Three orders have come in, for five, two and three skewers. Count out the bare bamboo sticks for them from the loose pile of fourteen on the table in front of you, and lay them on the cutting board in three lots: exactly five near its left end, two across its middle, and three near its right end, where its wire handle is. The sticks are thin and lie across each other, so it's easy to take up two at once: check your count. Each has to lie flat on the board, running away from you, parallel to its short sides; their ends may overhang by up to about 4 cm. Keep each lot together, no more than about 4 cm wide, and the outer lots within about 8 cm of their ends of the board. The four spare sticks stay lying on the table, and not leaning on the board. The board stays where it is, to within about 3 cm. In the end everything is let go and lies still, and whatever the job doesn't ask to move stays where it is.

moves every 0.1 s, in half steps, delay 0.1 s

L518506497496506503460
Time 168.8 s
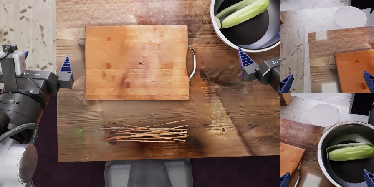C587 R572655292472558577594500534103e609627179 L441654284508557582600499492104e435650177

L538510495495512505460
L555514492491520508460e461492509
L565520488489524508460e448488516
L576526482488528512460
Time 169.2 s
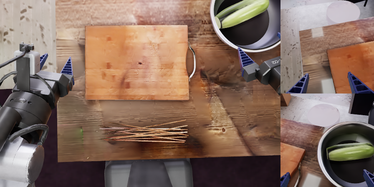C587 R572655292472558577594500534103e609627179 L451657282515562577598503480043e432649180

L587528476486532513466
L600532469483538515482e474484546
L605534464481542518494e470480558
L607538454479548520500
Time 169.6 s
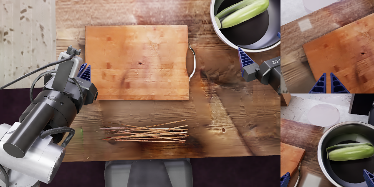C587 R572655292472558577594500534103e609627179 L467662277524571566591508458008e428647186

L609538449479550518500
L605536444477550519500
L602536438475552521500e511468583
L595534431476556523500e513458589
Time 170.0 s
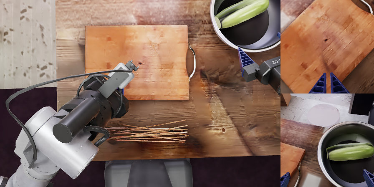C587 R572655292472558577594500534103e609627179 L493671264535586538565508424008e432643201

L583534430476558525500
L577526431476558523500
L567522433476556523500e554454571
L552516441478548522500e547448568
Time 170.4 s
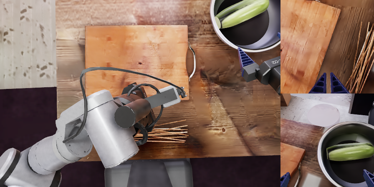C587 R572655292472558577594500534103e609627179 L507676250531594511532501405008e438637214

L540512454481544520500
L520506476490524512500
L503502495499504504500
hold
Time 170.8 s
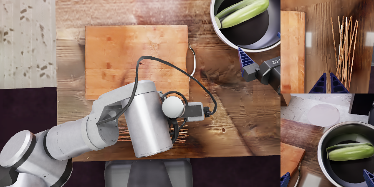C587 R572655292472558577594500534103e609627179 L514678243522598495509493401008e446630222

hold
hold
hold
L488520482502502500500
L479538463504502501500
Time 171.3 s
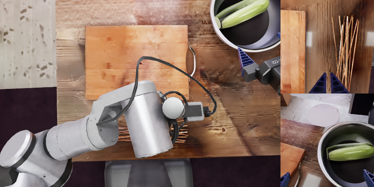C587 R572655292472558577594500534103e609627179 L513679242522598496509494401008e444631221

L474550448506502501500
L475554444506502499500e442508482
L476550448504502499500e442494495
L476542458507504503500
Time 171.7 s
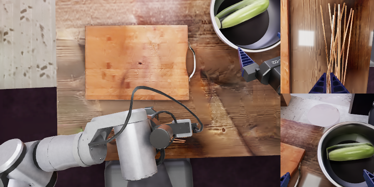C587 R572655292472558577594500534103e609627179 L507690232521598500509498400008e436634216

L489522476
L498506488
hold
hold
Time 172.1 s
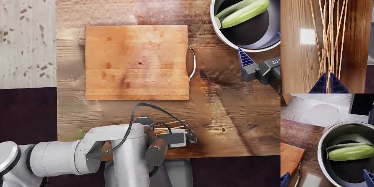C587 R572655292472558577594500534103e609627179 L506693229520598502507500400008e433635215

L512518486500504498500
L523538469500508498500
L523554459498512500500
L522556463498512500500e512504498
L512552475500508500500e506500501
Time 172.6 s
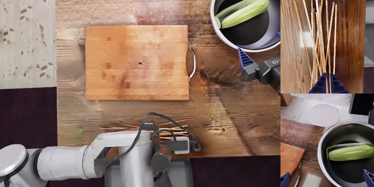C587 R572655292472558577594500534103e609627179 L511702222522598500501500400008e435637213

L504546489500508500500
L499538496
L498532498
L502516500
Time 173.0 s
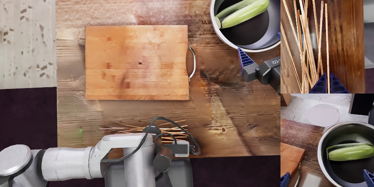C587 R572655292472558577594500534103e609627179 L511710221522598499497500400008e435637212

L502506498
hold
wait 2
L500508500
L500518498
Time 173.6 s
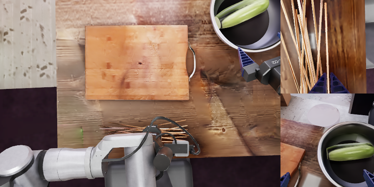C587 R572655292472558577594500534103e609627179 L511711221522598499497500400008e435638212

L500516498
L500512498
L500506500500502502491
L500502500500502502491
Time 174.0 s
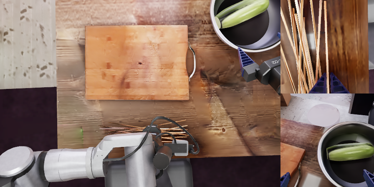C587 R572655292472558577594500534103e609627179 L511713221522598499497500400005e435638211

L499502496
L497502496
L497502496
L513502495
L528502495
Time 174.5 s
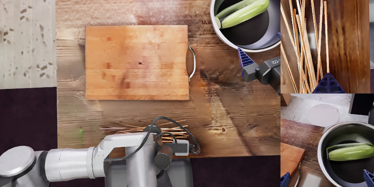C587 R572655292472558577594500534103e609627179 L512713221521598500496500400001e438638211

L548498495
L559496499
L553464500500498500499
L539436503500494502499
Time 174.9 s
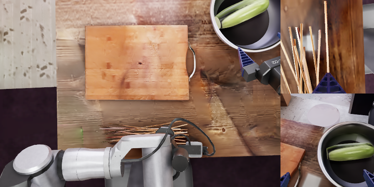C587 R572655292472558577594500534103e609627179 L522711220520598499497499400001e445637214

L510416531502490500499e508466543
L480412555502486498499e477454553
L454428582504484499499
L455442584502484498499
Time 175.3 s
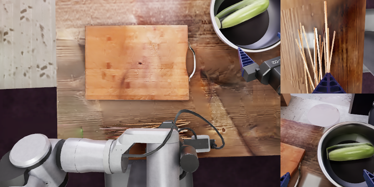C587 R572655292472558577594500534103e609627179 L520695228521598501506499400001e445631221

L452456580502484500499
L459462573502486500499e463454533
L466470559500490500499e469454532
L470474556502492502499
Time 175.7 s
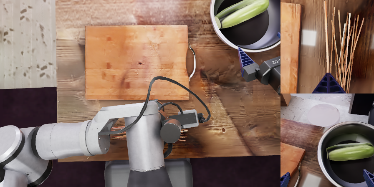C587 R572655292472558577594500534103e609627179 L511687243521598503516500401001e438625226

L485486529
L496494511
hold
hold
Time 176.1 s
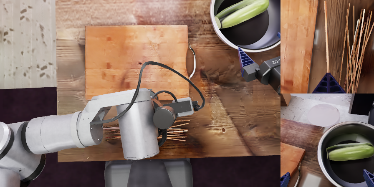C587 R572655292472558577594500534103e609627179 L509686246520598504518500402001e435622227

L478498522500486500499
L457498545500472500499
L435500567500456500499
L427500579500448498499
L419500588500442498499
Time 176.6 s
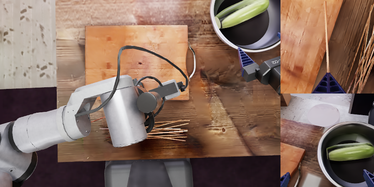C587 R572655292472558577594500534103e609627179 L498686258519598509544500410001e430621226

L417500589500440500499
L413502589502440500499
L413504591502440500499
L413508589500440500499
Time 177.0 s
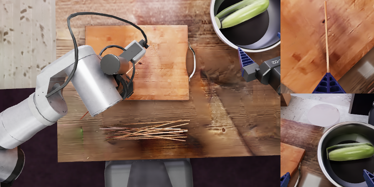C587 R572655292472558577594500534103e609627179 L481686276513598517578500437001e425620226

L413510589500440500499
L416524587500440500499
L424538581500442500499
L449560552500448500499
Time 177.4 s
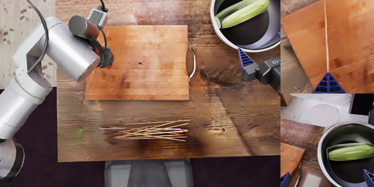C587 R572655292472558577594500534103e609627179 L464691294505598521597500475001e427619227

L471574528500454500499
L491572508500470498499
L492562500498482500499
L495544497498492500499
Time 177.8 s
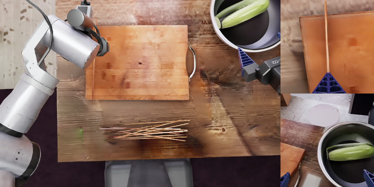C587 R572655292472558577594500534103e609627179 L461705298501598522600499499001e433621228

L498530498
L496514501500500500514
L498506500500500500508
L498504498500500502505
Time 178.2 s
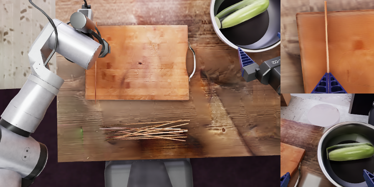C587 R572655292472558577594500534103e609627179 L461708298501598522600499499009e436621228

L493504497
L495504497
L495504497
L495504497
L495504497
L495504497
L495504497
L495504497
L495504497
L495504497
L495504497
L495504497
L497478494500510500500
L499450492500520500500
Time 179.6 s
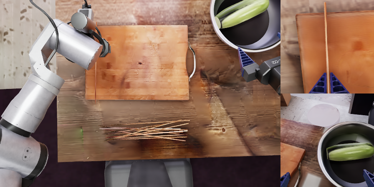C587 R572655292472558577594500534103e609627179 L461707298501598522600500498008e435621228

L528442466500538500500
L553448437500554500500
L568468406500566500500
L572480397502568498500
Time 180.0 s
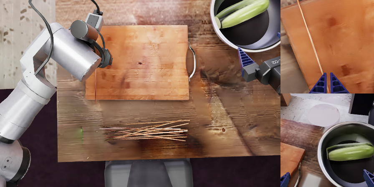C587 R572655292472558577594500534103e609627179 L468697286507598520593501463008e425622224

L577490390500570498500
L576490392500570500500
L574492393500570500500e501522482
L573494391500570500500e507522484
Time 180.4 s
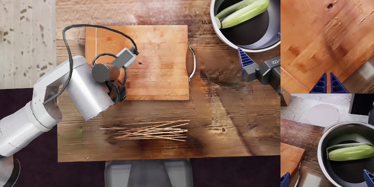C587 R572655292472558577594500534103e609627179 L483695264516598514563500422008e421625220

L575496390500568500500
L574494393500568500500
L566494404500562500500
L558494416500554500500
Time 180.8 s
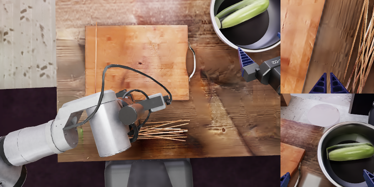C587 R572655292472558577594500534103e609627179 L497695243520598504520500402008e425628219

L546496430500544500500
L538496442500536500500
L521496470500518500500
L506496491
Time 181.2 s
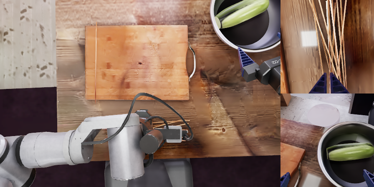C587 R572655292472558577594500534103e609627179 L505694231521598499496500400008e430629220

hold
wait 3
L525508503500492500500
L550520505500484500500
L566532504500480500500
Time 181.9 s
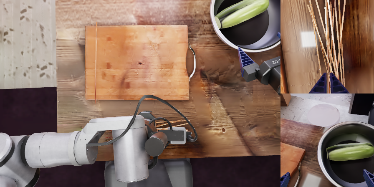C587 R572655292472558577594500534103e609627179 L510696232521598500501500400008e435630220

L570536505500478500500
L558542503500480500500
L541546502500482500500
L518548501500486500500e524504496
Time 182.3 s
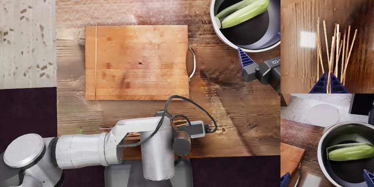C587 R572655292472558577594500534103e609627179 L522704233521598504516500401008e445633219

L508544499500490500500e510500500
L498534500
L500524500
L500512498498500500492
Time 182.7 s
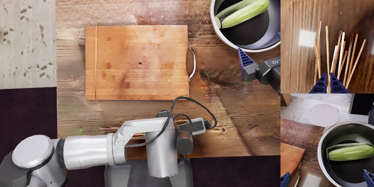C587 R572655292472558577594500534103e609627179 L522711233521598505521500402008e447634218

L500506498498500500492
hold
hold
hold
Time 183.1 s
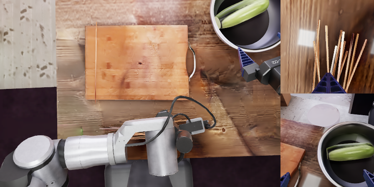C587 R572655292472558577594500534103e609627179 L522711233521598504521500402002e447634218

L502486500
L502472500
L501454504
L499444504502502500498e495474527
L490436520e486466533
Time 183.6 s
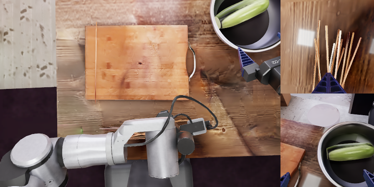C587 R572655292472558577594500534103e609627179 L522703232521598504521499402002e446631221

L478436533
L467452551502502500498
L462470556
L463482554500502500498
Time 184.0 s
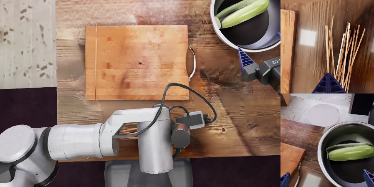C587 R572655292472558577594500534103e609627179 L516694241521598504519500402002e442626225

L470488546
L483492528
L494496509
hold
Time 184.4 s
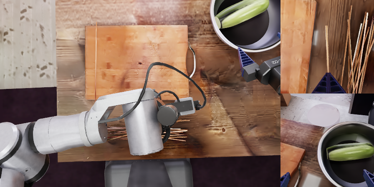C587 R572655292472558577594500534103e609627179 L512693246521598503518499402002e438623227

hold
L482498524502486500498
L464498545502474500498
L443500568500458500498
L435502577498450500498
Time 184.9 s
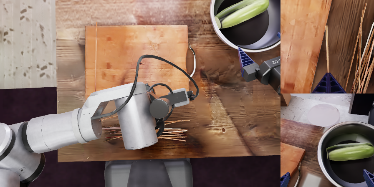C587 R572655292472558577594500534103e609627179 L506692254520598507535500406002e434623227

L425502587500444502498
L421502590500442502498
L422502592500442500498
L420502592500440500498
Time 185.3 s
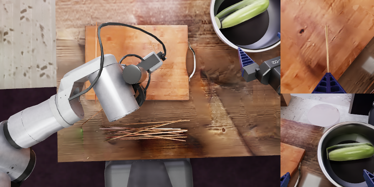C587 R572655292472558577594500534103e609627179 L492692270516598514565500424002e430621227

L420504592500440500498
L420504592500440500498e516492509
L421506590498442500498e527490513
L424510585498442500498
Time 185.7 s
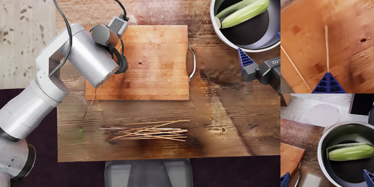C587 R572655292472558577594500534103e609627179 L474693291508598519593499463002e432619229

L433522578500446500498
L441534566500452500498
L464546537498466502498
L479552516498478502498
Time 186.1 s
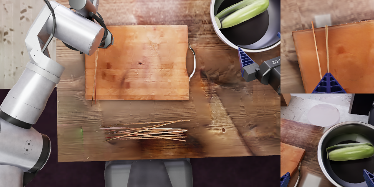C587 R572655292472558577594500534103e609627179 L463700304501598521600500495002e442615233

L492546501498490500498
L492534500
L498516500500498500514
L498504498500498500507e502500500
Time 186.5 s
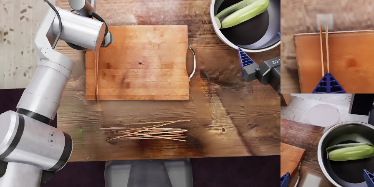C587 R572655292472558577594500534103e609627179 L463707305501598520600500500004e451612234

hold
hold
hold
L496500499
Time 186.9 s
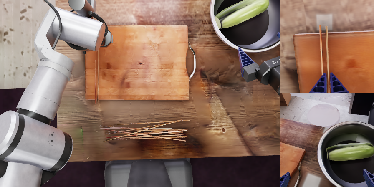C587 R572655292472558577594500534103e609627179 L463707305501598521600499500008e451612234

hold
hold
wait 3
L502476498500506500500
L501452496500514500500
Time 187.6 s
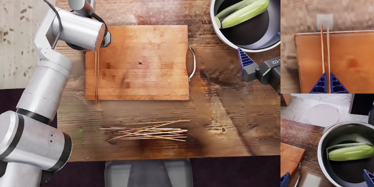C587 R572655292472558577594500534103e609627179 L462705304500598520600500499008e447614233

L523446471502530500500
L544452443502540500500
L559470414500550500500
L565482402502552498500
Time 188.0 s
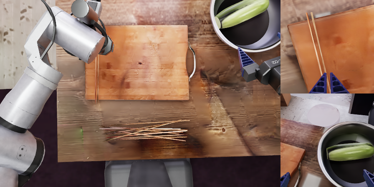C587 R572655292472558577594500534103e609627179 L468696294505598519596501474008e433619229

L568492396500554498500
L564494396500554498500
L566496396500552498500
L562498395500552500500
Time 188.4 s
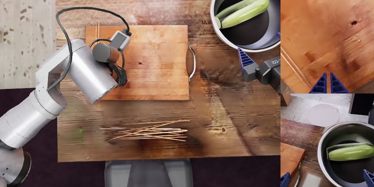C587 R572655292472558577594500534103e609627179 L481695273512598516580500440008e426624223

L564498395502554500500
L562498397502552498500e503522481
L560500397500552498500
L561498399500550498500
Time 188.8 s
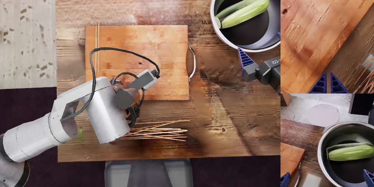C587 R572655292472558577594500534103e609627179 L493694252518598511552500414008e425628219

L555498410500544500500
L548500420500540500500
L539498436500532500500
L533498447500526500500
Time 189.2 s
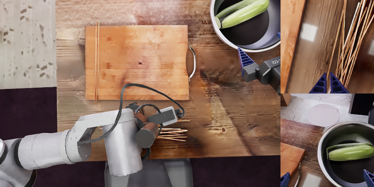C587 R572655292472558577594500534103e609627179 L503695235520598505526500403008e429630219

L520498474502514500500e508492511
L507498493e500490510
hold
hold
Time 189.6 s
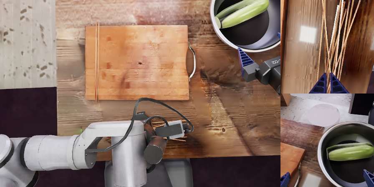C587 R572655292472558577594500534103e609627179 L505694232520598505520500402008e431630220

hold
L521510506
L543522510500496500500
L554532514500494500500
L556538514498494500500
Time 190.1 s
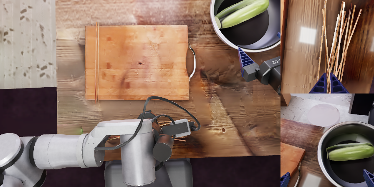C587 R572655292472558577594500534103e609627179 L513698233521598505522500403008e437631220

L541544513498494500500
L526548509500494500500
L511546504
L504540497e508500500
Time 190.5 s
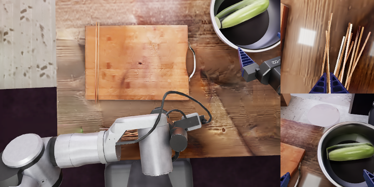C587 R572655292472558577594500534103e609627179 L519707235521598505526500403008e444633219

L498530500e503496506
L496520503
L498510502500498502492
L500504500500498502492
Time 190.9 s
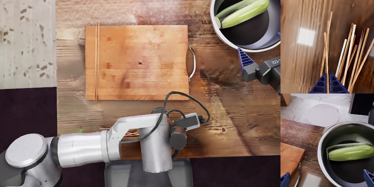C587 R572655292472558577594500534103e609627179 L519711235520598505526500403002e445633219

hold
hold
hold
L498484500
L498468500
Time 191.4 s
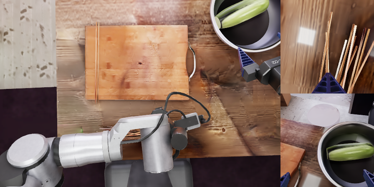C587 R572655292472558577594500534103e609627179 L519711235519598505527500404001e445632220

L501442506500504498499
L501428508500506498499
L490430532502508498499
L477440551502510498499
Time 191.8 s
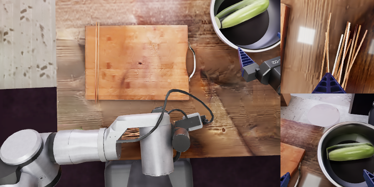C587 R572655292472558577594500534103e609627179 L518698236520598504522499403001e443628223

L469460561502508500499e473460529
L473474554502506500499e478466522
L484488534
L496496513
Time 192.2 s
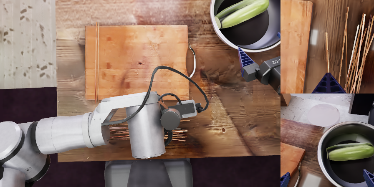C587 R572655292472558577594500534103e609627179 L512693246520598504518500402001e439623227

hold
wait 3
L484498523500488498499
L466498545497474496499
L443502568495458497499
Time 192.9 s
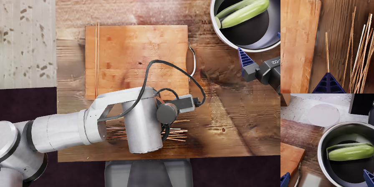C587 R572655292472558577594500534103e609627179 L509692251521598505527499404001e436622227

L437502577495448497499
L427502587495442497499
L425502589495442495499
L423502592495442495499
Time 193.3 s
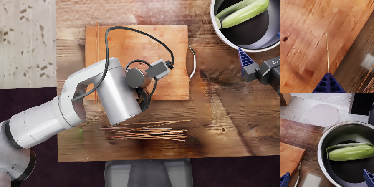C587 R572655292472558577594500534103e609627179 L495692268521597510561495421001e430621227

L423502592495440497499
L423504592495440497499e505498503
L424504594495442495499e514494508
L425510589493442495499
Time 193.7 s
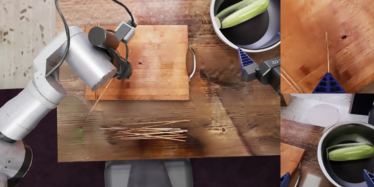C587 R572655292472558577594500534103e609627179 L480693287519597515588490454001e430619228

L425510589495442497499
L437520577495446497499
L443534566495452497499
L464546537497466496499
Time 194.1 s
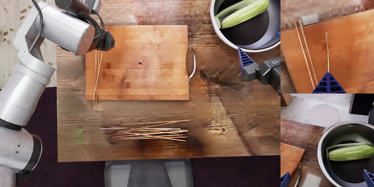C587 R572655292472558577594500534103e609627179 L467697304515597519599487490001e438615232

L480552514498478498499
L494546501498490500499
L498532500
L496518499498498500514e531486504
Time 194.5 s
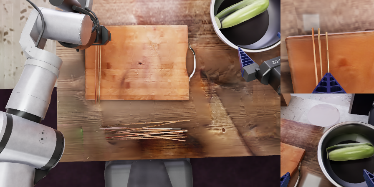C587 R572655292472558577594500534103e609627179 L465706306514597520599486499001e448611235

L498506498498498500507
hold
hold
hold
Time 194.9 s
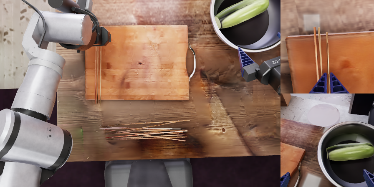C587 R572655292472558577594500534103e609627179 L465707305514597520599486499007e450610235

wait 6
L502476498500506500500
L501450496500514502500
L519442470507530503500e377554464
L536452430507546503500e379560451
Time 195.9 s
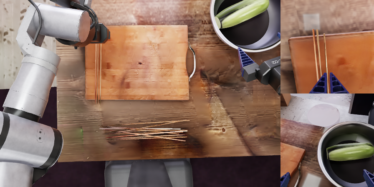C587 R572655292472558577594500534103e609627179 L465700305514597519599487493007e442613233

L558464396505560503500e403554447
L565478382505564505500e430544450
L566492384505560505500
L559496391505556503500
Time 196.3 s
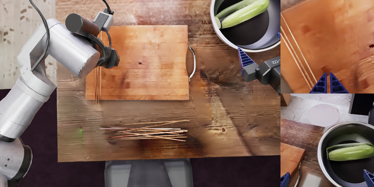C587 R572655292472558577594500534103e609627179 L477695284519597516588491454007e426622225

L557500390503556504500
L557502390503556506500
L557502390503556506500
L555502390503554506500
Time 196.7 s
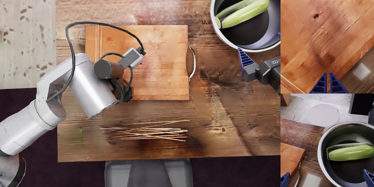C587 R572655292472558577594500534103e609627179 L488694263521597511564495423007e424626220

L555502392503554504500e512522486
L555502392503554504500e518522488
L547504404503546504500
L543502415503542504500
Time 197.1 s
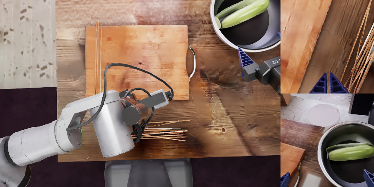C587 R572655292472558577594500534103e609627179 L499695243521598506532499405007e426629219

L534502431503534504500
L528500444502528502500
L514500467500516502500
L504500487500506502500
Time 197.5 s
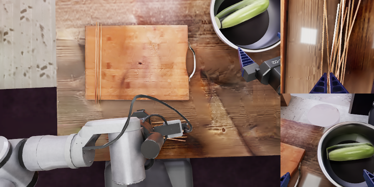C587 R572655292472558577594500534103e609627179 L505695232521598504515501401007e430630219

hold
hold
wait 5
L492524512500504500500
L484548523500506500500
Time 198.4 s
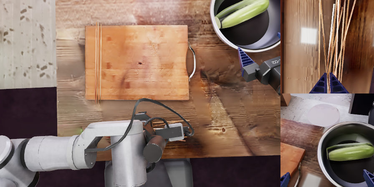C587 R572655292472558577594500534103e609627179 L505696232521598504511501401007e430631218

L478562522498506500500
L483564515498506500500
L487558508
L492550501498502502500
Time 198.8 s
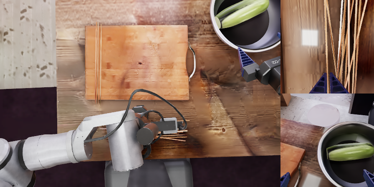C587 R572655292472558577594500534103e609627179 L502708236521598503507501400007e429632217

L498536498
L498526498
L498514498500500500493
L500506498500500500493
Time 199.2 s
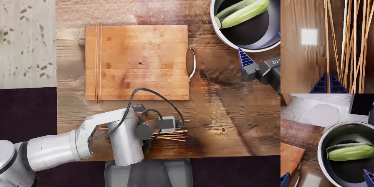C587 R572655292472558577594500534103e609627179 L502713236520598502506501400001e429633216

hold
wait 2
L500486498
L500470498
L501446504500496498499
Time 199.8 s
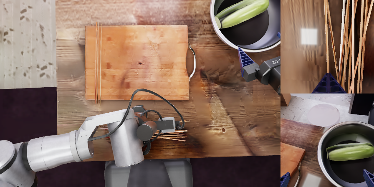C587 R572655292472558577594500534103e609627179 L502711235520598502506500400001e429632216

L501434506500492498499
L509428525502490498499
L514430542502488500499
L516446554502488500499e523484524
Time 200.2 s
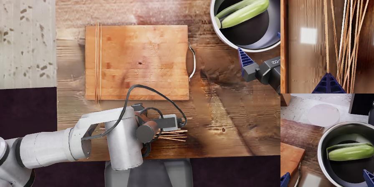C587 R572655292472558577594500534103e609627179 L503697239520598503513500401001e429629220

L516464554500490500499
L508484531500494500499
L503494514
hold
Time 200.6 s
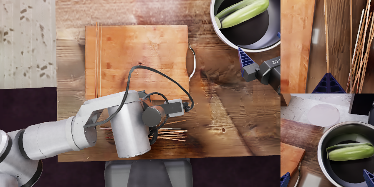C587 R572655292472558577594500534103e609627179 L505693246520598504517501402001e432627223

hold
L479500520500480500499
L459500540500460500499
L441500554500446500499
L434500559498440500499
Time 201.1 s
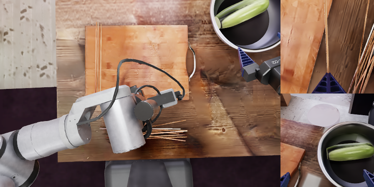C587 R572655292472558577594500534103e609627179 L498693253519598509541501409001e429627222

L430500562498438500499
L432500561500438500499
L432502560500436500499
L432504561498436500499
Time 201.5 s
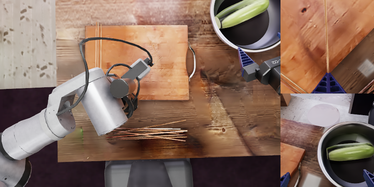C587 R572655292472558577594500534103e609627179 L484693265513598516577500436001e425627220

L432508561498438500499e491490504
L432510561500438500499e493490507
L437522556500440500499
L444534551500440500499
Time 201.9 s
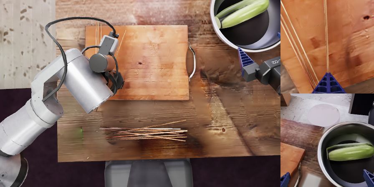C587 R572655292472558577594500534103e609627179 L471695277505598520597500477002e424627220

L467546529498456500499
L486554511498472500499
L496546501498486500499
L498536498
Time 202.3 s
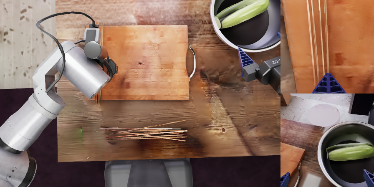C587 R572655292472558577594500534103e609627179 L467705281500598520600500499002e427628220

L498518498500500500514
L498508498500500500507
L498502500
hold
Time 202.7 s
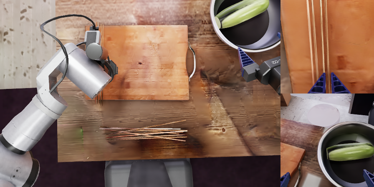C587 R572655292472558577594500534103e609627179 L467707281500598519600500500007e428629219

hold
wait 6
L502474498500510500500
L503446495500520500500
L529438470502540500500
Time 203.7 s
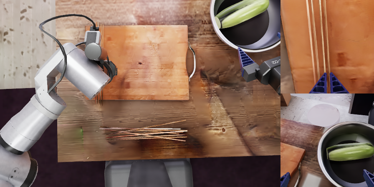C587 R572655292472558577594500534103e609627179 L466703280501598519600500493007e426628219

L551444446502556498500
L568468418500564498500
L571484410502566500500
L575494401500568500500
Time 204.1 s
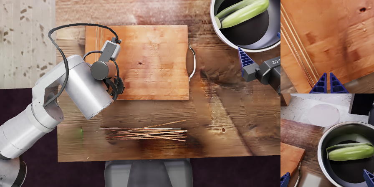C587 R572655292472558577594500534103e609627179 L479695266510598518587500451007e422628218

L575496403500568500500
L576496404500568498500
L575496403500568498500
L567496412502562500500
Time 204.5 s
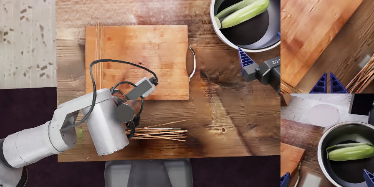C587 R572655292472558577594500534103e609627179 L494695247517598511553500415007e424629217

L561498422502556500500
L549498436500546500500
L541498448500536500500e524492518
L523498471500520500500e513490514
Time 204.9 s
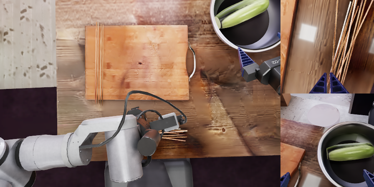C587 R572655292472558577594500534103e609627179 L504695233520598505523500403007e429630219

L509496492500506500500
hold
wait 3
L521512506
L545524512500502500500
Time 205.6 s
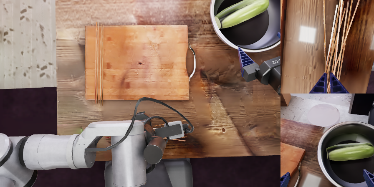C587 R572655292472558577594500534103e609627179 L507695232520598504520500402007e433629221

L558536516
L560542517502502500500
L547548514
L532552510
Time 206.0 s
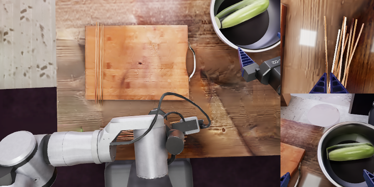C587 R572655292472558577594500534103e609627179 L519703235521598504518500402007e442631221

L515548505498502502500
L504544499
L498534498
L498526498e501496504
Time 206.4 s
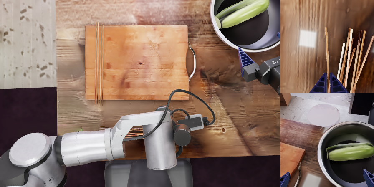C587 R572655292472558577594500534103e609627179 L521711236521598504518500402007e447632220

L500514500500500500493e500492508
L496504503502500502493
hold
hold
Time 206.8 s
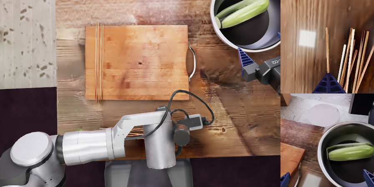C587 R572655292472558577594500534103e609627179 L521713236521598504518500402001e447632220

hold
L498488500
L498476500
L502458500
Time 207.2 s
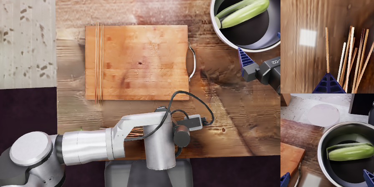C587 R572655292472558577594500534103e609627179 L520711235520598504518501402001e446631221

L502448502
L496438513
L488432521
L474444537
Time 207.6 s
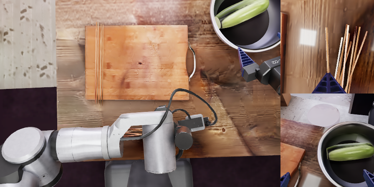C587 R572655292472558577594500534103e609627179 L519701237520598504518500402001e445628224

L468460545
L466474545
L472478538e472476513
L484488521e483484509
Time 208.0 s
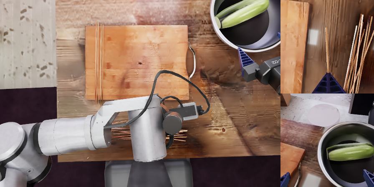C587 R572655292472558577594500534103e609627179 L512693245520598504517500402001e439623227

L496496509
hold
hold
L484500525500484498499
L464500549500468498499
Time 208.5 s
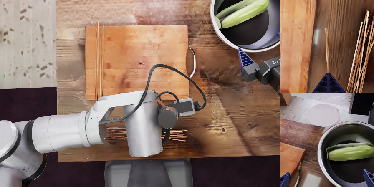C587 R572655292472558577594500534103e609627179 L511692248520598505521500402001e436622228

L441500576502450498499
L433500588502440498499
L423502598502434498499
L421502602502432498499
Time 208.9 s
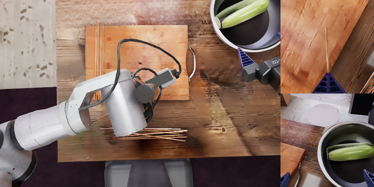C587 R572655292472558577594500534103e609627179 L497692265518597514558501419001e431621227

L419502603502432498499
L421502602502432498499e504502499
L419506603502432500499e515502503
L422512596502432498499
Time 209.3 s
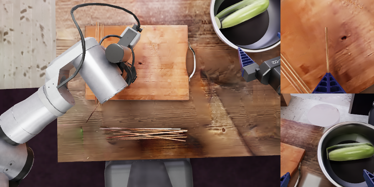C587 R572655292472558577594500534103e609627179 L481693286510597522590501456001e431620228

L429520589502438498499
L437530579502444498499
L460546548500458500499
L478556522500470500499
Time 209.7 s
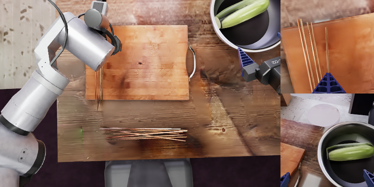C587 R572655292472558577594500534103e609627179 L469699302501596526600500494001e437619230

L493550505500486500499
L494538501
L498520500500500500514
L498508500500500500508
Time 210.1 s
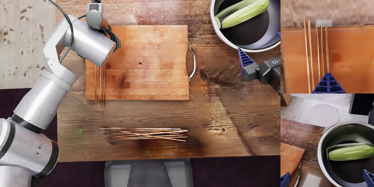C587 R572655292472558577594500534103e609627179 L469707302500596526600500500004e442620230

hold
hold
hold
hold
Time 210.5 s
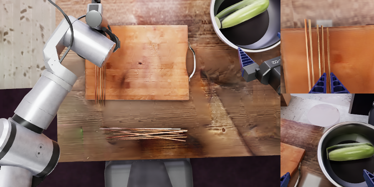C587 R572655292472558577594500534103e609627179 L468707303500596526600500500008e442620230

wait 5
R484506493497494496460 L500478500
R469514485495488493460 L500458498
R453520478492480489460 L483440497502500500540
R447524475490476488460 L466432494502500500540
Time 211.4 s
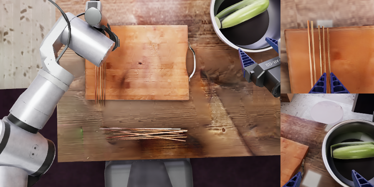C587 R567657289469562572591498541059e609626181 L467700302500596527600500500021e436619230

R439530467487472486460 L437430489504500499540
R433532458485468485464 L422432484504500499540
R423538447482462481480 L413442482504500499540
R420542440481458477493 L421446482504502499534
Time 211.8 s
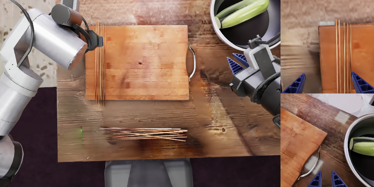C587 R554664281462573557579494561009e610624188 L452686300500596529600500500085e421616226

R419544428479452473500 L428456483502500500518
R420544421477448474500 L439462487502500500506
R428542420476446472500 L451472491
R438540418474446472500 L460476491e476500482
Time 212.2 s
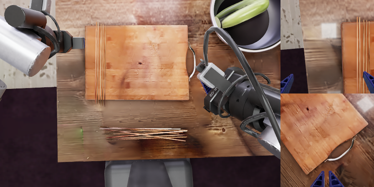C587 R538673265462588530551493586008e607623202 L439678297500595530600500500102e411614222

R446532418475448474500 L479488494e488504488
R455528423477448474500 L491496498
R467520433479454475500
R475514442480458479500e460474569
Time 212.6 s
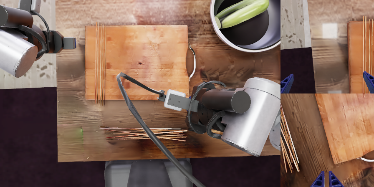C587 R529679249474597501516503599008e599622215 L437677297501595530600500500102e409614220

R486508470490476488500e484474544
R499504496499494494500
R504502501
hold
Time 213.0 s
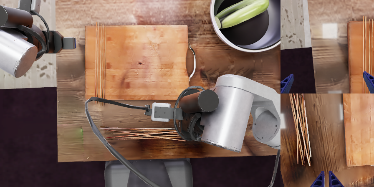C587 R527680245479598494506507600008e595620222 L437677297501595530600500500102e409614220

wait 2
R489514486502498500500
R474526468
R454536448502494502500e486514501
R449540442507494503500e482514501
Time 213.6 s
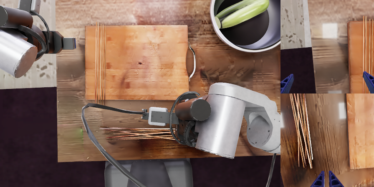C587 R523685240480598496506505600008e593622221 L436677297501595530600500500102e408614220

R451540442506492501500
R450540440502492502500
R458534449502494502500
R465530454e476516500
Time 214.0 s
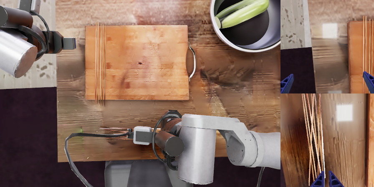C587 R515693231480598500502500600008e588626221 L436677297501595530600500500102e408614220

R476514472e487504506
R488502490
R494498499
R494500499
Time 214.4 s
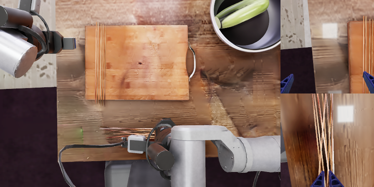C587 R513695228480598500502500600008e586628221 L436677297501595530600500500102e408614220

R494500499
R496500499
R498500498
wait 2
R519514494500496500500
R541530490500494500500
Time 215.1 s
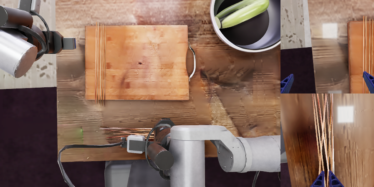C587 R512695227478598500499500600008e588627219 L436677296501595530600500500102e408614220

R557544489500494498500
R553546490500494500500
R539546493
R526546495500498498500
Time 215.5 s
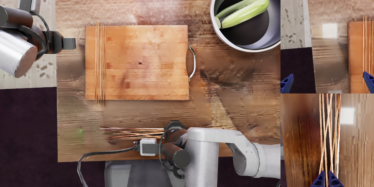C587 R521704225478598499495500600008e595626215 L436677296501595530600500500102e408614220

R512538498
R510530500
R506516501
R502506498
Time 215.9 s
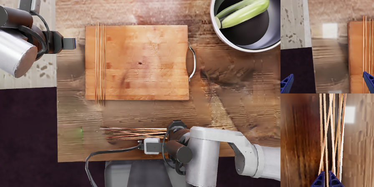C587 R523710225479598499494500600008e596627213 L436677296501595530600500500102e408614220

hold
hold
R502506500
R502514500
R500514500
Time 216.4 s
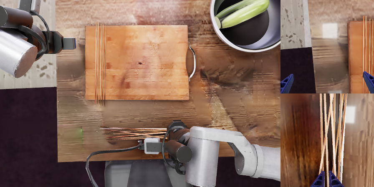C587 R523711225479598499494500600008e596628212 L436677296501595530600500500102e408614220

R500510500
R500506500500500498491
R502502500500500498491
hold
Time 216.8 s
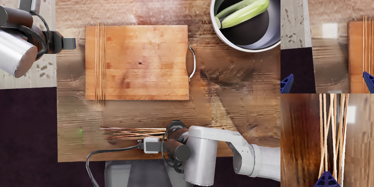C587 R522712225479598499494500600001e595628212 L436677296501595530600500500102e408614220

hold
hold
R502484502
R502470500
R499448506500504502499
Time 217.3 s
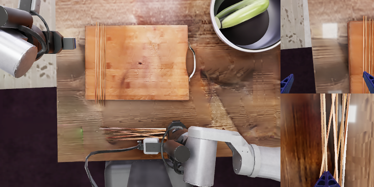C587 R522710225479598498494500600001e595627213 L436677296501595530600500500102e408614220

R502436510500508500499
R489434541502512500499
R478440565502514502499
R468458581502516502499
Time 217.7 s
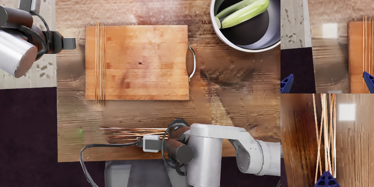C587 R521697231479598500502501600001e594624218 L436677296501595530600500500102e408614220

R471474583502516500499
R475484574502514500499
R477488561502512500499
R488494533500506500499
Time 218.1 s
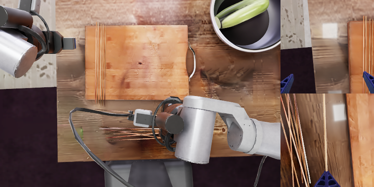C587 R516694245480598503512500599001e588623224 L436677296501595530600500500102e408614220

R494496511
hold
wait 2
R483498517497526505499
R468500534496550509499
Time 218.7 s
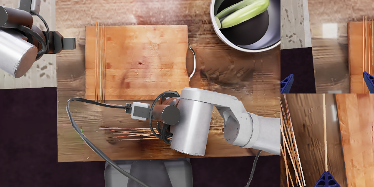C587 R514693248479598503520501598001e585624226 L436677296501595530600500500102e408614220

R463502541496560509499
R463502540496562509499
R463500540496562509499
R463502540494560509499
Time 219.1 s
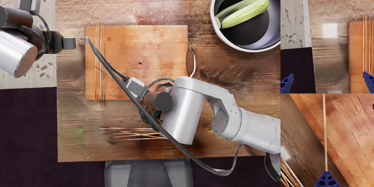C587 R506693256476596511561507579001e578628225 L436677296501595530600500500102e408614220

R463504541494560509499
R465506541493562507499
R464514537493562507499
R466520537496562509499
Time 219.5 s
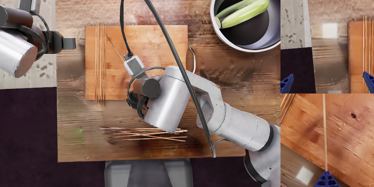C587 R498694264476596517589514544001e569632224 L436677296501595530600500500102e408614220

R475536527496560509499
R485548517494560509499
R493552505495544507499
R498552500496526503499
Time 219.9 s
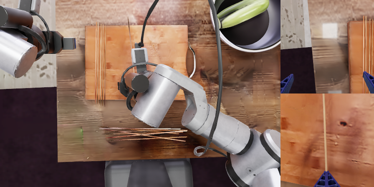C587 R494703269479595524598520505001e563635221 L436677296501595530600500500102e408614220

R500540498498512500499e500500500
R499530496e508494509
R505514503502498500514
R507506503500500500508
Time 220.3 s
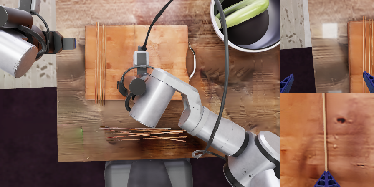C587 R493708268479595524598522500003e562636220 L436677296501595530600500500102e408614220

R509504502
R511504502
R511504502
R511504502
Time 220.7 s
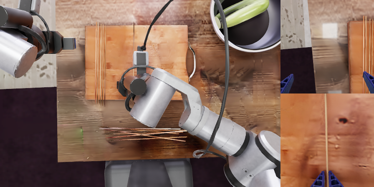C587 R493708268478595524597522500007e563635221 L436677296501595530600500500102e408614220

R511504502
R511504502
R509504502
R509504502
R509504502
R509504502
R509504502
R509504502
R509504502
R508482500501488496500
R510458500503476495500
R508444486505458495500
R511448472507446493500
R518464456507442493500
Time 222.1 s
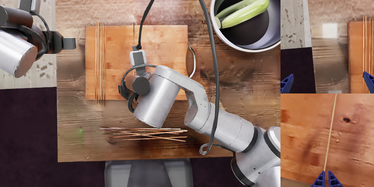C587 R496699265477595520595517528007e567632224 L436677296501595530600500500102e408614220

R522478445507440493500
R525490440505440493500
R525492436505440493500
R527494436505442493500
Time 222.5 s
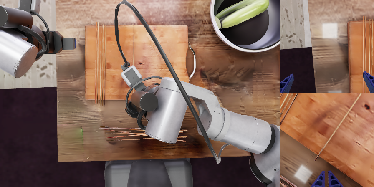C587 R500696254474596513574511566007e575629225 L436677296501595530600500500102e408614220

R526496434505442493500
R527498436505440493500
R527498436505440493500
R527498438507440493500
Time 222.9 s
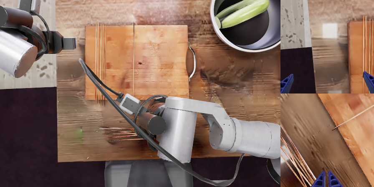C587 R506695241475597505540505592007e582626225 L436677296501595530600500500102e408614220

R527498436507440493500
R524498443505446493500
R523498447503452493500
R515498471501474496500
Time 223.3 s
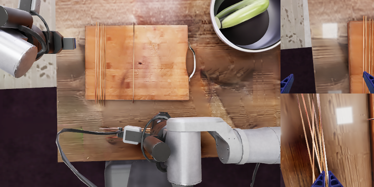C587 R510695231478598501505501600007e585624225 L436677296501595530600500500102e408614220

R506498489500494500500
hold
hold
hold
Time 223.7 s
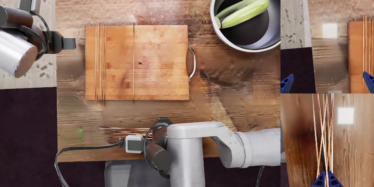C587 R511695228479598499498501600007e586623225 L436677296501595530600500500102e408614220

hold
R493524497502496500500
R486550492502492500500
R485562485498490498500
R490560488498492498500
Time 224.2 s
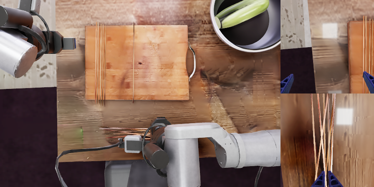C587 R509702228479598499494499600007e584625224 L436677296501595530600500500102e408614220

R493550493
R497544494498496500500
R497532496
R497522496
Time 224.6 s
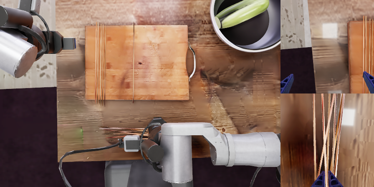C587 R509711227480598498492500600007e583628223 L436677296501595530600500500102e408614220

R495510495500498500492
R495504495500498500492
R497502493
R497502493
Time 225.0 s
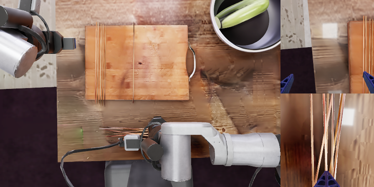C587 R509712228480598499491499600001e582629222 L436677296501595530600500500102e408614220

R497502493
R497488493
R497472493
R496450501500504502500
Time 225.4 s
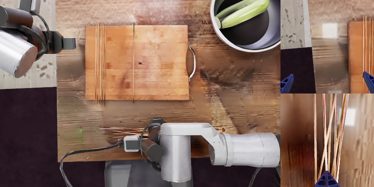C587 R509711226480598498491500600001e582628223 L436677296501595530600500500102e408614220

R500438510502510502500
R502436534502514500500
R504436556500518500500
R508452576502520500500e503482514
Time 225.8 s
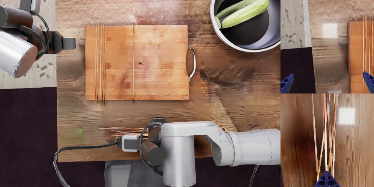C587 R509698231479598499500501600001e583625226 L436677296501595530600500500102e408614220

R508470584504518499500e500488510
R507484572502516500500
R504486562500514502500
R502490534500508502500
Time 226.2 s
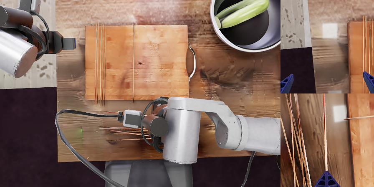C587 R510694245479598502511501599001e583622228 L436677296501595530600500500102e408614220

R503494516
R501498504
R501498504
R501498504
R501498504
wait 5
R492500524498524502500
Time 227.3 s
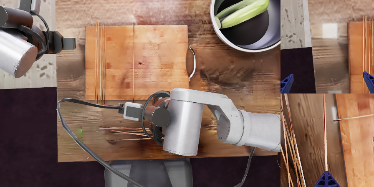C587 R510693247479598503513500599001e582621229 L436677296501595530600500500102e408614220

R484500548495548505500
R474500556493556507500
R472500556494558509500
R472500558494560509500
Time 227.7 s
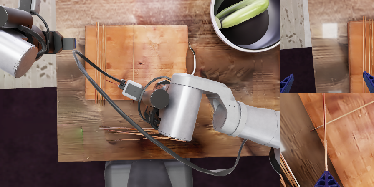C587 R507693258477597508550504586001e578623229 L436677296501595530600500500102e408614220

R472502558494560509500
R472502558494560509500
R472502558494560509500
R472506558494558509500
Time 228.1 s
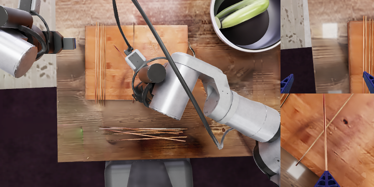C587 R503693270477596515583512555001e571625230 L436677296501595530600500500102e408614220

R472510558494558509500
R475524549494560509500
R476536543494560509500
R484548521493544505500
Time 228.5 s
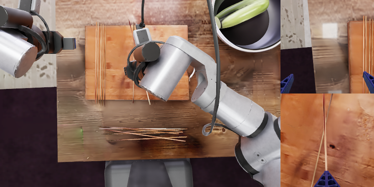C587 R498698282478595521597519514001e564627230 L436677296501595530600500500102e408614220

R491554506495532505500
R495546497496516503500
R495536493
R493518495500498500514
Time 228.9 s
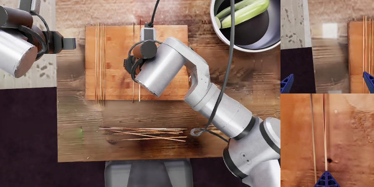C587 R498706283480595522598521499001e559629229 L436677296501595530600500500102e408614220

R493508493500498500508
R493502493500498502505
R491502494
R493502495
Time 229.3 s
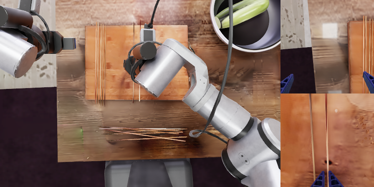C587 R498707283480595522598521500008e559629228 L436677296501595530600500500102e408614220

R495502497
R495502497
R495500497
R497500496
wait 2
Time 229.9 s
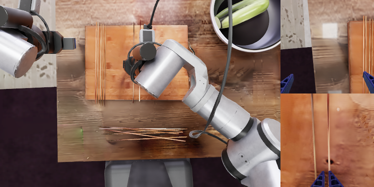C587 R498707283479595522598521500008e559629228 L436677296501595530600500500102e408614220

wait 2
R500472498502488498500
R501446496501474496500
R511440473505454495500
R522450443509440492500
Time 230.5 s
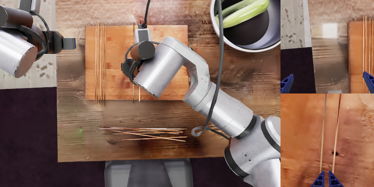C587 R497699280477595519596519519008e563628229 L436677296501595530600500500102e408614220

R525472418508434490500
R524484412507432493500
R527494407506432491500
R530498409506434491500
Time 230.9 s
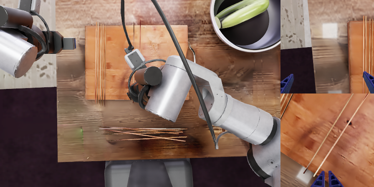C587 R502695262475596513576511564008e574627228 L436677296501595530600500500102e408614220

R527500407506432491500
R530500409506432491500
R527500407506434491500
R528500411506436491500
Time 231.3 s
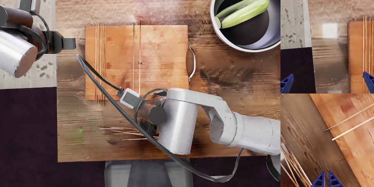C587 R507695243476597505536504593008e581625226 L436677296501595530600500500102e408614220

R526500424505446493500
R523500437505456495500
R516500466503476495500
R508502490500494498500
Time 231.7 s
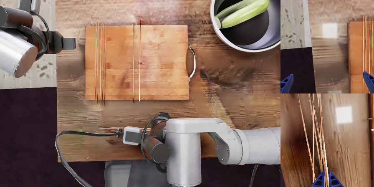C587 R510695230479598501505500600008e585624225 L436677296501595530600500500102e408614220

R505500505
R505500505
R505500505
R503500506
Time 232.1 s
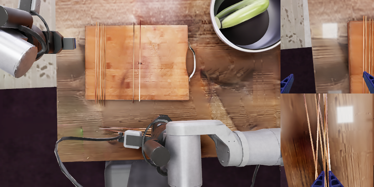C587 R510695230479598500505501600008e585624225 L436677296501595530600500500102e408614220

R503500504
hold
hold
hold
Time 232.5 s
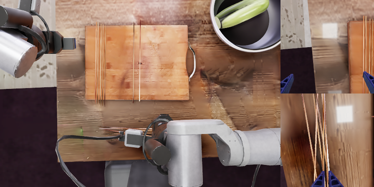C587 R511695230479598501506500600008e587623224 L436677296501595530600500500102e408614220

hold
R529510501500496500500
R557522502500494500500
R584532501500494498500
R591536499500492500500
R583542499500492498500
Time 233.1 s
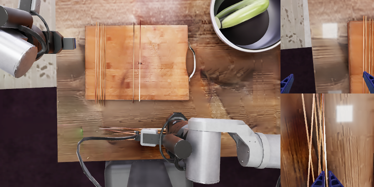C587 R525700232479598500500500600008e597620219 L436677296501595530600500500102e408614220

R571544497500492498500
R542548498
R524550498500498498500
R507540497
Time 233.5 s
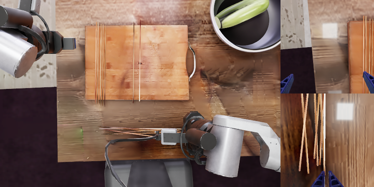C587 R535709232480598500496499600008e604617214 L436677296501595530600500500102e408614220

R499530494
R495516495498500500492
R495506495498500500492
R496502499
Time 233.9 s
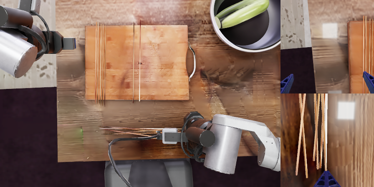C587 R536713231480598499496501600001e604619213 L436677296501595530600500500102e408614220

R496502501
R496502501
R494502501
R494486501
R496470501
R494448503500502502500
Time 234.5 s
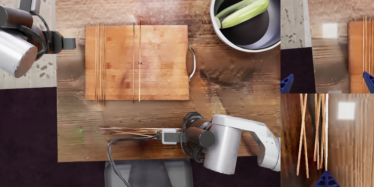C587 R535710231479598499496501600001e604618214 L436677296500595530600500500102e408614220

R495436505502506500500e509484502
R472434526502512500500e485498519
R451440542500514500500
R433456557502514502500
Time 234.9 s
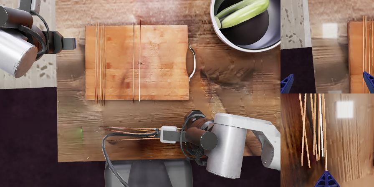C587 R532699234480598500502501600000e603616216 L436677296500595530600500500102e408614220

R432472561502514502500
R442484551500512500500
R451486544500510500500
R473494521
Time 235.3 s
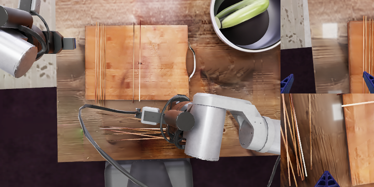C587 R519693246480598503513500599000e592618225 L436677296500595530600500500102e408614220

R491498506
hold
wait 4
R481516485500500500514
R466532472500500500509
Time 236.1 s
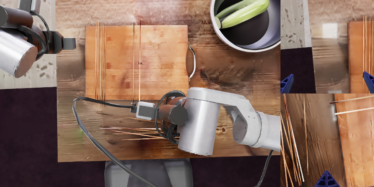C587 R517694247479598504514499599002e588620226 L436677296500595530600500500102e408614220

R458548459498500500506
R456554459
R465556466
R475554474500502500500
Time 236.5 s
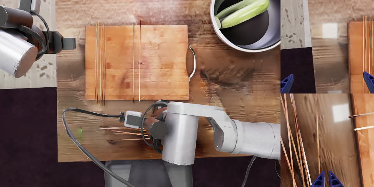C587 R509704239479598503514500599008e582626224 L436677296500595530600500500102e408614220

R487548486
R494542491
R500532498
R500524498
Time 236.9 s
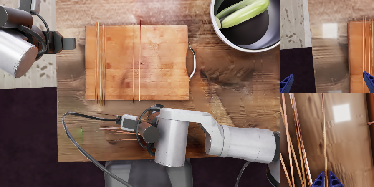C587 R507712238480598504515500599008e580630222 L436677296500595530600500500102e408614220

R498512498500498500491
R500504498500500500491
R502500498
hold
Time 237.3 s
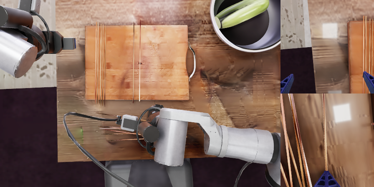C587 R507713238480598504515500599001e579631222 L436677296500595530600500500102e408614220

hold
hold
R502484500
R502468500
R501446508
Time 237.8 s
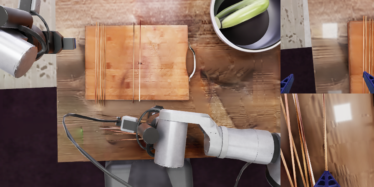C587 R507710236480598503515500599001e580629223 L436677296500595530600500500102e408614220

R502434510500498500499
R509428527
R518430541e518470519
R522446551502498502499e519474515
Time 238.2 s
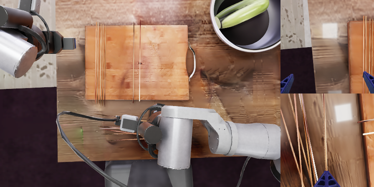C587 R508699239480598502514501599001e581626226 L436677296500595530600500500102e408614220

R521462549
R516482534
R507494515
hold
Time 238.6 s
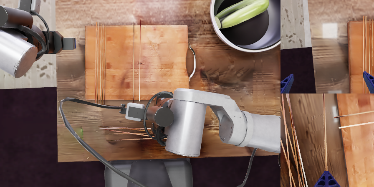C587 R511692246479598502513501599001e584622228 L436677296500595530600500500102e408614220

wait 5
R513500524502524500499
R526500544502548500499
R537500554500558498499
R539500554500560498499
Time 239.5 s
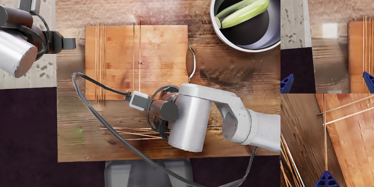C587 R516692253481598508540500592001e585622227 L436677296500595530600500500102e408614220

R537500556500562500499
R536502552500560500499
R539504554500560498499
R536504552500562498499
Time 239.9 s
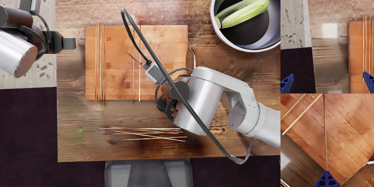C587 R523692263486598515572500569001e586623226 L436677296500595530600500500102e408614220

R532508551500562500499
R530512549500560502499
R526528540498560500499
R520540533498560500499
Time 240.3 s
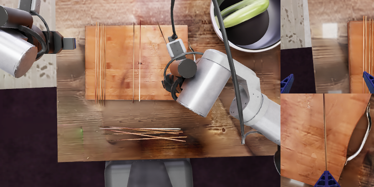C587 R531695275495598521597500525001e583625225 L436677296500595530600500500102e408614220

R511550516498546500499
R503554506500532500499
R498546498500516500499
R495536495
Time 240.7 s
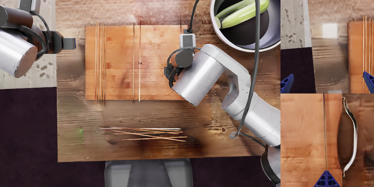C587 R533705278500598521600500500001e579628224 L436677296500595530600500500102e408614220

R495518497498500500514
R495508495498498500508
R493502495
R493500497
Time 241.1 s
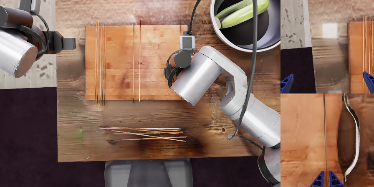C587 R533707278501598521600499500008e578629224 L436677296500595530600500500102e408614220

R493500497
R493502497
R493502497
hold
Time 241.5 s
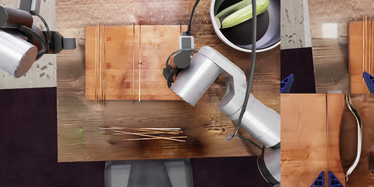C587 R532707277500598521600500500008e578629224 L436677296500595530600500500102e408614220

hold
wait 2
R500474498500490500500
R499446496500480500500
R491440471502460500500
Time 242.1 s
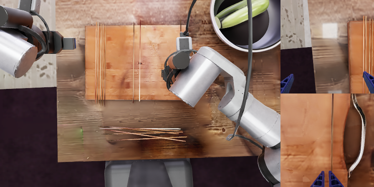C587 R531702276498598520600500508008e580628224 L436677296500595530600500500102e408614220

R478448439502442500500
R469470410500434500500
R468484404500434500500
R467494398500434498500
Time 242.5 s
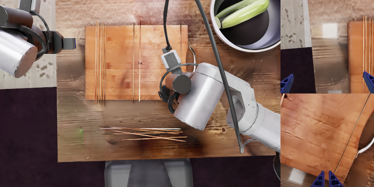C587 R524695261489598518586500551008e586626223 L436677296500595530600500500102e408614220

R467498398500432498500
R467500398500432500500
R467500400500434500500e505490505
R468500404500438500500e498492511
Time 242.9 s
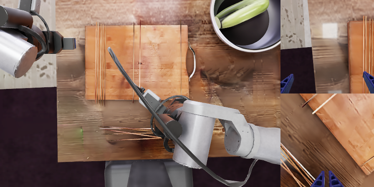C587 R516695240482598511552500586008e587626221 L436677296500595530600500500102e408614220

R471498412500440498500
R476500425500450498500
R476500437500460500500
R488500468500478500500
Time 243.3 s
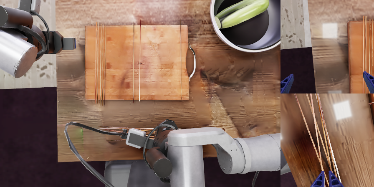C587 R511695225480598503518500598008e585626223 L436677296500595530600500500102e408614220

R496498491500494500500
hold
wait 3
R529512494
R557522491
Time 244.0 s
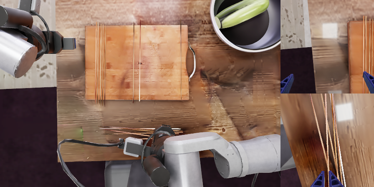C587 R511695224479598503515500599008e586626222 L436677296500595530600500500102e408614220

R584536490
R587540488
R581546487
R567546489
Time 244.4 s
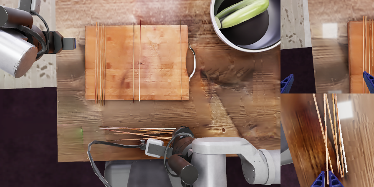C587 R527703221479598503515500599008e600622215 L436677296500595530600500500102e408614220

R544548494
R526550497
R512540498
R504528497
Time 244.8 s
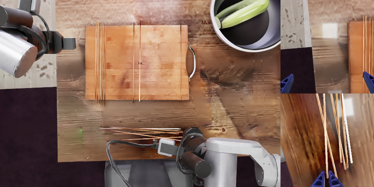C587 R533712221480598503515500599008e604621210 L436677296500595530600500500102e408614220

R500514498500498500491
R500506500500498500491
hold
hold
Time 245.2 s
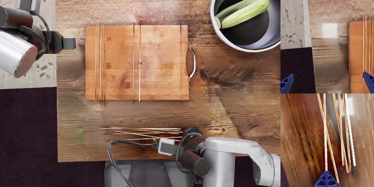C587 R533713221480598503514500599001e604621210 L436677296500595530600500500102e408614220

hold
R500488500
R500472498
R501452504
R502442510
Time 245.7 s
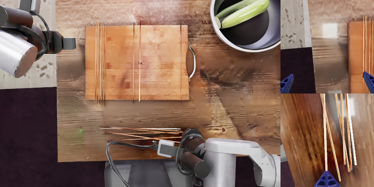C587 R532708220479598502514501599001e604620211 L436677296500595530600500500102e408614220

R490438532e498486521
R479440551e484490532
R459452575
R449466587
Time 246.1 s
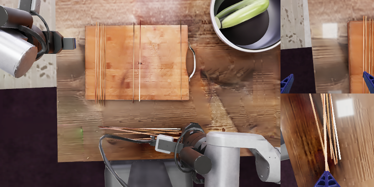C587 R528697228480598502514501599001e601618217 L436677296500595530600500500102e408614220

R455478586502498500499
R461484576
R469488565
R473488554
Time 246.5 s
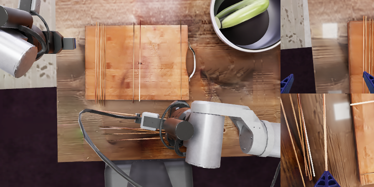C587 R519694243479598502513501599001e593617226 L436677296500595530600500500102e408614220

R487492531
R496496511
hold
hold
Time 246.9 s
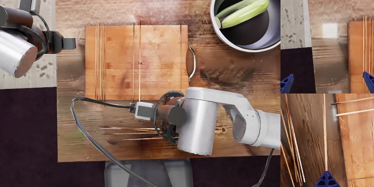C587 R518693247480598502513500599001e590617228 L436677296500595530600500500102e408614220

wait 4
R510500510502526500499
R522500518502550500499
R528502519500558500499
R530502521500560500499
R530502521500560500499
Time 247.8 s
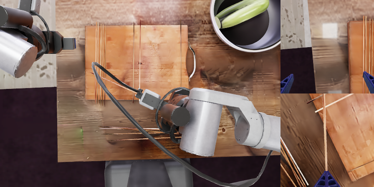C587 R521693250482598511551500586001e591619225 L436677296500595530600500500102e408614220

R532504520500560500499
R530508521500560500499
R528512517500558500499
R519520513500558500499
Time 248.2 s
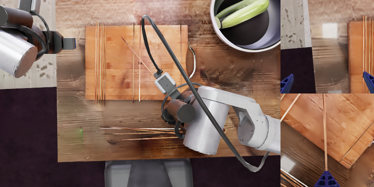C587 R527694255488598518583500555001e592622222 L436677296500595530600500500102e408614220

R516526509500558500499
R511530504498560500499
R506532501498560500499
R504538499500544500499
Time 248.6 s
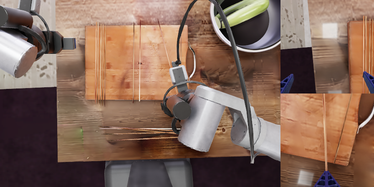C587 R529699256497598521599501514001e589628219 L436677296500595530600500500102e408614220

R504542497500532498499
R502538498498516498499
R499532496
R502518498500500500514
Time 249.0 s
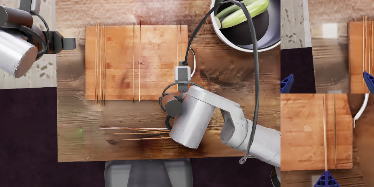C587 R530706256500598521600500500001e586631217 L436677296500595530600500500102e408614220

R501508496500500500508
hold
hold
hold
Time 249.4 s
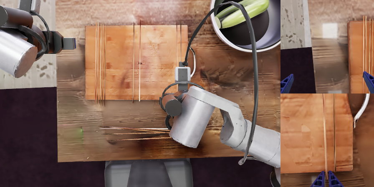C587 R530707256500598521600500500008e586631216 L436677296500595530600500500102e408614220

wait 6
R500476500500486500500
R498452498500470500500
R494444489502452500500
R485448476502440500500
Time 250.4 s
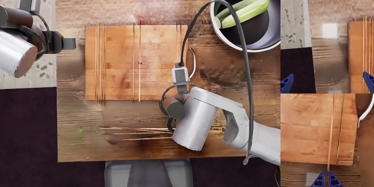C587 R529702255496598521599500516008e588629218 L436677296500595530600500500102e408614220

R476466458500434500500
R470480451500434500500
R469490445500436498500
R470494447500436498500
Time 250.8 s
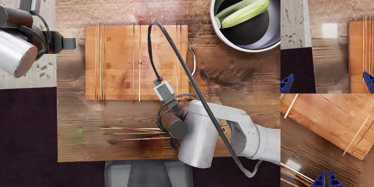C587 R522695245487598516577500564008e590625221 L436677296500595530600500500102e408614220

R467496445500434500500e497484519
R469498445500436500500
R469498445500434500500
R467500443500434500500
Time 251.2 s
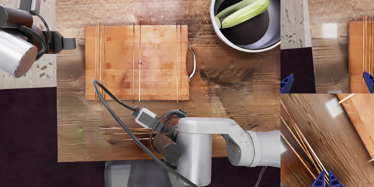C587 R516695233481598508538500592008e589623224 L436677296500595530600500500102e408614220

R465498445500438500500
R468498447500444500500
R480498471500468500500
R492500489500492500500
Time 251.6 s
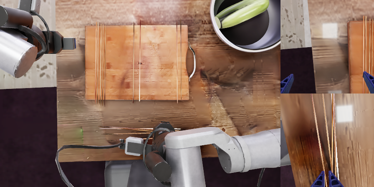C587 R510695224479598501503500600008e585622227 L436677296500595530600500500102e408614220

hold
hold
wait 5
R510526498500496500500
R517550495500492500500
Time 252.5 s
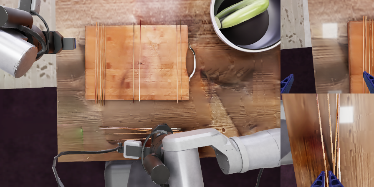C587 R510696224479598501501499600008e585623226 L436677296500595530600500500102e408614220

R523564494498492498500
R520564496500494498500
R514556499500496498500
R508548499
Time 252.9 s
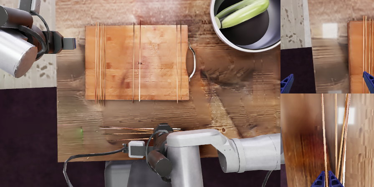C587 R513709223480598499496500600008e586625223 L436677296500595530600500500102e408614220

R502534502
R500524498
R498512498500498502492
R498504498500498502492
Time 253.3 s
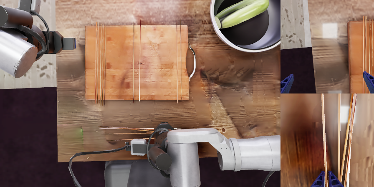C587 R514713223480598499496500600004e586626222 L436677296500595530600500500102e408614220

R500500500500500500500
R500500500500500500500
hold
hold
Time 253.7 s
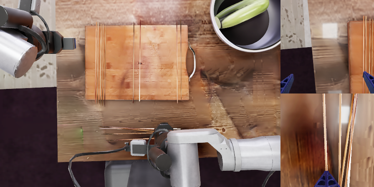C587 R513713223480598499496500600001e586626222 L436677296500595530600500500102e408614220

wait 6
R498486500
R498474500
R499450506500504502499
R504434511500508500499
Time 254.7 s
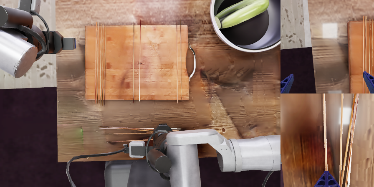C587 R513708222479598499496501600001e586625224 L436677296500595530600500500102e408614220

R500432543502512500499
R495436572502516500499
R497454592502518500499
R498470596502516500499
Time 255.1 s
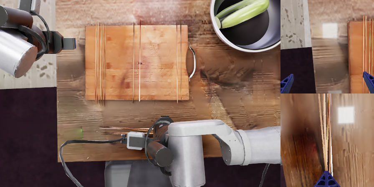C587 R511696233479598500505501600001e586620228 L436677296500595530600500500102e408614220

R499480584502514500499
R497482570502512500499
R499490537500506500499e493500503
R498494513e495506497
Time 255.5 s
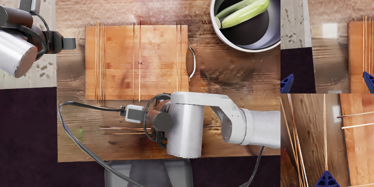C587 R511693247479598503513500599001e585617231 L436677296500595530600500500102e408614220

hold
hold
hold
R510498522500524500499
R521500545500548500499
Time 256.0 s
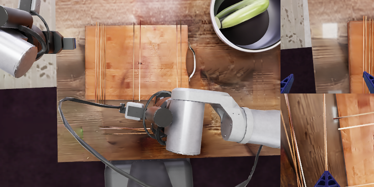C587 R511693248479598504519501598001e585617231 L436677296500595530600500500102e408614220

R531500555502560500499
R533500555502562498499
R535500555500562498499
R531500555500560500499
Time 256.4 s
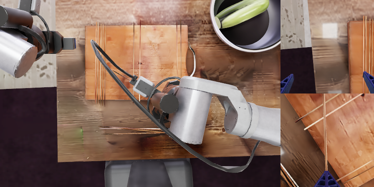C587 R517693259483598513560500580001e585619230 L436677296500595530600500500102e408614220

R528502554500560500499
R528504554500562500499
R528508552500562500499
R528512550500560500499
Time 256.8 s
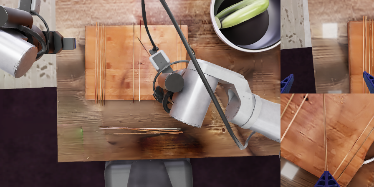C587 R523694270490598519589500546001e583620229 L436677296500595530600500500102e408614220

R525524544498560500499
R521536537498562500499
R514548520500548500499e471532485
R505552507500532500499e474532482
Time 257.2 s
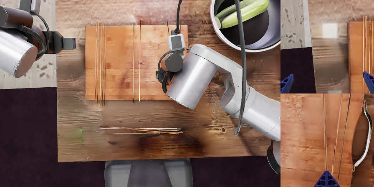C587 R527701277499598522600500507001e579624229 L436677296500595530600500500102e408614220

R500544498498516500499
R500532500
R500516500500500500514
R500506498500500500508
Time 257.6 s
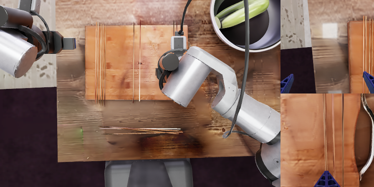C587 R527707277500598521600500500003e576627227 L436677296500595530600500500102e408614220

R498500500500500502505
hold
hold
hold
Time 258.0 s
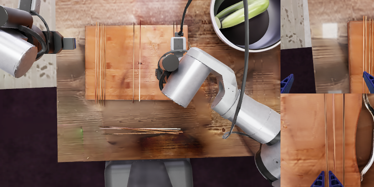C587 R526707277499598521600501500008e576627227 L436677296500595530600500500102e408614220

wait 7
R502482500
R502464500
R501442508504500499540
R499428514506500499540
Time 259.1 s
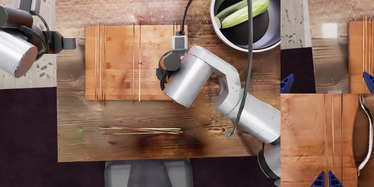C587 R527701277499598522600501500020e577625228 L436677296500595530600500500102e408614220

R499414529508500499540
R501406538508500500540
R502410544508502500540
R502418542508502499535
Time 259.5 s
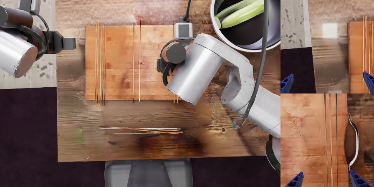C587 R527683284500596527600501500082e579619232 L436677296500595530600500500102e408614220

R501430536506500499520
R504438532506500499508e507450527
R505454526e508452523
R504462524
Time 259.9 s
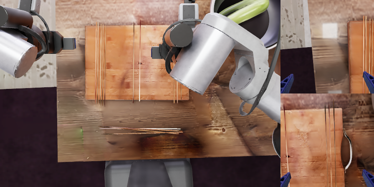C587 R527671290500595530600500500102e579612237 L436677296500595530600500500102e408614220

R502482510
R503494504
hold
hold
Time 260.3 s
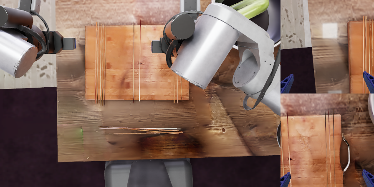C587 R527668292500595530600500500102e578609238 L436677296500595530600500500102e408614220

hold
hold
hold
hold
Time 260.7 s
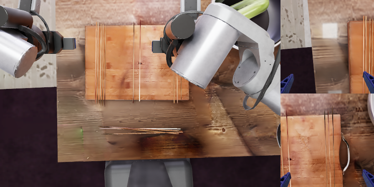C587 R528668292500595530600500500102e578609238 L436677296500595530600500500102e408614220

hold
hold
hold
hold
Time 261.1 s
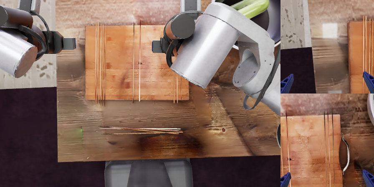C587 R528668292500595530600500499102e578609238 L436677296500595530600500500102e408614220

hold
hold
hold
hold
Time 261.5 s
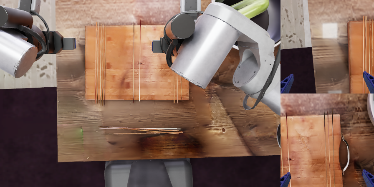C587 R528668292500595530600500499102e578609238 L436677296500595530600500500102e408614220

done
